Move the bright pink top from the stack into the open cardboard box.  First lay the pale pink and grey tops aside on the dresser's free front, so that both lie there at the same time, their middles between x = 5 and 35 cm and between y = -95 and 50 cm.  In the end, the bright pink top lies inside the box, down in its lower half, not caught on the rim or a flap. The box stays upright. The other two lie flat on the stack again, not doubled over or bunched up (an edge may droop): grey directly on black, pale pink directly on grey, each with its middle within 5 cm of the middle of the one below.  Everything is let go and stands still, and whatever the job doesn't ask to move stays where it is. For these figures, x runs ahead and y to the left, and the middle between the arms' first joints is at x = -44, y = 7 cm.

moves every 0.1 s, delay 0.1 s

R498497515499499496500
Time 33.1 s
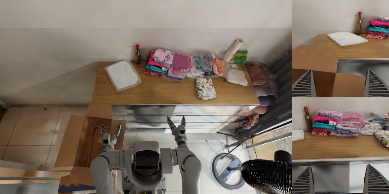C562 R563803366495534594600502505119e550756205 L438797348497537593600499504119e455726194

R496494529498497493500
R495487538499496492500
R497488528501497494500
R497488529501497493491
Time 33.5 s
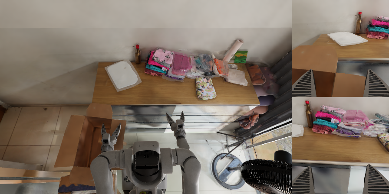C562 R562802376494537593599493509119e556772215 L438797348497537593600499504119e455726194

R496491533499497492491
R495486540499497491500
R497486529501497493500
R498485530501497493496
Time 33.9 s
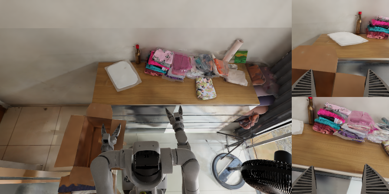C562 R560800386494540591598484513109e562788231 L438797348497537593600499504119e455726194

R497490533499497492500
R496487539499496491500
R498488529500497493500
R499488529500498493495
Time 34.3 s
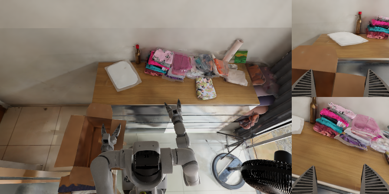C562 R558797398494542591595474518105e570799253 L438797348497537593600499504119e455726194

R497491533499497492495
R498489538502496491500
R499491524498499494500
R500494512497500497500e449508521
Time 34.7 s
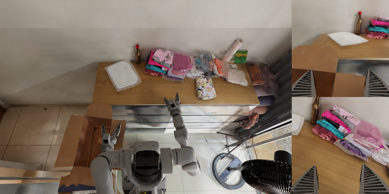C562 R556794411494541591591464522099e573802271 L438797348497537593600499504119e455726194

R498495519495499494495e438508534
R491493530494498492495e445506552
R487490540494496490500e460501566
R486488535496496491500e467499557
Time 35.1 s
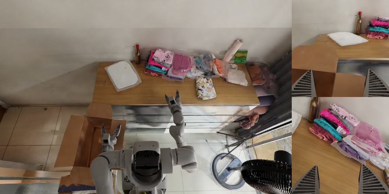C562 R558794416496543590589460523094e567803278 L438797348497537593600499504119e455726194

R485484540496495489495e481494561
R486484543497495488495e492491560
R491483542499495489500
R495485538499495489495
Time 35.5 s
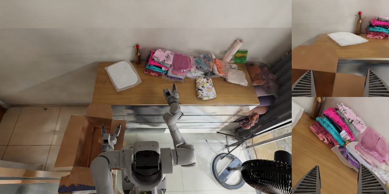C562 R553790430497548587581449530089e560801297 L438797348497537593600499504119e455726194

R496484538498496488495e492487539
R497485534499496489500e482488532
R491487533498495490494
R493486534497495488493
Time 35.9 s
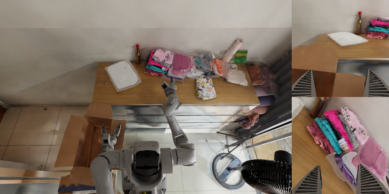C562 R550786445500551586568437538080e557795313 L438797348497537593600499504119e455726194

R495485530498496489500
R497483530499496488494e492484527
R494484533498494486494e500480529
R493487526498495489500
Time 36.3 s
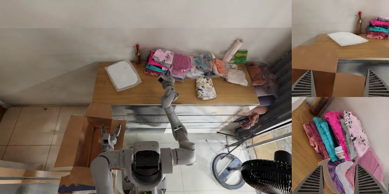C562 R546782457503554584553428544069e558788325 L438797348497537593600499504119e455726194

R497484526498496488494
R497483530497495485494
R506480526499498489500
R503480525499497490494
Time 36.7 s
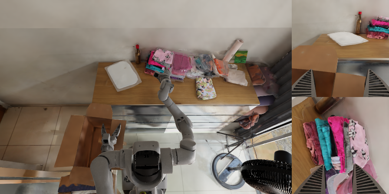C562 R543778466506556583539423550063e563780336 L438797348497537593600499504119e455726194

R495486524498495488494
R495485523498495488500
R497489514499498494500
R497491512500498495494
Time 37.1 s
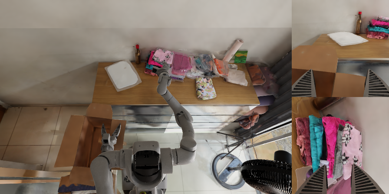C562 R543773474510557582524419554056e563771343 L438797348497537593600499504119e455726194

R496493512499497494494e506484511
R496492512499497494500e508482512
R504487512501500496500
R502491509500500497500
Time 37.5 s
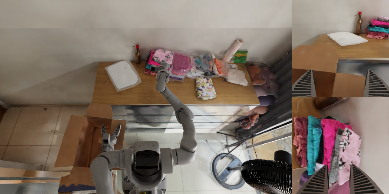C562 R541771479512557581516418555050e563767346 L438797348497537593600499504119e455726194

R498495507499499497500
R497495506500498497500e505489506
R497496506500498497500e508488506
R504492507500500497500
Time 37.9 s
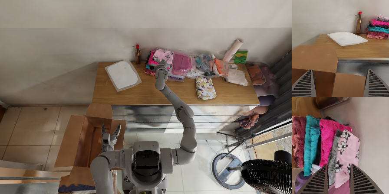C562 R539771481512558581511418557050e563763348 L438797348497537593600499504119e455726194

R503492506
R500496503
R498499501
hold
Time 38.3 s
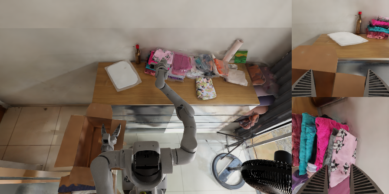C562 R540769482513558581511418557050e564761350 L438797348497537593600499504119e455726194

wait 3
R501501508500499499487
R503503516500499499487
R503504515501500500492
R502505511
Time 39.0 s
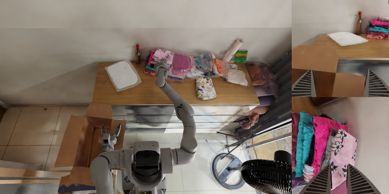C562 R540770486513557581509418556035e563760350 L438797348497537593600499504119e455726194

R501507507e503496502
R502509504e505496502
R507501507
R506501509
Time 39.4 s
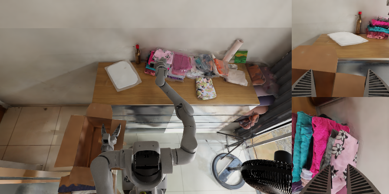C562 R540773489513557581509418556035e562759351 L438797348497537593600499504119e455726194

R502503505500500500488
R501503501500500500488
R500505499500500501483
R500508498499500501489
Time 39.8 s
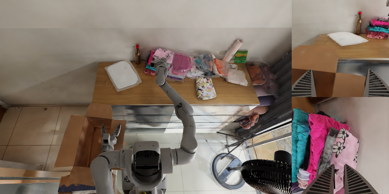C562 R541774491513557581509418556018e562759351 L438797348497537593600499504119e455726194

R500507498500500500485e506500500
R501505499500500500489e507498500
R502502499499500501492
R502501500499501501492
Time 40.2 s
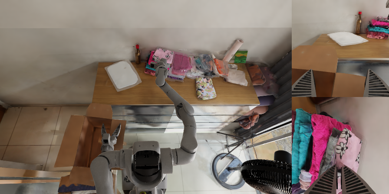C562 R541776490512557581509418556008e563759351 L438797348497537593600499504119e455726194

R502499500507501499492
R501498499514500497492
R501502497517500497492
R502503497517500497492
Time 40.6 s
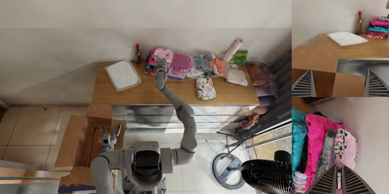C562 R541773491513545588507411544008e565765347 L438797348497537593600499504119e455726194

R502498497514501497492
R502491497512501498492
R501474498507500499492
R501463498
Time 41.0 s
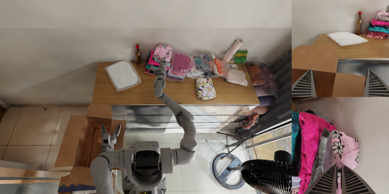C562 R540770490514527595504404527008e566773341 L438797348497537593600499504119e455726194

R503469500
R502484501
R502497500
R501498500
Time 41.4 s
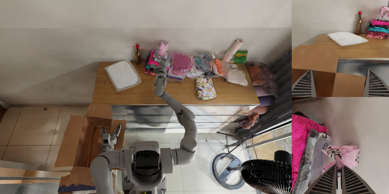C562 R541762490514526595504403526008e568771343 L438797348497537593600499504119e455726194

R501498500
R502498500
R501498500
hold
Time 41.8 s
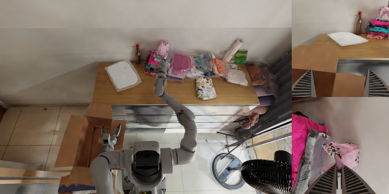C562 R541762490514526595504403526008e568771343 L438797348497537593600499504119e455726194

hold
hold
hold
R497502486499498500492
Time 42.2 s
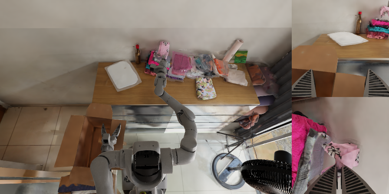C562 R541762490515526595504403525008e569771342 L438797348497537593600499504119e455726194

R493503471498496500492
R493507464498495500492
R496506476499496500492
R496507475498496500492
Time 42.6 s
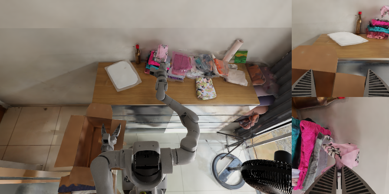C562 R538762479509527596503404527008e576773339 L438797348497537593600499504119e455726194

R494507468497496500492e516511483
R493507464498495500492e517513481
R494509476498496500492
R495508475498496500492
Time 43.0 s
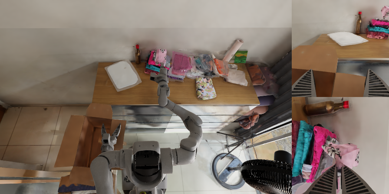C562 R536763468504529595502404529008e582776334 L438797348497537593600499504119e455726194

R494504469498495500492
R494506464497495500492
R497505476498497500492
R496507476498497500492e509506486
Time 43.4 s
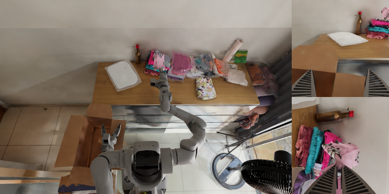C562 R534764457498532595499405532008e589777329 L438797348497537593600499504119e455726194

R494511470497496500492e511507483
R492514469496495500492
R494519473494496500492
R495525474493496500492
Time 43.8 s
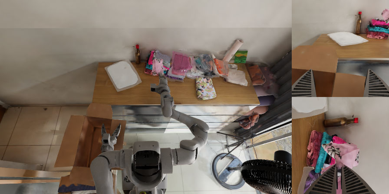C562 R531768446493536593498407536008e593779324 L438797348497537593600499504119e455726194

R496520482495498500492
R498525489493499499492
R497533492491499499492
R497529494492499499492
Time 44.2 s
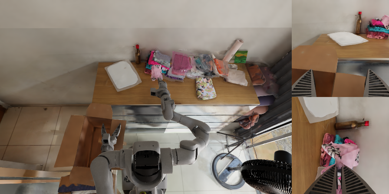C562 R530778439490546588496411546008e595780322 L438797348497537593600499504119e455726194

R498531496492499499492
R498537497491499499492
R498536498491500499492
R498535497492500499492
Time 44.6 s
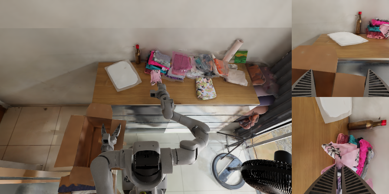C562 R530791438491555583495417555008e594780321 L438797348497537593600499504119e455726194

R497537495491500499492
R498528496493499499492e503496503
R499517489497499500492e509496497
R505505485
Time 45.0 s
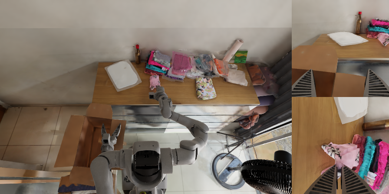C562 R528802436490563577493422562008e594781321 L438797348497537593600499504119e455726194

R503508478
R502512475501500500492
R502512475
R502513475501500500492
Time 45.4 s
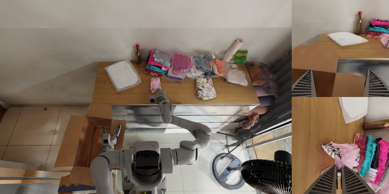C562 R530804427491560579494420560008e598781315 L438797348497537593600499504119e455726194

R502513476
R502515477501500500492
R502516478502500501492
R502517479502500501492e501513468
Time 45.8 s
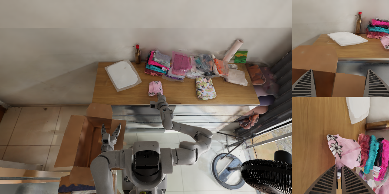C562 R531807420491558581494418558008e601783309 L438797348497537593600499504119e455726194

R502514485e497512475
R499514487500499500492
R498511488
R500510488501500500492
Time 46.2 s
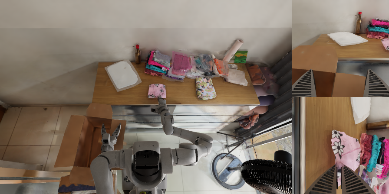C562 R531811415490556582495417556008e601787299 L438797348497537593600499504119e455726194

R500508492e495509480
R500507493501500500492e493510479
R498510491
R500509492
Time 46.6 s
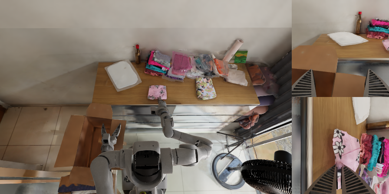C562 R532813412490554583495416554008e601789293 L438797348497537593600499504119e455726194

R501504495502500500492
R500504495e495506481
R500506493e494507481
R498508494
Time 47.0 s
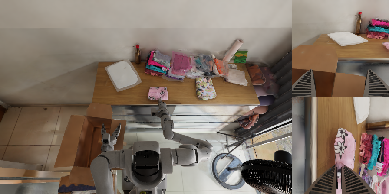C562 R532814410490552585495415552008e600790289 L438797348497537593600499504119e455726194

R499505497
hold
hold
hold
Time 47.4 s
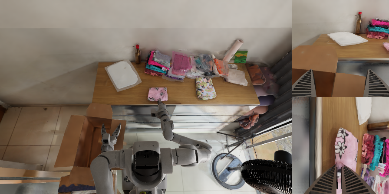C562 R532815409490553584495415553008e599791287 L438797348497537593600499504119e455726194

R500500500501500499514
R500499500500500499511
R500497491499499500517
R501491484500499500508e501501485
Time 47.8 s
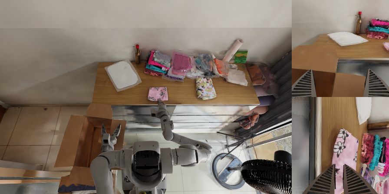C562 R532814408490553584494415553021e599791285 L438797348497537593600499504119e455726194

R502482483500500500527e497503486
R498480482499500500524
R499477504501502501513
R500480523502504501500
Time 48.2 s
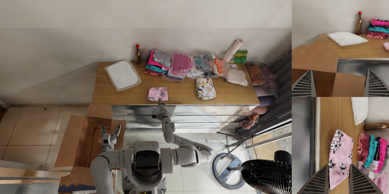C562 R533807404491553585495415552047e598792284 L438797348497537593600499504119e455726194

R501478534503506500500e465517521
R500484524503504500500e469514511
R497488521502504501500
R500485527502505500500
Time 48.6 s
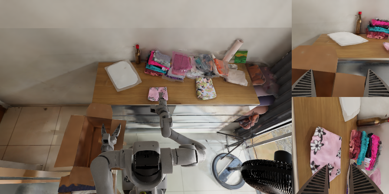C562 R533800414496550587498413550047e587797289 L438797348497537593600499504119e455726194

R500479533503506500500
R498488521502503500500
R496493519500503501500
R500487527501505500500
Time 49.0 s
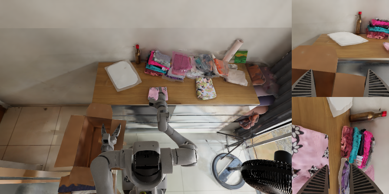C562 R534794424503546589501411546047e573801294 L438797348497537593600499504119e455726194

R498483532502505501500
R497488522501503501500
R501485524501504500500e467496516
R501485529500505500500e458492520
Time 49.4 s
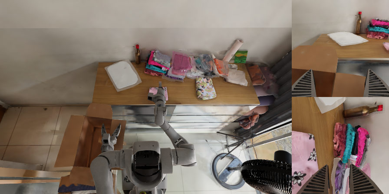C562 R535789436509545589504411545047e558800301 L438797348497537593600499504119e455726194

R497484533499505501500
R497487523
R498487524499502501500
R501487530498504501500e468482524
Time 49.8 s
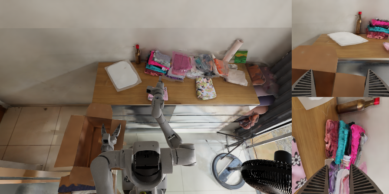C562 R534785446513547587507411546047e544796308 L438797348497537593600499504119e455726194

R499484535498505501500e464476529
R494488523
R497487524499502501500
R502487531497504501500
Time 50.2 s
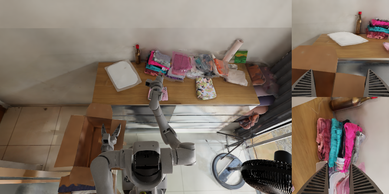C562 R534781457517549585510413548047e535788318 L438797348497537593600499504119e455726194

R501484535496504501500e478466534
R500486524498503501500e483474523
R495488520499501501500
R499491519498502501500
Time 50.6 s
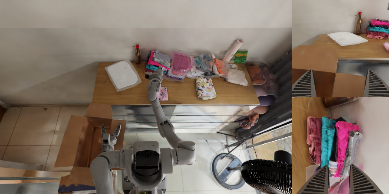C562 R534778467521553582513415551047e530779327 L438797348497537593600499504119e455726194

R500490518498502501500
R499490515499502501500
R500492513
R500494510500501501500
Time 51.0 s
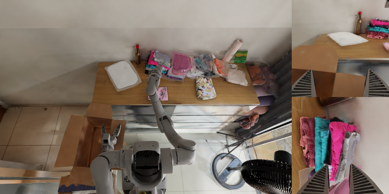C562 R534775474522555580515417553047e527772333 L438797348497537593600499504119e455726194

R500495508
R500495507499501501500
R500495506
R500495506500501500500e505492509
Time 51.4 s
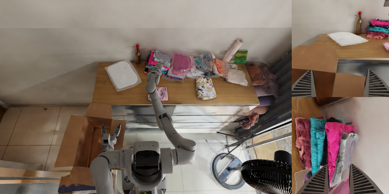C562 R535774476523556579516417554047e527768335 L438797348497537593600499504119e455726194

R500497505500501500500e505493509
R503497504
R501497502
R500498501
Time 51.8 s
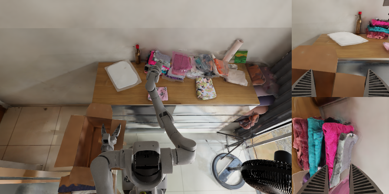C562 R534774478523557579516418554047e527766338 L438797348497537593600499504119e455726194

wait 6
R503504507499501500490
R505509514499501501490
R505509514500500501492
R504508510
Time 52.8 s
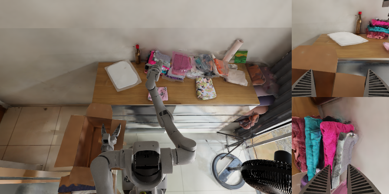C562 R536776482524557579517418555036e527764339 L438797348497537593600499504119e455726194

R503508507
R503508505e508499505
R502506506e509498506
R508502508
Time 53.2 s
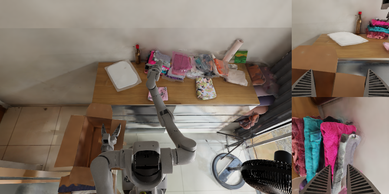C562 R536780485523557579517418555034e529763340 L438797348497537593600499504119e455726194

R505502505500501500488
R501504501500500500488
R500506499500500500483
R499509498500500500489
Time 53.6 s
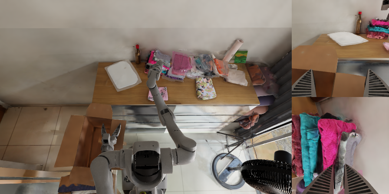C562 R537780486523557579517418554018e530763341 L438797348497537593600499504119e455726194

R499507499500500500484e507504501
R499505499499500500488e508503502
R505502500499501500491
R503502500499500500492
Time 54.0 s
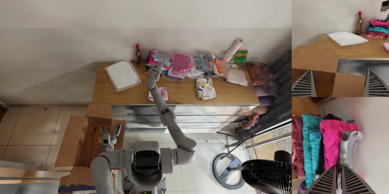C562 R537782486524557579517418554009e531765340 L438797348497537593600499504119e455726194

R500501499507500498492
R500498499514500495492
R500503497516500494492
R501503497516500494492
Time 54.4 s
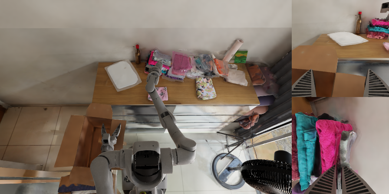C562 R537779487525545586514411543009e532770337 L438797348497537593600499504119e455726194

R501498496513500495492e507523482
R500492496511500496492e508516488
R503474498507501498492
R501464498
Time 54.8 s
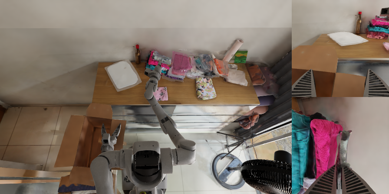C562 R537775486528526592508404525009e534778331 L438797348497537593600499504119e455726194

R500470500
R500485501
R499498500
R499498500
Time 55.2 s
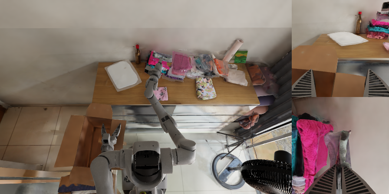C562 R537768486528526592509403524009e535777332 L438797348497537593600499504119e455726194

R499498500
R499498500
hold
hold
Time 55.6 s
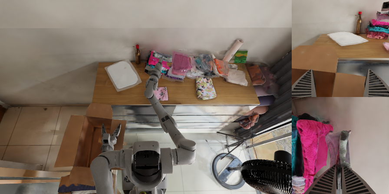C562 R537768486528526592508403524009e535777332 L438797348497537593600499504119e455726194

hold
hold
hold
hold
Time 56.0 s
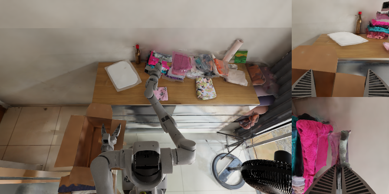C562 R537768486528526593508403524009e535777332 L438797348497537593600499504119e455726194

hold
hold
hold
hold
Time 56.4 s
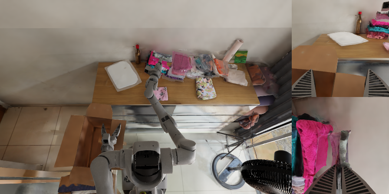C562 R537768486528526593508403524009e535777332 L438797348497537593600499504119e455726194

hold
hold
hold
hold
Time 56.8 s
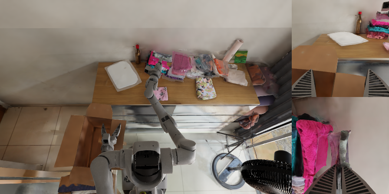C562 R537768486528526593508403524009e535777332 L438797348497537593600499504119e455726194

hold
hold
R502500494500498500492
R504500489500497500492
R506504485500497500492 Le476496498
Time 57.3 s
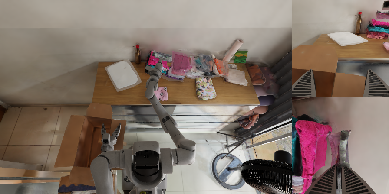C562 R537766484526525593508403524009e537779331 L438797348497537593600499504119e454726194

R506506485500497499492 Le468495498
R506506485500497499492 L504501499
R506506485500497500492
R506505485500497500492 Le474496501
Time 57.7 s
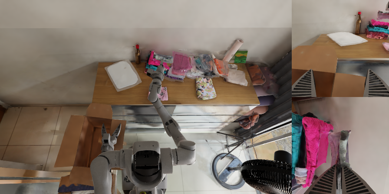C562 R539766479522524595506403523009e543784327 L438797348497537593600499503119e448725193

R507506485499497500492 Le469496501
R506506491 L503500500
R505505491500498500492
R505505488500497501492
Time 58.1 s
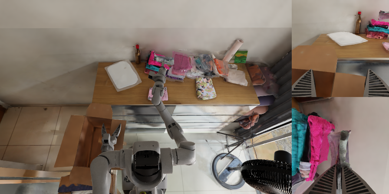C562 R540767474519524595505403523009e548789323 L438797348497537593600499503119e443724193

R507505485500497500492 Le482498502
R508505485500497500492 Le483498502
R507506485499497500492
R507506485499497500492
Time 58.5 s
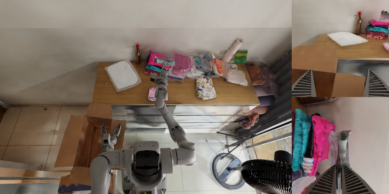C562 R542767469514523596504403522009e553792319 L438797348497537593600499503119e439724193

R507505486500497500492
R507505486500497500492
R505504491
R506503491500499500492
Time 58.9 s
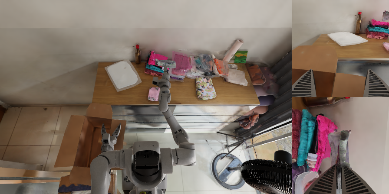C562 R545767464510523597502403522009e560795314 L438797348497537593600499503119e438724193

R507503488500498500492
R508504486500497500492 Le493500501
R508505486 Le493499501
R508504486500498500492
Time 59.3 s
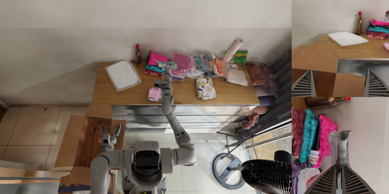C562 R547767460507522597502402522009e564797310 L437797348497537593600499504119e437724193

R508504486500497500492
R508504486500497500492
R507504487
R508504488500498500492 L503500505500501501500
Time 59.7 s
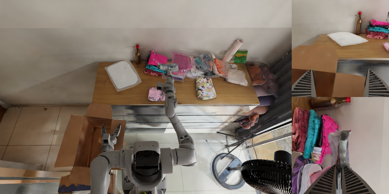C562 R549767454503522598501402522009e569798305 L438797348497537593600499504119e437724194

R509504488 L505499511500502503500
R510505488500498500492 L507497515501503504500
R510504488 L508495516501503504500
R510504487 L508495516501502504500
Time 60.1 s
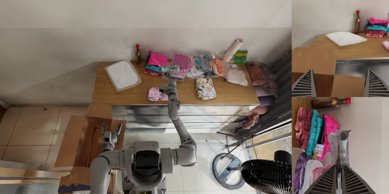C562 R553768450501521598501402521009e574799300 L439798351498537593600503501119e435729194

R509504487500498500492 L509495516501502504500
R510504488 L508495515501503504500e486524507
R509505489 L507495514501503503500e487522507
R509505490 L507495514501503504491
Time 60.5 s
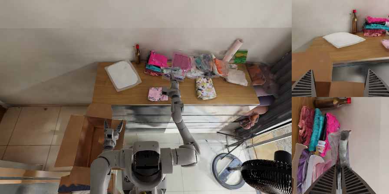C562 R556768445499521598500402521009e578800294 L442797356499537593600508498119e431738196

R511504490500499500492 L507495515501502504491
R512504489 L508495516501503504500
R512505489 L508495516501503504500
R512505489 L508494515501503504500
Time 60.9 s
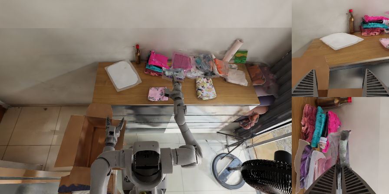C562 R561769442498521598500402521009e581799289 L445797361501537593599513494109e427747200

R512505490 L507494515501502504500
R511505490500499500492 L507494516501502504500
R511505490 L507494515501503504500
R511506490 L506493515501503504496
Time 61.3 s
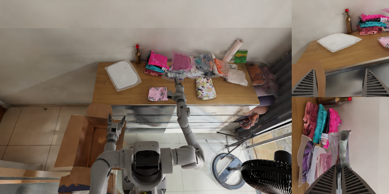C562 R565769438497520598500402520009e584799284 L447796367502537593598518491109e423758206

R511507491 L507494515501503504500
R511507491 L508494516501502504500
R511507491 L508494515501502504500
R512507491 L506493516502503504500
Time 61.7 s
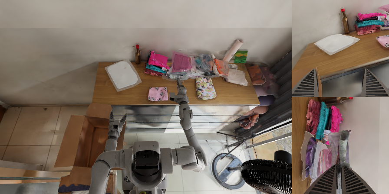C562 R570771435497520598500402520009e587798278 L450796372503538592597523488106e419769214

R512507491 L506493516502503504500
R512507491 L506495515501502504500
R510506492 L506496514500502504500
R509508494 L504494515501502504494
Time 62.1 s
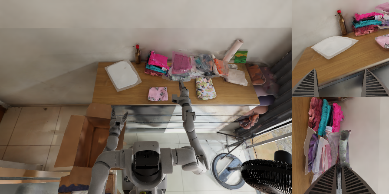C562 R575773432497520598500402520009e589797273 L453795378504538592595528484106e416779226

R509510495499500500492 L505493515502503504494e496519530
R510512495 L506495515501503504500
R511512495 L506497515500502504500e495519535
R511513495 L506495516501502505500
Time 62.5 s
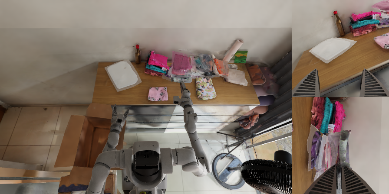C562 R577775430497521598499402521009e589797270 L455794382506538592593532481100e413785236

R511513495498500501492 L506495516501502505500
R511513495 L505495515501502505500
R510512495 L503494514501502504500
R509514496 L504495514501502504495e499508527
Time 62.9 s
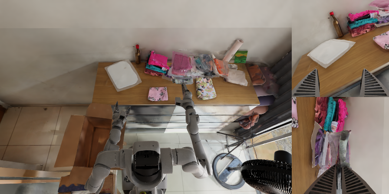C562 R581779429497522598499402522009e590796266 L458793388507538592590537478100e411790249

R508516498 L506496514501502504495e500508529
R509517498 L506496515501502504500
R509517498498501500492 L505496515501502504500
R509517498 L505496515501502504500
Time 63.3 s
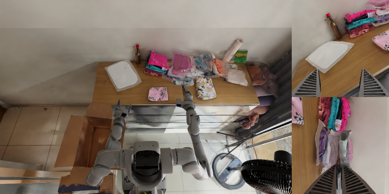C562 R583784428497522597499402522009e590795263 L461793393508539592587541475095e409792260

R509517498 L505496515501502504500
R509517498 L505495515500502505500
R509515498 L505496513500502504500e513508520
R508515498498500501492 L505496513500502504495e519511519
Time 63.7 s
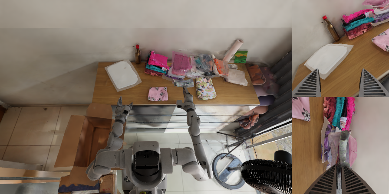C562 R586790428497523597499403523009e590795262 L463792399509539592583547472095e410794271

R507516499 L508497513500502503495
R507516499 L508496514500502503500
R507516499 L507496514500502504500
R506516498 L507496514501502503500
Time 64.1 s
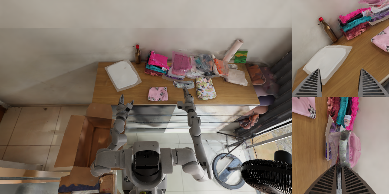C562 R588795428497524597499403524009e590795261 L467792403511540591580551468090e415797279

R506516498 L507496514501502503500
R506517498498501500492 L508496514501502504500
R505516498 L505495513501501504500e508501517
R504513498 L505495513501502503495e510502514
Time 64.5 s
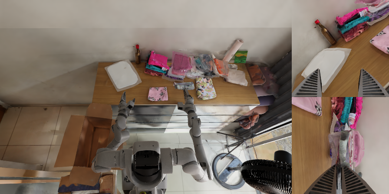C562 R589800427497526597499403526009e589795260 L469791408511540591576555466090e416796287

R504512498 L509496513500503503495
R502512498 L507495514501502504500
R502513498 L506494515501501504500e512502513
R502512498 L506495514501502504500e517504508
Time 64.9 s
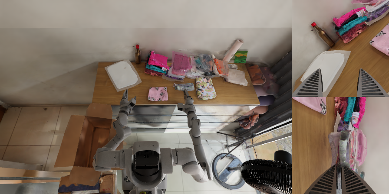C562 R590803427497526597499403526009e589795259 L472791412512541590573558464085e418796292

R502512498 L510496513500503503500
R502512498 L508495513501502504500
R502511498 L506495512501501504500e515503506
R502509496 L506496512501502503495e519506501
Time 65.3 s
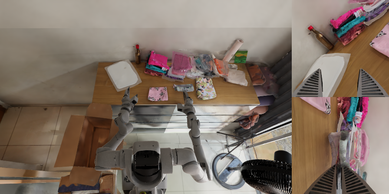C562 R590806427497526597499403526009e588795258 L475790417513541590568562461085e422796297

R502507494 L511498511500503503495
R502507493 L511499511500502503500
R502506493499500501492 L508495513501502504500e516502507
R503505493 L508494513501502504500e518503505
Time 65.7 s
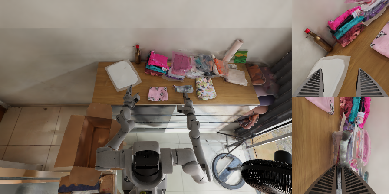C562 R590808425497526596499403526009e588795257 L479789422514542590564565459080e426797299

R502505493 L511497511500503503500
R502505493 L510496512500503503500
R502504493 L508495511501502503500
R502504493498500500492 L509495511501502504495e509498510
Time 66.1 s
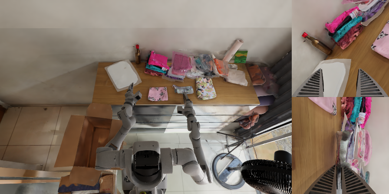C562 R590810423497526596500404526009e588794255 L482789426515543589559568457080e431797302

R502503493e505496494 L510495512501502504495e510498510
R502503492 L510495513501502504500
R504504492499501500492 L509495513501502504500
R504503492 L509495512501503504500
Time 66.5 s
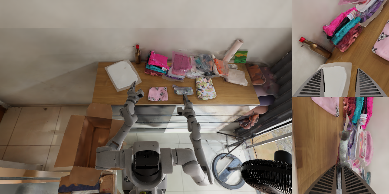C562 R590811421496528596499404528009e589793252 L486789431515544588554571455075e433796307

R504503492498501500492 L510494512501503504500
R504503492 L511495512500503504500
R504503493 L509495511500502503500
R505503494497501501492 L509494511501502503495
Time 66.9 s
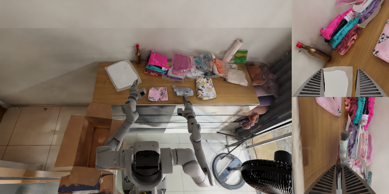C562 R590812418496530595499405530009e589792250 L490788436517545588548574453075e434793313

R504502494496501501492 L510495511501502504495
R504502495496501500492 L511495511501502504500
R504503495496501500492 L510494512501502504500
R504503495496501500492 L510494512501502504500e498488517
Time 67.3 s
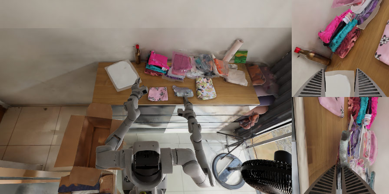C562 R590812416496534594499406534009e590791250 L493787439517546587543576452070e435791317

R503503495496501500492 L510494512501503504500e497487518
R503502495496501501492 L507494513501502504500
R504502496497501501492 L507495512501502504500
R504502496496501500492 L510495511501502503495
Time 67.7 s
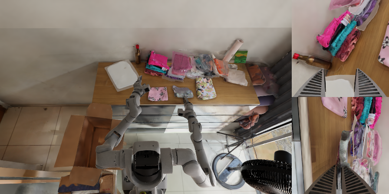C562 R590813415496539592499408539009e591791250 L497787443517547587537578450070e435787323

R504503496495501500492 L511495510501502503495
R503501497495501500492 L512495511501503504500e500487516
R503500498495501500492 L512495511501503504500e499485517
R503499498495501501492 L507493513501502504500
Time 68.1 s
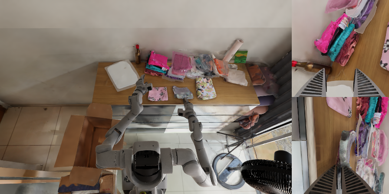C562 R590815413497546589498411546009e593791252 L502787447519548586531580449066e436783327

R504499498496501501492 L508494512501502504500
R504499499496501500492 L511494512501502504500
R503500499495500500492 L511495510500502503500
R502498500498500500514 L511494510500502503494
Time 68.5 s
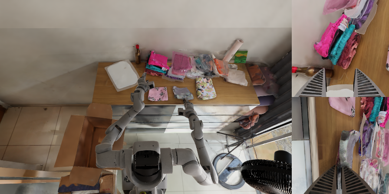C562 R590815412497552585499415552009e594790254 L505786452518549585526582448066e437779332

R503497500500501500511 L512495510501503504494e501484514
R503498500500501500510 L512495511501503504500e500483515
R503500499 L506493514501501504500
R503500500 L508493513501502503500
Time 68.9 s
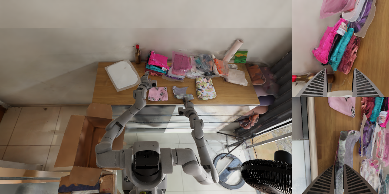C562 R590815412497553585498415553018e595790255 L510785456518550585519583447060e438773338

R503500500 L512494511501503503500
R503500500 L511494511501502504500
R502499500 L511495510501502504500
R501499498500500501508 L511494510501503503495e503483512
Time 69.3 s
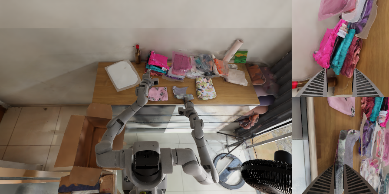C562 R591814412497553585498415553018e596790255 L513785460519551584514583447060e440770341

R500498496500500501508 L512494510501503503495e503482512
R498498494 L507492513501501504500
R497498493 L509493513501502504500
R498499493 L512494511501503504500
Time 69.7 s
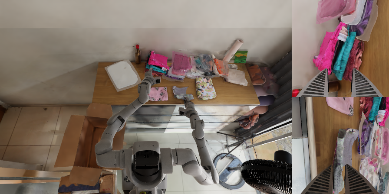C562 R591813411498553585499415553025e596790254 L517784464519552583508584446055e442764345

R498500493 L512494511501502504500
R498500493 L512494511501502504500
R497500494 L512494510501503503500
R497498495500500500523 L510494509501503503495
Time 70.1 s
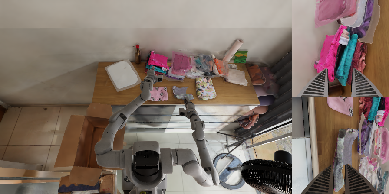C562 R592812409498553585499415553025e595789252 L522783468519553583502584446055e446759347

R498496496500500500523 L509495508500502503495e505483508
R500496496499500500512 L509495508500501503500e506483507
R500497497 L505492509501501502500
R499497498 L506493507
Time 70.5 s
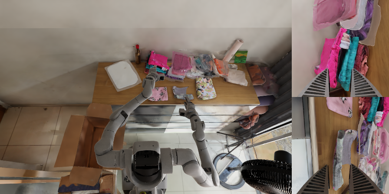C562 R591810408498553585499415553047e595789252 L525783471520554582496584446050e449753350

R499496498 L506495506501501502500
R499497498 L505495506
R499498497 L506496505501501502500
R499498497 L505496504
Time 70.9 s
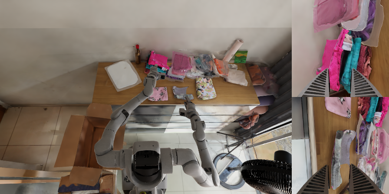C562 R591809407498553585499415553047e596789252 L527782473519554582494584446050e450751351

R499499498 L505496504501502501500
R499499498 L505496504
R500498498 L503497504500501502500e502489503
R500498498 L504496504e503488504
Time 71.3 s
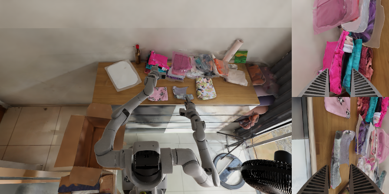C562 R591807407498553585499415553047e596789252 L529783474520555581491583446050e452749351

R499499498 L502493506
R499499498 L503495505501500501500
R499499498 L504496504
R499499498 L505496504501502502500
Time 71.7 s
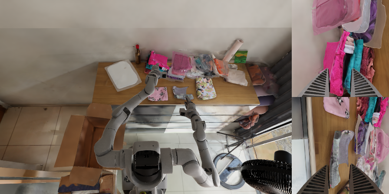C562 R591807407497553585499415553047e596788252 L530782476519555581490583446050e453746352

R499498497 L505496504
R500499498 L503497503
L502497502
R499502499 L501497501
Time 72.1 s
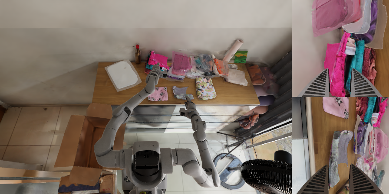C562 R591806406497553585499415553047e596788251 L531782477520555581488584446050e454745352

R499502499 L501497501
R500502499 L501497501
R500502499 L501497501
R499501499
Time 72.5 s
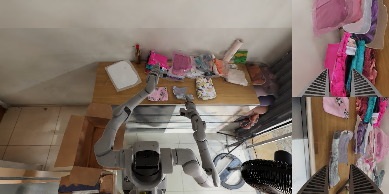C562 R591806406497553585499415553047e596788251 L531781477520555581488584446050e455744352

hold
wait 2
L500503504500500500488
L501507509500500500488
L501508512500500500495
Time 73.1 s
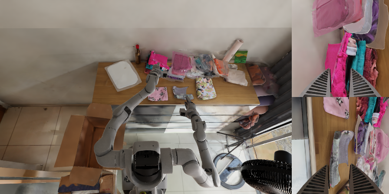C562 R591806406497553585499415553047e596788251 L531782478520555581488584447040e455744352

L501505508
L501505507
L502507508
L502508507
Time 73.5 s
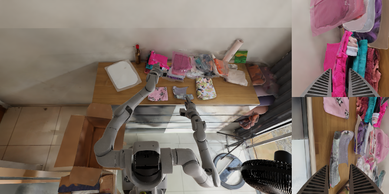C562 R591806406497553585499415553047e596788251 L532785482520554582488584447037e458742353

L502507506
L502504507500500500495
L502503508500500500495
L501502505500500500486
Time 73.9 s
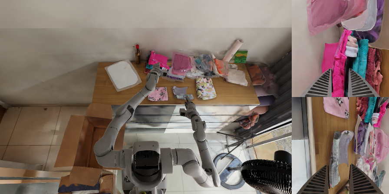C562 R591806406497553585499415553047e596788251 L532788485520555582488584447034e461740352

L500503501500500500490e501494501
L500505499500500500484
L495504501500499500489
L496504500500499500482
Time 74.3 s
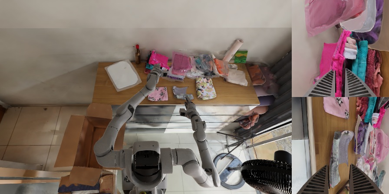C562 R591806406497553585499415553047e596788251 L533789485520555581487584447017e462738353

L498504500500499500484
L498503500500499500487
L498503501500499500487
L498501501507499498487
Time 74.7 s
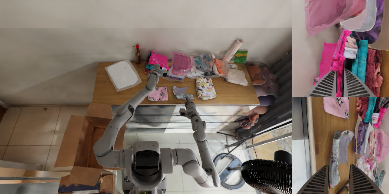C562 R591806406497553585499415553047e596788251 L533790485520554582488584447013e461740352

L498499500514500496490
L496502498516500495490
L495505497516499495490
L496500497513499496490
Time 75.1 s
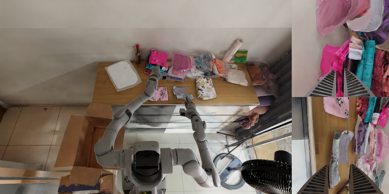C562 R591806406497553585499415553047e596788251 L533787486523533592493595468013e456752350

L497495497509499497490
L496492499507499499490
L497490500504500500490
L497489500
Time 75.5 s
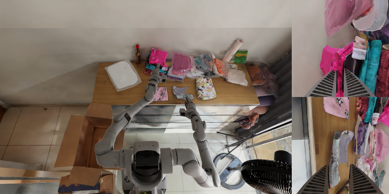C562 R591806406497553585499415553047e596788251 L533784485523523594495597477013e454758347

L498484500
L498481501
L497480502
L497481502
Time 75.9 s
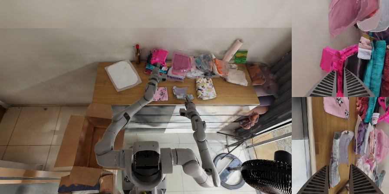C562 R591806406497553585499415553047e596788251 L533779485524524594495597477013e453757348

L497487502
L497492502
L496496501
L496496501
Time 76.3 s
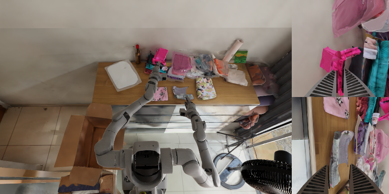C562 R591806406497553585499415553047e596788251 L533777485524523594495597477012e452756348

L497497501
L497498501
L498498501
hold
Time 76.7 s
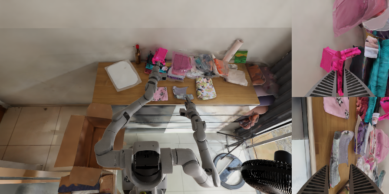C562 R591806406497553585499415553047e596788251 L533776485523523595495597478012e452756348

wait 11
L495499496499500499490
L490498493499501498490
L487499492499502498490
L487502492498503498490
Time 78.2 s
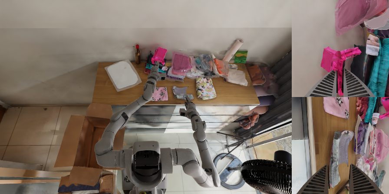C562 R591806406497553585499415553047e596788251 L530774483524523594497597477012e448758348

L489502491498503498490
L489502491498503498490
L490502490498503498490
L489502490498502498490
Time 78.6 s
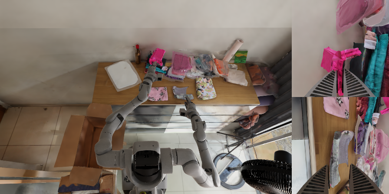C562 R591806406497553585499415553047e596788251 L524773480528524593499597476012e439761346

L494503493
L494503494499502499490
L492502492499503498490
L490502491498503498490
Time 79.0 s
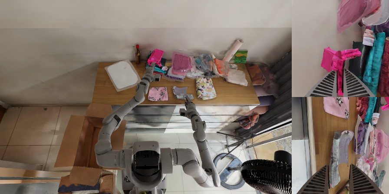C562 R591806406497553585499415553047e596788251 L521772477531523592501597475011e433763344

L490503490498503498490
L490501490498503498490
L490502490498503498490
L490502490498503498490
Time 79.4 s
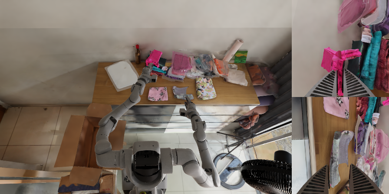C562 R591806406497553585499415553047e596788251 L516771474535524591503596473011e426765341

L490503490498503498490
L495503493
L495503493
L493502491498502499490
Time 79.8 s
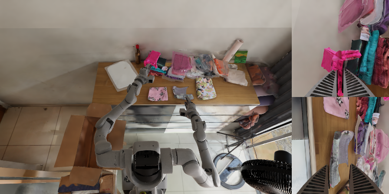C562 R591806406497553585499415553047e596788251 L512771471537525590504596472011e421766338

L490501490498503498490
L490501490498503498490
L490502489498503498490
L491502489498503498490
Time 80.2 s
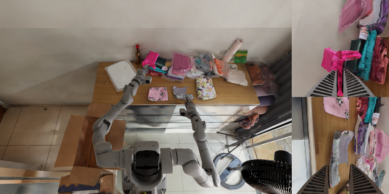C562 R591806406497553585499415553047e596788251 L508769468540525588506595470011e416767336

L491502489498503498490
L491502490499503498490
L490502490499503498490
L491503489498502498490
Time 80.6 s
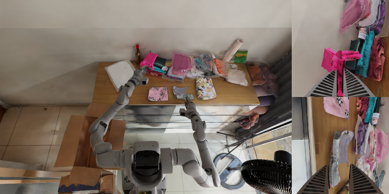C562 R591806406497553585499415553047e596788251 L504768465543525587508595469011e411768332

L491502488498502498490
L492502488498502498490
L491502488498502498490
L492503488498503498490
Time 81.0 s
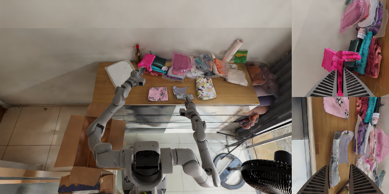C562 R591806406497553585499415553047e596788251 L499767460546525585511594467011e406768327

L491503488498503498490
L492503489498502499490e493505489
L492503489498502499490e494506489
L494502487498502498490
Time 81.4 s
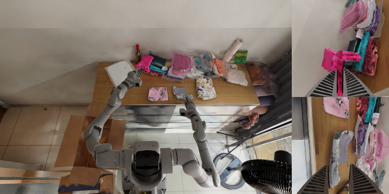C562 R591806406497553585499415553047e596788251 L494767457548525584512593465011e402769323

L494503486497502498490
L493503487497501498490
L492502488498501498490
L492503487498501498490
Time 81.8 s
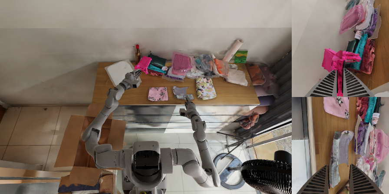C562 R591806406497553585499415553047e596788251 L491766453550526583514592463011e399770318

L492503487498502498490
L494503488498502498490
L494504488498501498490
L494503486497501498490
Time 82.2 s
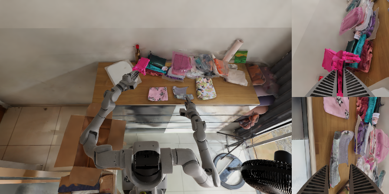C562 R591806406497553585499415553047e596788251 L487765449551526582517591461010e396771314

L493503486497501498490
L493503487497501498490
L493504486497501498490
L493504486
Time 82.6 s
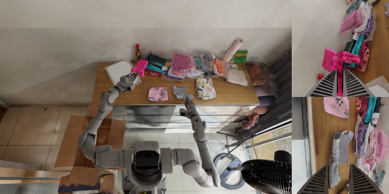C562 R591806406497553585499415553047e596788251 L483765443552527581519589458010e393771308

L493504487498500498490
L494504487497500498490
L494504487497500498490
L494504487497500498490
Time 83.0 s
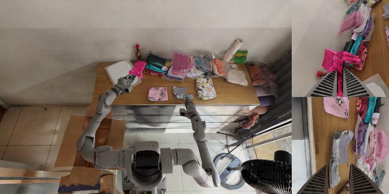C562 R591806406497553585499415553047e596788251 L480765439552527581521588457010e392772304

L494505486497500498491
L494504485497500498491
L494504485497500498491
L494504486497500498491
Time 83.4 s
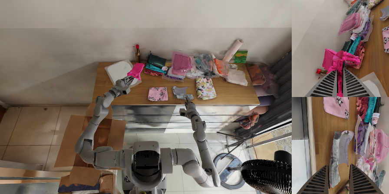C562 R591806406497553585499415553047e596788251 L476764434552528580524586455010e390772299

L494504486497500498491
L495504486497500498491
L495505486497499498491
L495505486497499498491
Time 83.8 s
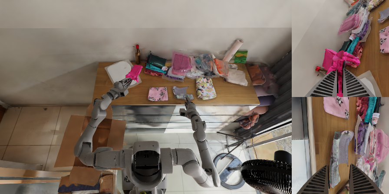C562 R591806406497553585499415553047e596788251 L473764429552529580527584453010e389773294

L496505485497499498491
L496504485497499498491
L496504485496500498491
L495504485496500498491
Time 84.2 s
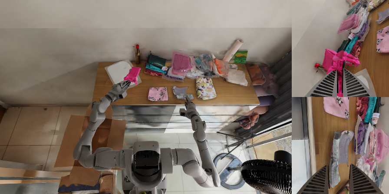C562 R591806406497553585499415553047e596788251 L470765424551530580530582450010e388774289

L495504485497499498491
L496504485497499498491
L496504485497499498491
L495504485497499498491
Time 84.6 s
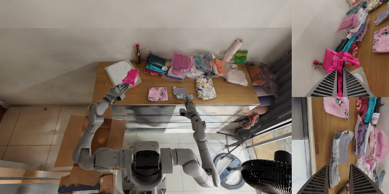C562 R591806406497553585499415553047e596788251 L467765419550532581532580449010e388774284

L496504485497499498491
L496504485497499497491
L496504485497500497491
L496505485496500498491
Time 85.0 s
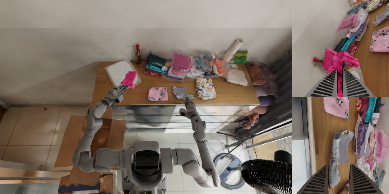C562 R591806406497553585499415553047e596788251 L464765414549532581535578448010e388776279

L496504485497499498491
L495502485497499498491
L499504490497500498491
L499503491
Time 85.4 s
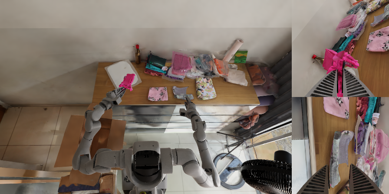C562 R591806406497553585499415553047e596788251 L462765409548534581538575446010e389777274

L496502488498499498491
L496503485497499498491
L496504485496499498491
L496503485497499498491e498496484
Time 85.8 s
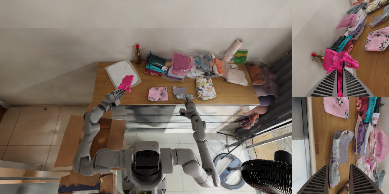C562 R591806406497553585499415553047e596788251 L459765404547536581540573444010e390777269

L496503485497499497491e498495482
L495505485497499498491
L495504486497499498491
L496503485497500498491
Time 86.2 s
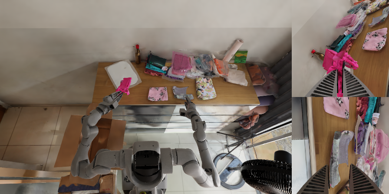C562 R591806406497553585499415553047e596788251 L456766399546537581543570443009e389776264

L495503486497499498491
L495503486497499498491e498494482
L496503485497499497491e497492481
L495505485497499498491
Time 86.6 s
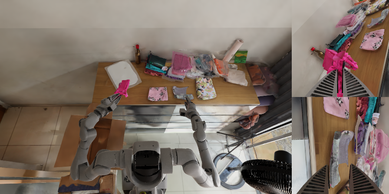C562 R591806406497553585499415553047e596788251 L454765394546538581546568442009e390776259

L495504485497499498491
L495503485497499498491
L495503486497499498491e500493483
L499503491498500498491e496489487
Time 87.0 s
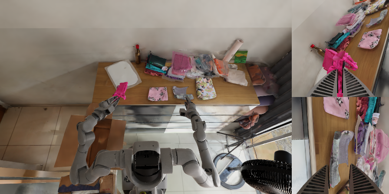C562 R591806406497553585499415553047e596788251 L450765388545539580549565441009e391775252

L498504491497500498491
L496503488497500498491
L495503486497499498491
L495503485497499498491e502492481
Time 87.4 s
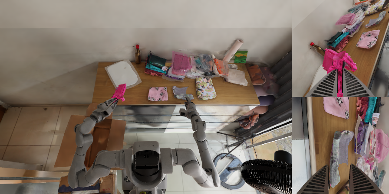C562 R591806406497553585499415553047e596788251 L448766384544541580551562440009e392772247

L495502485497499498491e501489480
L495504486497499498491
L496503486497499498491
L495503486497499498491
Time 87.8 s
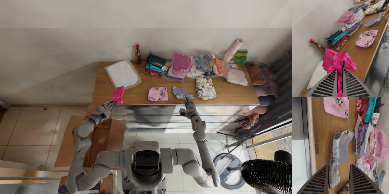C562 R591806406497553585499415553047e596788251 L446766379544542580553559440009e393770241

L498502491e500488484
L498502491498500498491e499485482
L496504487497500498491
L494503486497499498491
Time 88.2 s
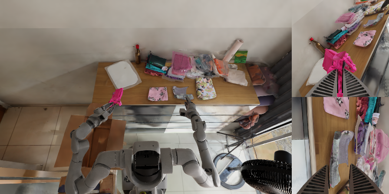C562 R591806406497553585499415553047e596788251 L444766375543543579555557439009e394767235

L495502486498499498491
L495502486498499497491e506488479
L495501486497499497491e505484478
L494504486496499498491
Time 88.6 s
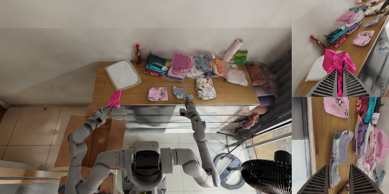C562 R591806406497553585499415553047e596788251 L441766369543544579558553438009e398765228

L494504486497499498491
L494502486497499497491e509488480
L495501486498499497491e507483479
L493503486497499498491
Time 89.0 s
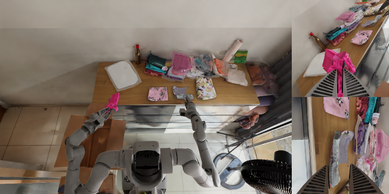C562 R591806406497553585499415553047e596788251 L438766365543546578560550438009e400762222

L493503486497499498491
L493502487497499497491
L493501487498498497491e509481481
L493500487498498498491e509476478
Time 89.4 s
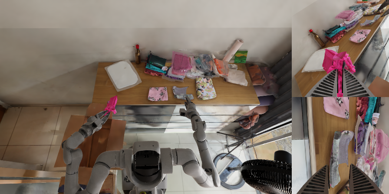C562 R591806406497553585499415553047e596788251 L435766359542547578563547438009e405758216

L493503485497499498491
L496502491498500498491
L496501492498499498491e506484489
L495500489498499498491e508479485
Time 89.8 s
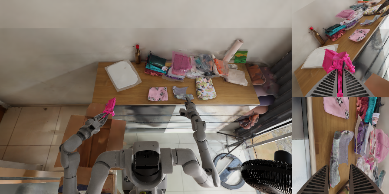C562 R591806406497553585499415553047e596788251 L433767355542548577564544437009e408753211

L493502486497499497491
L492501486497498497491
L492500486498498497491e512482486
L493500486498499497491e512477485
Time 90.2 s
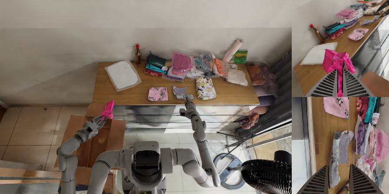C562 R591806406497553585499415553047e596788251 L430767350541550576567540437009e412746206

L492501486497498498491
L492501486497498498491
L493501487498499497491
L493500487498499497492e511475489
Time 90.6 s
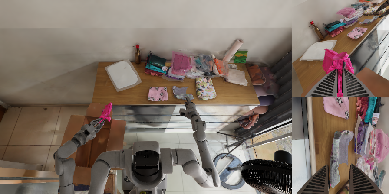C562 R591806406497553584499415553047e596788251 L428768345541551575569537437009e416741202

L493499487498498498492e512469488
L492501485497498498492
L492500486497498497492
L492500487498499497492e510478493
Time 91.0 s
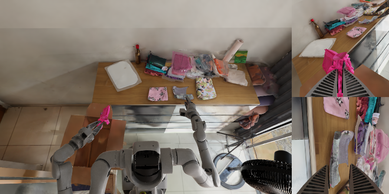C562 R591806406497553584499415553047e596788251 L425768339541553574571533438009e422732198

L492500487498499498492e511473493
L491500486498498498492
L494499491
L495499492499499498492e507479497
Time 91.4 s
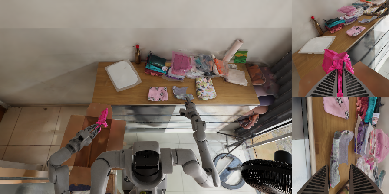C562 R591806406497553584499415553047e596788251 L422768335541554574573530438009e425726196

L494499489498499498492e507473497
L492500486497498498492
L492499486498498497492
L492499487498498497492e508478499
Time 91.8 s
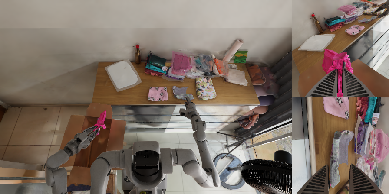C562 R591806406497553584499415553047e596788251 L420768329541555573574526438009e428718195

L492499488498498498492e508472500
L491500486498498498492
L491499487498498497492
L495498492e503479502
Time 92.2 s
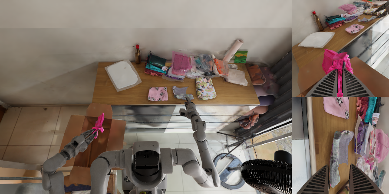C562 R591806406497553584499415553047e596788251 L417768324541556572576522439009e431711195

L495499493e503474503
L494500491498499499492
L493499491498498498492
L495498491
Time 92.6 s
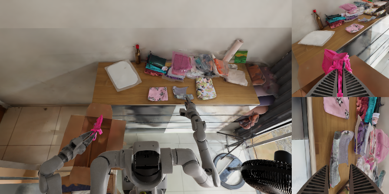C562 R591806406497553584499415553047e596788251 L415768322541557571577521440009e432705196

L495498492499499498492e503480504
L495498494e501475506
L495500493499499499492
L496499494
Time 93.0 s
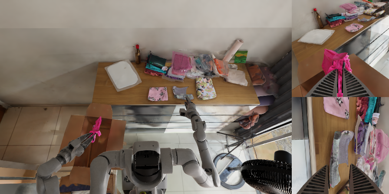C562 R591806406497553584499415553047e596788251 L414768318541558571578518440009e432699198

L496498495499499499492e502483505
L497498496e501478507
L497499495499499499492
L496498496
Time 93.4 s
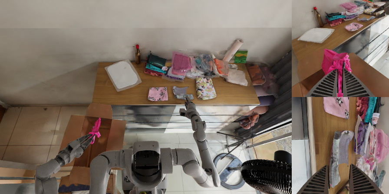C562 R591806406497553584499415553047e596788251 L413769316541558570578517440009e433695199

L496498496
L497498496500499498492e501488505
L497498496e501486505
L496499496
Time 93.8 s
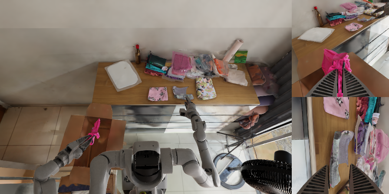C562 R591806406497553584499415553047e596788251 L412768315541558570579515441009e433692200

L496498496500499499492
L497498496
L497498497500498499492
L498498498e502494502
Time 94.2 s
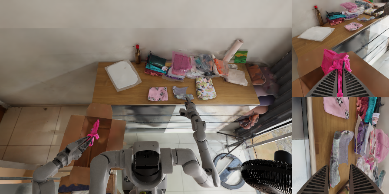C562 R591806406497553584499415553047e596788251 L411769313541559570579515441009e433691200

L499498500e500494503
L499498501
L499498501
L499497501
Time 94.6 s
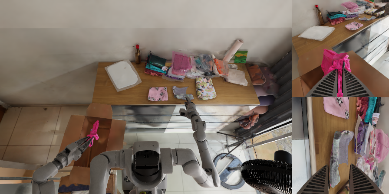C562 R591806406497553584499415553047e596788251 L411769313541559570580514442009e433689201

L499498500
hold
hold
hold
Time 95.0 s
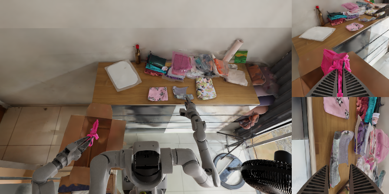C562 R591806406497553584499415553047e596788251 L410768313540558571580514442009e433689201

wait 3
L500506501498499499492
L500512501495498499492
L500516501494497499492
L501517500494497499492
L501517500494497498492
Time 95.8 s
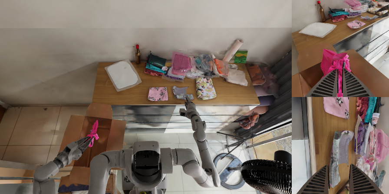C562 R591806406497553584499415553047e596788251 L410773314539562569583509445009e432688202

L501517501495497498492e496505499
L501517501495497498492e496508497
L501515502495497499492
L501516502495497499492
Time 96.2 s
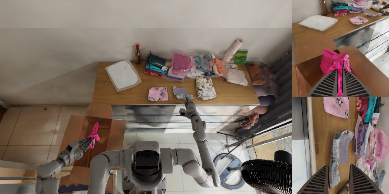C562 R591806406497553584499415553047e596788251 L410779314537565566586503449009e430688202

L502517500494497499492
L502517500494497498492e494508498
L501516500494497498492e494513496
L501515502495497499492
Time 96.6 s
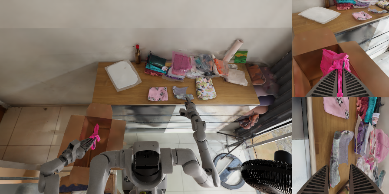C562 R591806406497553584499415553047e596788251 L410785314536569563588497453009e428688203

L501515502495497499492
L501516501495497499492
L502516501495497498492e490510499
L502516501495497498492e489513499
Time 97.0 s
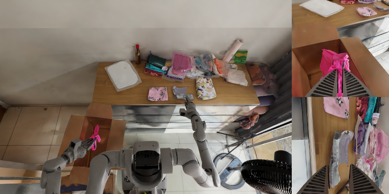C562 R591806406497553584499415553047e596788251 L409791314534573560591492458009e424690203

L501514503495498498492
L501514502495498499492
L500515501495497499492e489507502
L501516500495497499492e489510501
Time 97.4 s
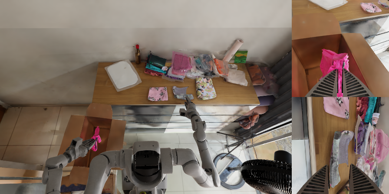C562 R591806406497553584499415553047e596788251 L409797315533576556592487463009e419692204

L502515503495497498492
L502515503495497498492
L501515501495497499492
L500516499495497500492
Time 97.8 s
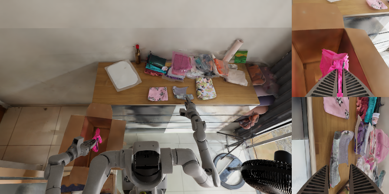C562 R591806406497553584499415553047e596788251 L409802316533578553593483468009e415694205

L501516499495498500492e488509503
L502516500495498500492e487511503
L501515502496498500492
L502515501496498500492
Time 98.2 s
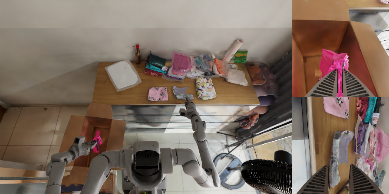C562 R591806406497553584499415553047e596788251 L409809316530582549594481474009e410696207

L501515501495498500492
L500511501496499500492
L499511500497499501492
L498514500496498502492
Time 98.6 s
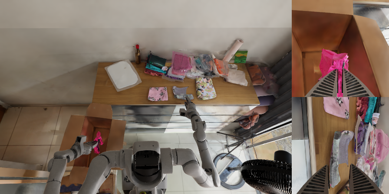C562 R591806406497553584499415553047e596788251 L408814316529584545595479477009e405698210

L499515500496498502492
L501515500496499502492
L501515500496499502492
L501515500496499502492
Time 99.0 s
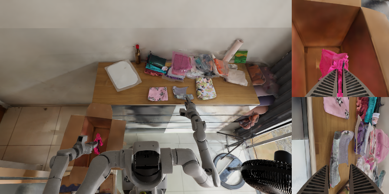C562 R591806406497553584499415553047e596788251 L408819316526587542596481481009e401699212

L501515500496499502492
L501509500
L499509500497500501492
L498512500497499502492
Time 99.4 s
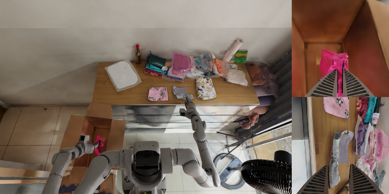C562 R591806406497553584499415553047e596788251 L408824315524590538597481484009e397701215

L498515500496499503492e489512508
L499515500496499503492
L499514501496499503492
L499514500497499503492
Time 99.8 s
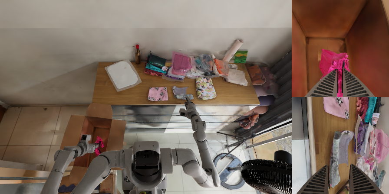C562 R591806406497553584499415553047e596788251 L407831315519593533598484488009e392705219

L498515500497499503492
L498511501497500503492
L499511501497500503492
L501513500497500502492
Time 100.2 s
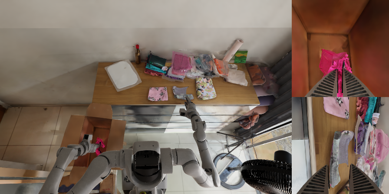C562 R591806406497553584499415553047e596788251 L407836315515595529599487490009e388708223

L501514500497499502492
L500514501497499503492
L501514501497500503492
L501512501498500502492
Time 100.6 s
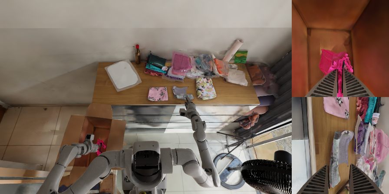C562 R591806406497553584499415553047e596788251 L407842314512596524599489492009e385711228

L503512501
L505512501
L505511503500501501492
L504510503
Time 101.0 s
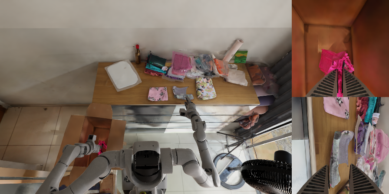C562 R591806406497553584499415553047e596788251 L409847313512597523599489493009e383714231

L504506504
L503505503
L503506503
L503507503
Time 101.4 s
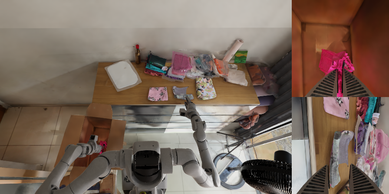C562 R591806406497553584499415553047e596788251 L412850313512597522599489493009e381716233

L503506504
L502506503
L502505503
L500504503
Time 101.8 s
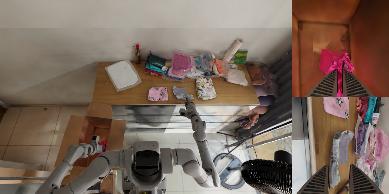C562 R591806406497553584499415553047e596788251 L414852313512597522599489493009e380717234

L500503504
L500503503
L501503503
L501504503
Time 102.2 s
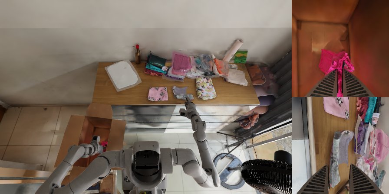C562 R591806406497553584499415553047e596788251 L415854313512597522599489493009e380718235

L501504504
L500504503
L500504502
L499504502
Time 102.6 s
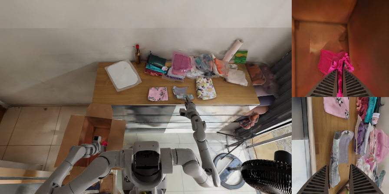C562 R591806406497553584499415553047e596788251 L417856314512597523599489493009e379719236

L498504501
L498505501
L497505500
L495505499
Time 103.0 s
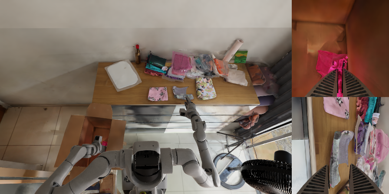C562 R591806406497553584499415553047e596788251 L419857314513596524599488492009e379720237

L493504499
L492503499499500503492
L491503498499500503492
L492503497
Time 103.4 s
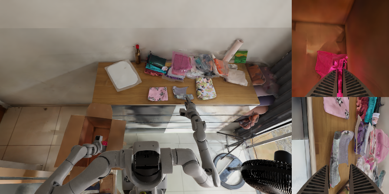C562 R591806406497553584499415553047e596788251 L419857315513596524599488493009e379721238

L492503497
L492503497
L492503497
L492503497
L492503497
L492503497
L492503497
L492503497
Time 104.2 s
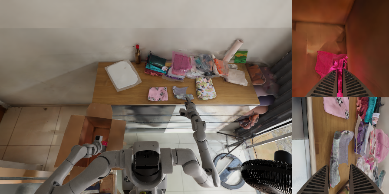C562 R591806406497553584499415553047e596788251 L419857315513596524599488493009e379721238

L492503497
L492503497
L492503497
L492503497
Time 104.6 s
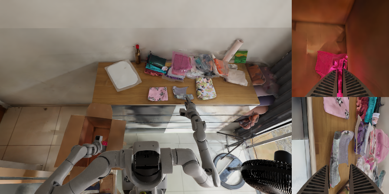C562 R591806406497553584499415553047e596788251 L419857315513596523599488493009e379721238

L492503497
L492503497
L492503497
L492503497
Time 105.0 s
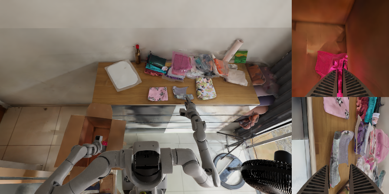C562 R591806406497553584499415553047e596788251 L419857315513596523599488493009e379721238

L492503497
L492503497
L492503497
L493503497
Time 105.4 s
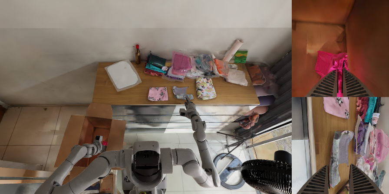C562 R591806406497553584499415553047e596788251 L419857315513596523599488493009e379721238

L493503497
L492503497
L492503498
L492503498
L492503497
L492503497
L492503497
L492506502500501503492
L491510506500501503492
L488512510500500504492
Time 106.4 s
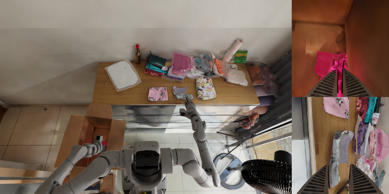C562 R591806406497553584499415553047e596788251 L420857315513596524599488492009e378721239

L487515510499500504492
L487518509499501504492
L486519508499501504492
L486522506499501504492
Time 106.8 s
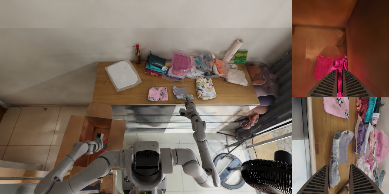C562 R591806406497553584499415553047e596788251 L419859321512596524599489492009e376724245

L486524504499500504492
L487525502499500503492
L490517508
L490515509
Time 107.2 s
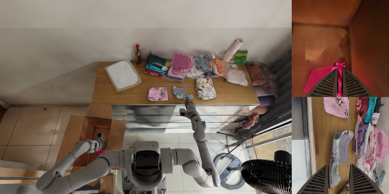C562 R591806406497553584499415553047e596788251 L417867322511597522599491493009e375727251

L495511513
L497506511501501501514
L497501508501501501509
L499499504501501501508e500504497
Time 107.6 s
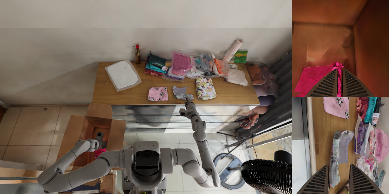C562 R591806406497553584499415553047e596788251 L415871325509597522599492493017e374728256

L499499503e501504496
L499498503
L499499503
L500500501500501500518
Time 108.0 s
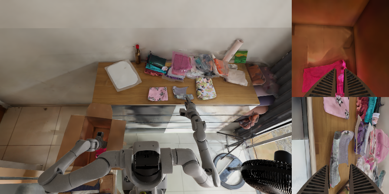C562 R591806406497553584499415553047e596788251 L415871325509597522599492493017e374729255

L500500500500500500518
L499500500500500500510
hold
hold
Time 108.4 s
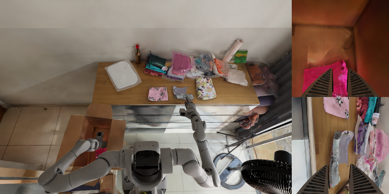C562 R591806406497553584499415553047e596788251 L415871325509597522599493492033e374729255

hold
L499494499
L498488498
L499486496
L500487494
L501486495
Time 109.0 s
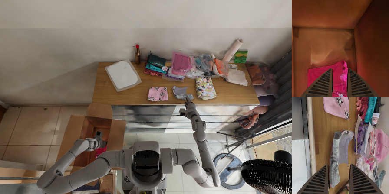C562 R591806406497553584499415553047e596788251 L413866326508597523599493492033e375727251

L501486495
L499486495
L499487495
L500487495500500499500
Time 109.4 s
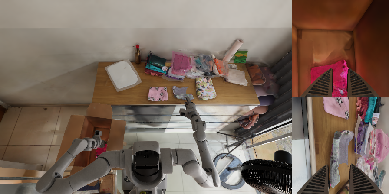C562 R591806406497553584499415553047e596788251 L413860325509597523599493492033e376725247

L501486495
L500486495501500499500
L500486496
L499486496501501499500
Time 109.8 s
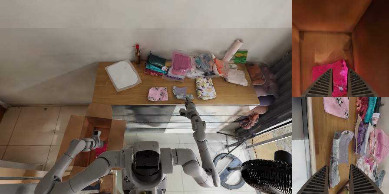C562 R591806406497553584499415553047e596788251 L412854324509596525599493492033e377723242

L501486496
L499487495501501499500
L500486496
L499486496501500499500
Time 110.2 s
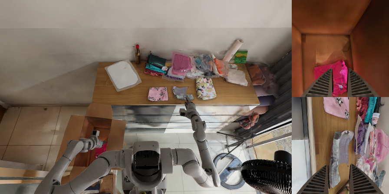C562 R591806406497553584499415553047e596788251 L412849324511596526599491490033e379721237

L501486496502501498500
L500486496
L500486496502500499500
L502486497502501498500
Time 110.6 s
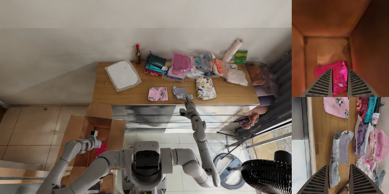C562 R591806406497553584499415553047e596788251 L412842324513595529599490489033e382718231

L499486497e507487489
L499486497502501499500e506486490
L502486496502501498500
L500486497502500498500
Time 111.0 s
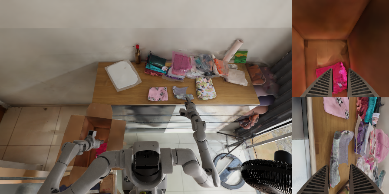C562 R591806406497553584499415553047e596788251 L411836323515593532598488487033e385715227

L499486498502501499500
L499486498502501499500
L499486497502501498500
L499486497
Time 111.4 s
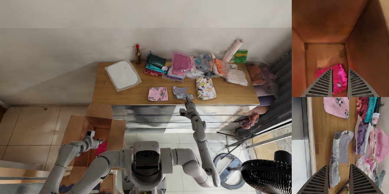C562 R591806406497553584499415553047e596788251 L411830323518592535598487485033e388712222

L499486498502501499500
L501486497502501498500e510488490
L499485498502500499500e510487490
L499486498502501499500
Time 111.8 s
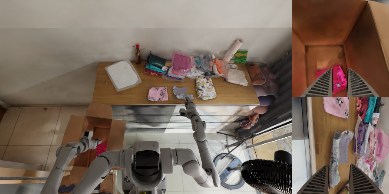C562 R591806406497553584499415553047e596788251 L410824322519591537598486484033e392709218

L501486499502501498500
L499485499503501499500
L500485499503501499500
L500485499502501498500
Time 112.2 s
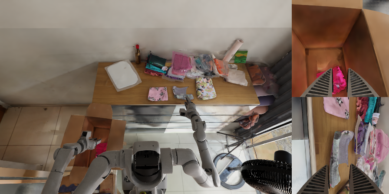C562 R591806406497553584499415553047e596788251 L410819322521589540597485482033e396706215

L499485500502501499500
L497485500503500499500
L499485499503501499500
L499485499502501499500
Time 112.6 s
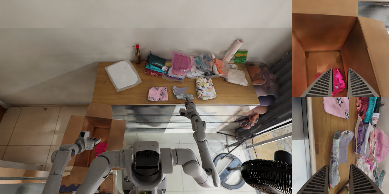C562 R591806406497553584499415553047e596788251 L410813322524587543597484480033e400704212

L499485499502501499500
L499485499502501498500
L498485500503501499500
L497485500503500499500
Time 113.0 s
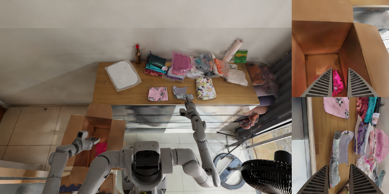C562 R591806406497553584499415553047e596788251 L410807321526585545596482478033e404702209

L498485500502500499500
L499485500502501499500
L500485499502501498500
L498491500
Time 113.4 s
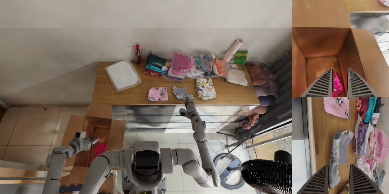C562 R591806406497553584499415553047e596788251 L410800321529583547595481476033e407701207

L497497500
hold
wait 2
R500507506498496500490
R500513512496492499490
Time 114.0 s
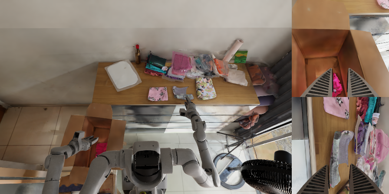C562 R590808406495555584499416555042e597788252 L409799321529583548595481476033e408700207

R502511513497493499492
R501507511499495499500
R501506509
R500505507
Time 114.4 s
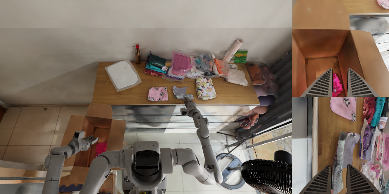C562 R591812410490557581494418557034e601787257 L409799321529583548595481476033e408700207

R498504508
R499502510
R501502507500500500488
R502503503500501500488
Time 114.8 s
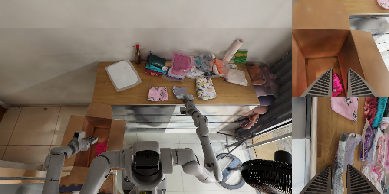C562 R590814413489557581493418557030e601788259 L409799321529583548595481476033e408700207

R501505500500501500484
R501506499500500500490
R501506499500500500485
R500505500500500500489
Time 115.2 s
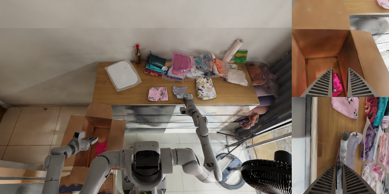C562 R591815413490557581494418557010e601788259 L409799321529583548595481476033e408700207

R499503500500500500492
R499503500500500500492
R500501500506500500492
R500499500513500501492
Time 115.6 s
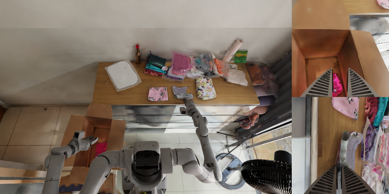C562 R591814414490553584494415553008e599788256 L409799321529583548595481476033e408700207

R499502496515500502492
R499503495515500502492
R499500496513500502493
R499497496512500502493
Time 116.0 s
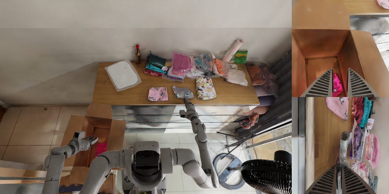C562 R591813414489535593496406535008e593789249 L409799321529583548595481476033e408700207

R499484497508500501493
R499473498503499500493
R499461500
R498460500
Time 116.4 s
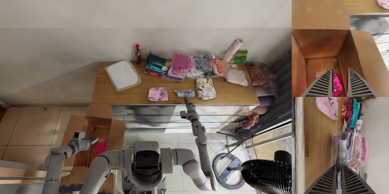C562 R591805413488526596497404526008e591789246 L409799321529583548595481476033e408700207

R499475500
R499491500
hold
hold
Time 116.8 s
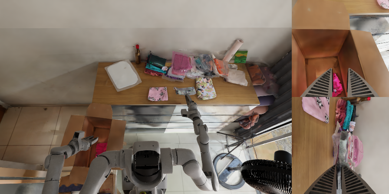C562 R590797413488526596497403526008e593788246 L409799321529583548595481476033e408700207

hold
hold
hold
hold
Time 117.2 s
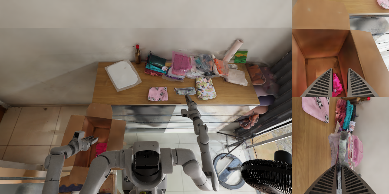C562 R590797413488526596497403526008e593788246 L409799321529583548595481476033e408700207

hold
hold
hold
hold
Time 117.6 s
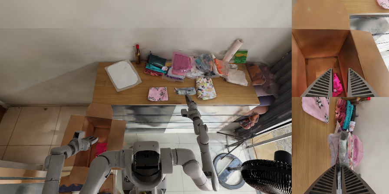C562 R590797413488526596497403526008e593788246 L409799321529583548595481476033e408700207

hold
hold
hold
hold
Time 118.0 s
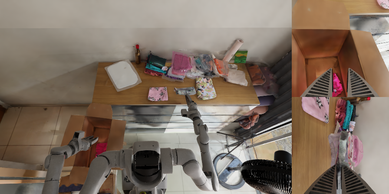C562 R590797413488526596497403526008e593788246 L409799321529583548595481476033e408700207

hold
R488495507501503500493
R477489515501505500493
R471481520502506501493
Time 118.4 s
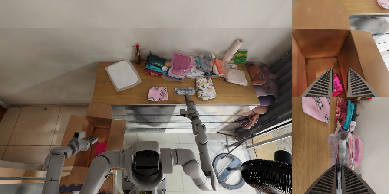C562 R585797415491527596497404527008e591790248 L409799321529583548595481476033e408700207

R482483516502504501493
R482482516502504500493
R476485518502506500493
R472479521503506501493
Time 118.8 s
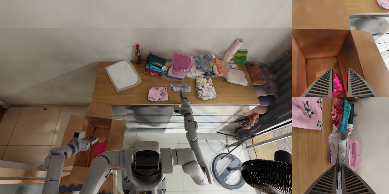C562 R576793421498526596499404526008e586795255 L409799321529583548595481476033e408700207

R483481516502504501493
R482481516502504500493
R475483518502505500493
R473480522503506500493
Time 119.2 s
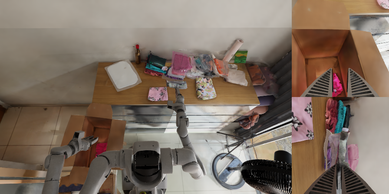C562 R566788426504525597501403525008e578800265 L409799321529583548595481476033e408700207

R483484517502505500493
R482484517502505501493
R476485519502505501493
R471483521502505501493
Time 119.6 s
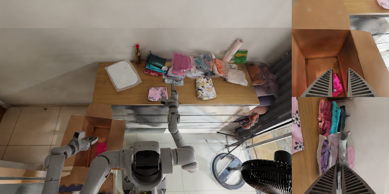C562 R558783431510524597502403524008e569803275 L409799321529583548595481476033e408700207

R480485516501504500493
R480485516501504501493
R475485518502505500493
R469483521502506500493
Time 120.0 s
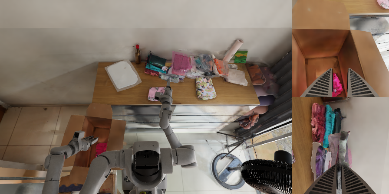C562 R548778438517522596504403522008e555803287 L409799321529583548595481476033e408700207

R478487516501504501493
R479487519501503501493
R478487523501504500493
R474486526501504500493
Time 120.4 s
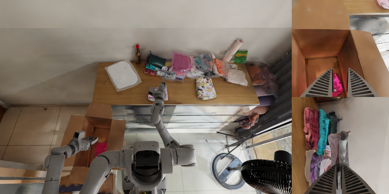C562 R541775444523522595505402521008e544800295 L409799321529583548595481476033e408700207

R479487529501504501493
R482488533
R486487531501502500493
R492491533
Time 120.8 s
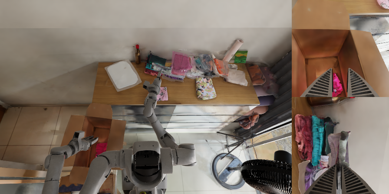C562 R533772455527522594507403521008e533793306 L409799321529583548595481476033e408700207

R495493536500501500493
R497493536e502482535
R497492536e506481535
R503491538501501499493
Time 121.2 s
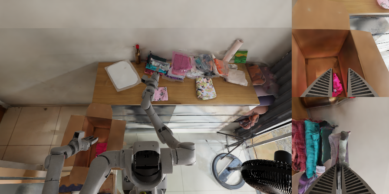C562 R531773470528524593508403523008e529785318 L409799321529583548595481476033e408700207

R503492538
R500493538500500500493
R499493538e499471530
R498492539500499499493e499469531
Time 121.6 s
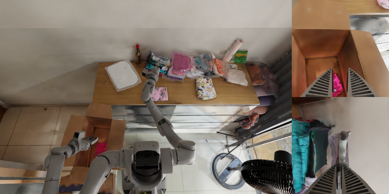C562 R531774485528526593509403524008e528775329 L409799321529583548595481476033e408700207

R504495537
R502502535500500499493
R496514521
R495520510
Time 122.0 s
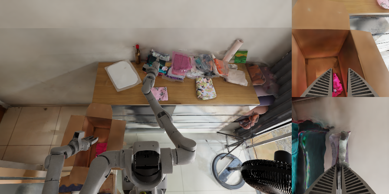C562 R533777497529526592509403525008e526766337 L409799321529583548595481476033e408700207

R493521496
R491515487498499500493e508517492
R490511479497499501493e513523490
R497508477497501501493
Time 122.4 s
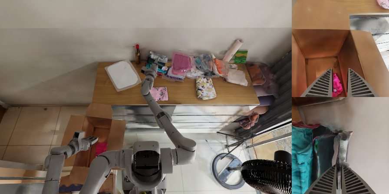C562 R529784493527529592510404527008e526768336 L409799321529583548595481476033e408700207

R496507480492501502493
R494508484488500503493
R495501489486499505493e511488516
R496500492483499506493e510479522
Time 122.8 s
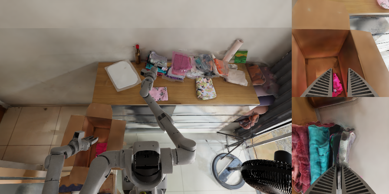C562 R527789485526545586514411542008e529770336 L409799321529583548595481476033e408700207

R500496497490500503514
R500491502498500500512
R497492494500500499517
R494490488500500499508
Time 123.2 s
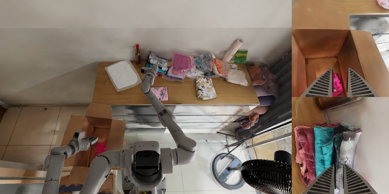C562 R527788484524553581517415551020e531767340 L409799321529583548595481476033e408700207

R496492490501500499505
R497486491500500500524e510502503
R497476490500500500523e511498506
R500476496501500500512
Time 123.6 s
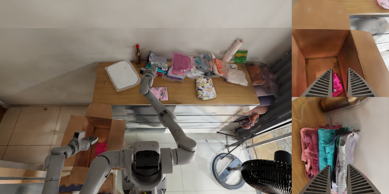C562 R525782479524554581517416551046e533768340 L409799321529583548595481476033e408700207

R500488500
R500496501
R499496501
R499496501
R499496501
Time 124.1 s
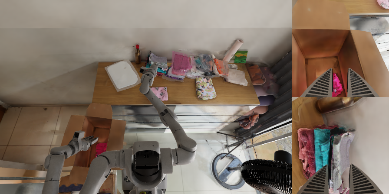C562 R526780479524554581517416551047e535767341 L409799321529583548595481476033e408700207

R499498500
R500499500
hold
hold
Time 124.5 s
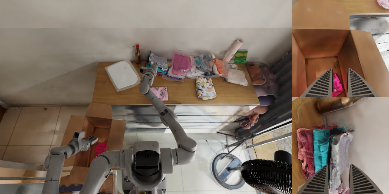C562 R525779479524553581517415551047e537770339 L409799321529583548595481476033e408700207

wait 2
R500503486502496499500
R501507471503492499500
R505516463502490499500
R506513475501494499500
R505513475501494499500e519527475
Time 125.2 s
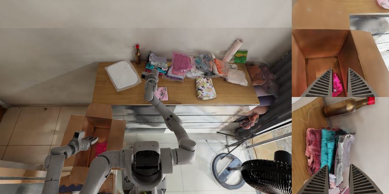C562 R526781468516549585510413548047e548781332 L409799321529583548595481476033e408700207

R503511469502492500500e523530467
R504516462502491500500
R503513475501494499500
R504512476501495499500
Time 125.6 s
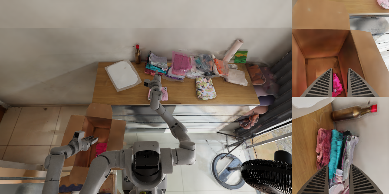C562 R527783458507547588505412546047e557790323 L409799321529583548595481476033e408700207

R504511470501493500500
R505515464501493500500
R504511476500496499500e512513471
R503513476499496499500e508511472
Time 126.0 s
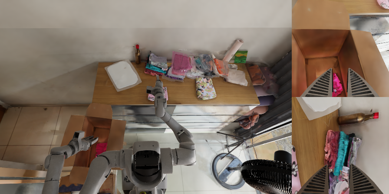C562 R528786447500545589501411545047e567796312 L409799321529583548595481476033e408700207

R502514470499495500500
R503518464499495500500
R503513476499497500500
R503514477498498500500
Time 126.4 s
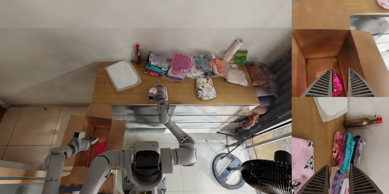C562 R529791436495545589498411545047e573799301 L409799321529583548595481476033e408700207

R504514472497498500500
R504518466496498500500
R503514476497499500500
R504514477497499500500
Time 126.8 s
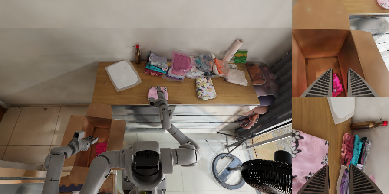C562 R530796424492549587495413549047e578800291 L409799321529583548595481476033e408700207

R505515471496500500500e503503473
R504519468495500500500e502503469
R501515477496499501500
R502512481
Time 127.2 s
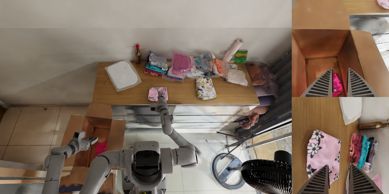C562 R531801414491553584495415553047e580800283 L409799321529583548595481476033e408700207

R502510482498500500500
R503510482497500500500
R502509485
R502507489e496501485
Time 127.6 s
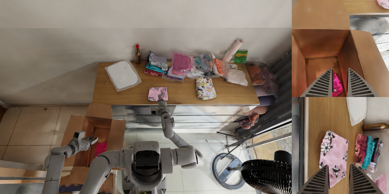C562 R532805407490555583494417555047e582800277 L409799321529583548595481476033e408700207

R502505492499500500500e494502487
R501505493
R501504493
R501503494499500500500
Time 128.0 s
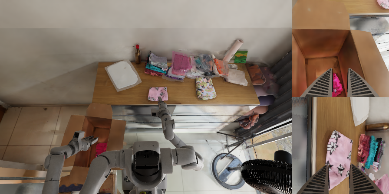C562 R532806405490556582494417556047e581800273 L409799321529583548595481476033e408700207

R502503495
R502503495e494501492
R502502496e492502492
R500501498
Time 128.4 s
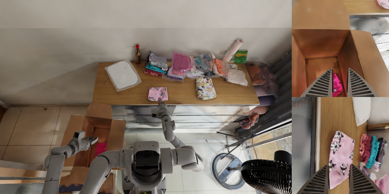C562 R532807403490557582493418556047e581800271 L409799321529583548595481476033e408700207

hold
hold
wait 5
R501506508499500500492
R500511515499501500492
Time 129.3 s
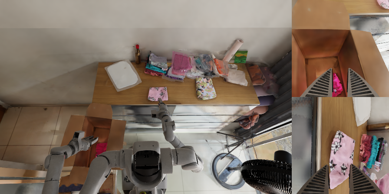C562 R533808403490557582494418557043e580800271 L409799321529583548595481476033e408700207

R500511516499501500491
R498510513
R498508510
R499508507e494502499
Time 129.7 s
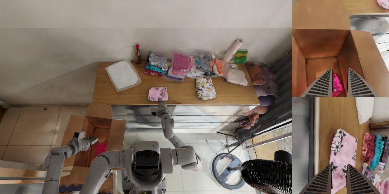C562 R533812409491558581494418557034e578801273 L409799321529583548595481476033e408700207

R499506508e493502500
R498506507
R499505505500500501488
R499505502500500501488
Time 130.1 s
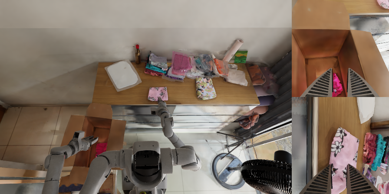C562 R532814411491557581494418557030e576802273 L409799321529583548595481476033e408700207

R500508499500500500484
R500510497499500500490
R499509497499500500485
R499506499499500500491
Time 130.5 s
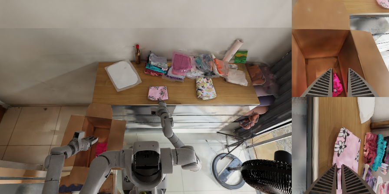C562 R532815411491557582494418556008e576801272 L409799321529583548595481476033e408700207

R499506499499500500493
R499505499499500500493
R499503499506500501493
R499501499512500501493
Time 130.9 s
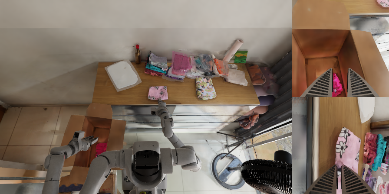C562 R532815412491555583495416554008e577801271 L409799321529583548595481476033e408700207

R499505495513500501493
R500505494514500501493
R501503494513500501493
R501501494511500501493
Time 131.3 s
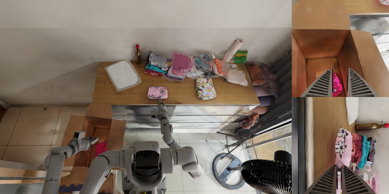C562 R532812412490535593496406535008e579799259 L409799321529583548595481476033e408700207

R500487496507500501493
R500476497
R500463499
R501458501e496503508
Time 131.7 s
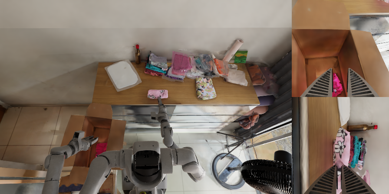C562 R532804410489528595497404527008e580797255 L409799321529583548595481476033e408700207

R502472502e496503505
R499489502
R499498501
hold
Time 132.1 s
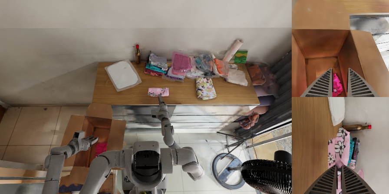C562 R532798411489527596497404527008e579798256 L409799321529583548595481476033e408700207

hold
hold
hold
hold
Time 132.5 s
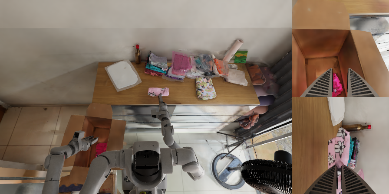C562 R532797411489527596498404527008e577799259 L409799321529583548595481476033e408700207

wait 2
R496484517501504500493
R493467535502508500493
R493454546504511501493
R492452547504511502493
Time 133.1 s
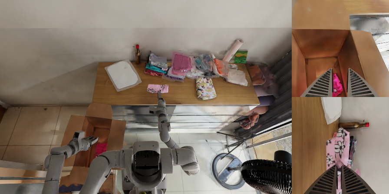C562 R530788421498525597498403525008e566802270 L409799321529583548595481476033e408700207

R491454546503510502493
R491454546503510501493
R493460547502508501493
R494466548502507502493e452479548
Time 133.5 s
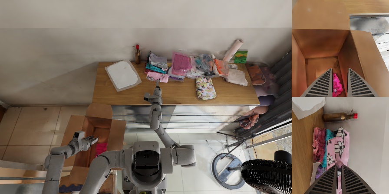C562 R526774436510523597501403523008e548802290 L409799321529583548595481476033e408700207

R500475544501506501493e462480537
R497485539
R501488535500502500493
R503493535
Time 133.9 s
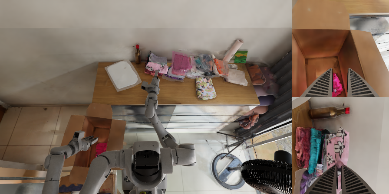C562 R526765453516522596504402522008e535794305 L409799321529583548595481476033e408700207

R505497537
R507498537499501501493
R507499537
R506498537e505484529
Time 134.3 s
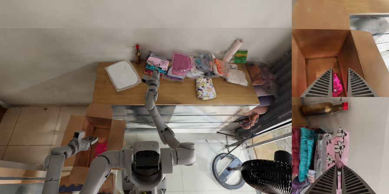C562 R527765467517523596505403523008e533789316 L409799321529583548595481476033e408700207

R507499537e507483529
R511497537499501500493
R512499537
R508498537
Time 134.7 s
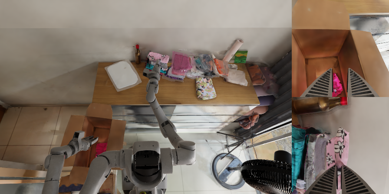C562 R530765484517525595505403524008e533780328 L409799321529583548595481476033e408700207

R506505535
R506510534499500500493
R504521521e504489512
R502527509e506500503
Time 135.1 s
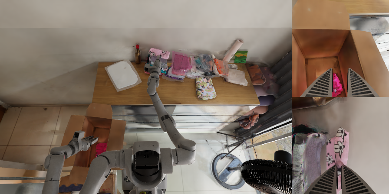C562 R530769496516525595505403525008e532774334 L409799321529583548595481476033e408700207

R505526495
R502522485498501500493
R498518478496500501493
R498515475495500501493
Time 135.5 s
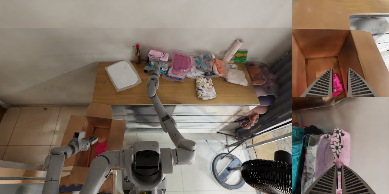C562 R530776492517527595505404527008e534776332 L409799321529583548595481476033e408700207

R499513478491501502493
R499513482487501503493
R499507487484501504493e506486517
R499504490482500504493e505477524
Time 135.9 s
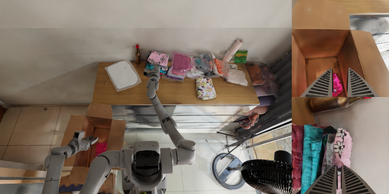C562 R528782484516544588508410544008e535777332 L409799321529583548595481476033e408700207

R503498496489501503514
R502497500497500501512
R499496493500500500517
R498494484499500500508
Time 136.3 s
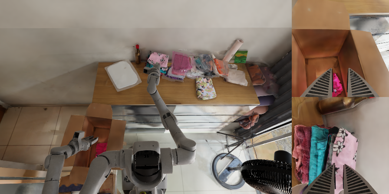C562 R529779482515552584510415551021e536774336 L409799321529583548595481476033e408700207

R495484471504500499524
R494474462510501499521
R495467469513500498526
R498460480514500498517
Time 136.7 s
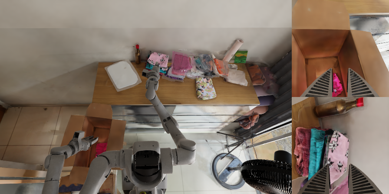C562 R526767470516541590507409540051e538780331 L409799321529583548595481476033e408700207

R501475491509501499509e494509487
R501495496e491504491
R498506499
R501504500
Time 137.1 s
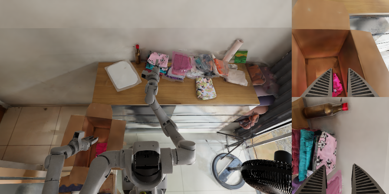C562 R526760467517533593507406533059e538783327 L409799321529583548595481476033e408700207

R502503500
R502504500
R501502500
hold
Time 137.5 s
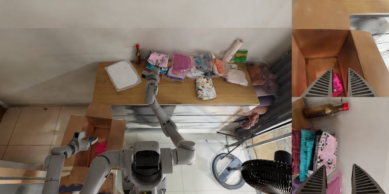C562 R526761467517534593507406533059e537783327 L409799321529583548595481476033e408700207

hold
hold
hold
hold
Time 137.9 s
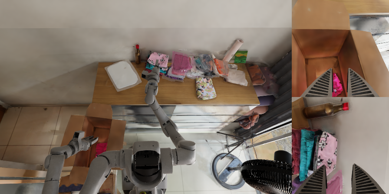C562 R526761467517534593507406533059e537783327 L409799321529583548595481476033e408700207

hold
hold
hold
hold
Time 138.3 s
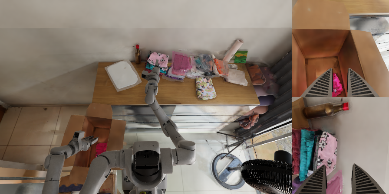C562 R526761467517534593507406533059e537783327 L409799321529583548595481476033e408700207

hold
hold
hold
hold
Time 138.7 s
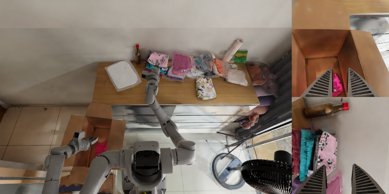C562 R526761467517534593507406533059e537783327 L409799321529583548595481476033e408700207

done
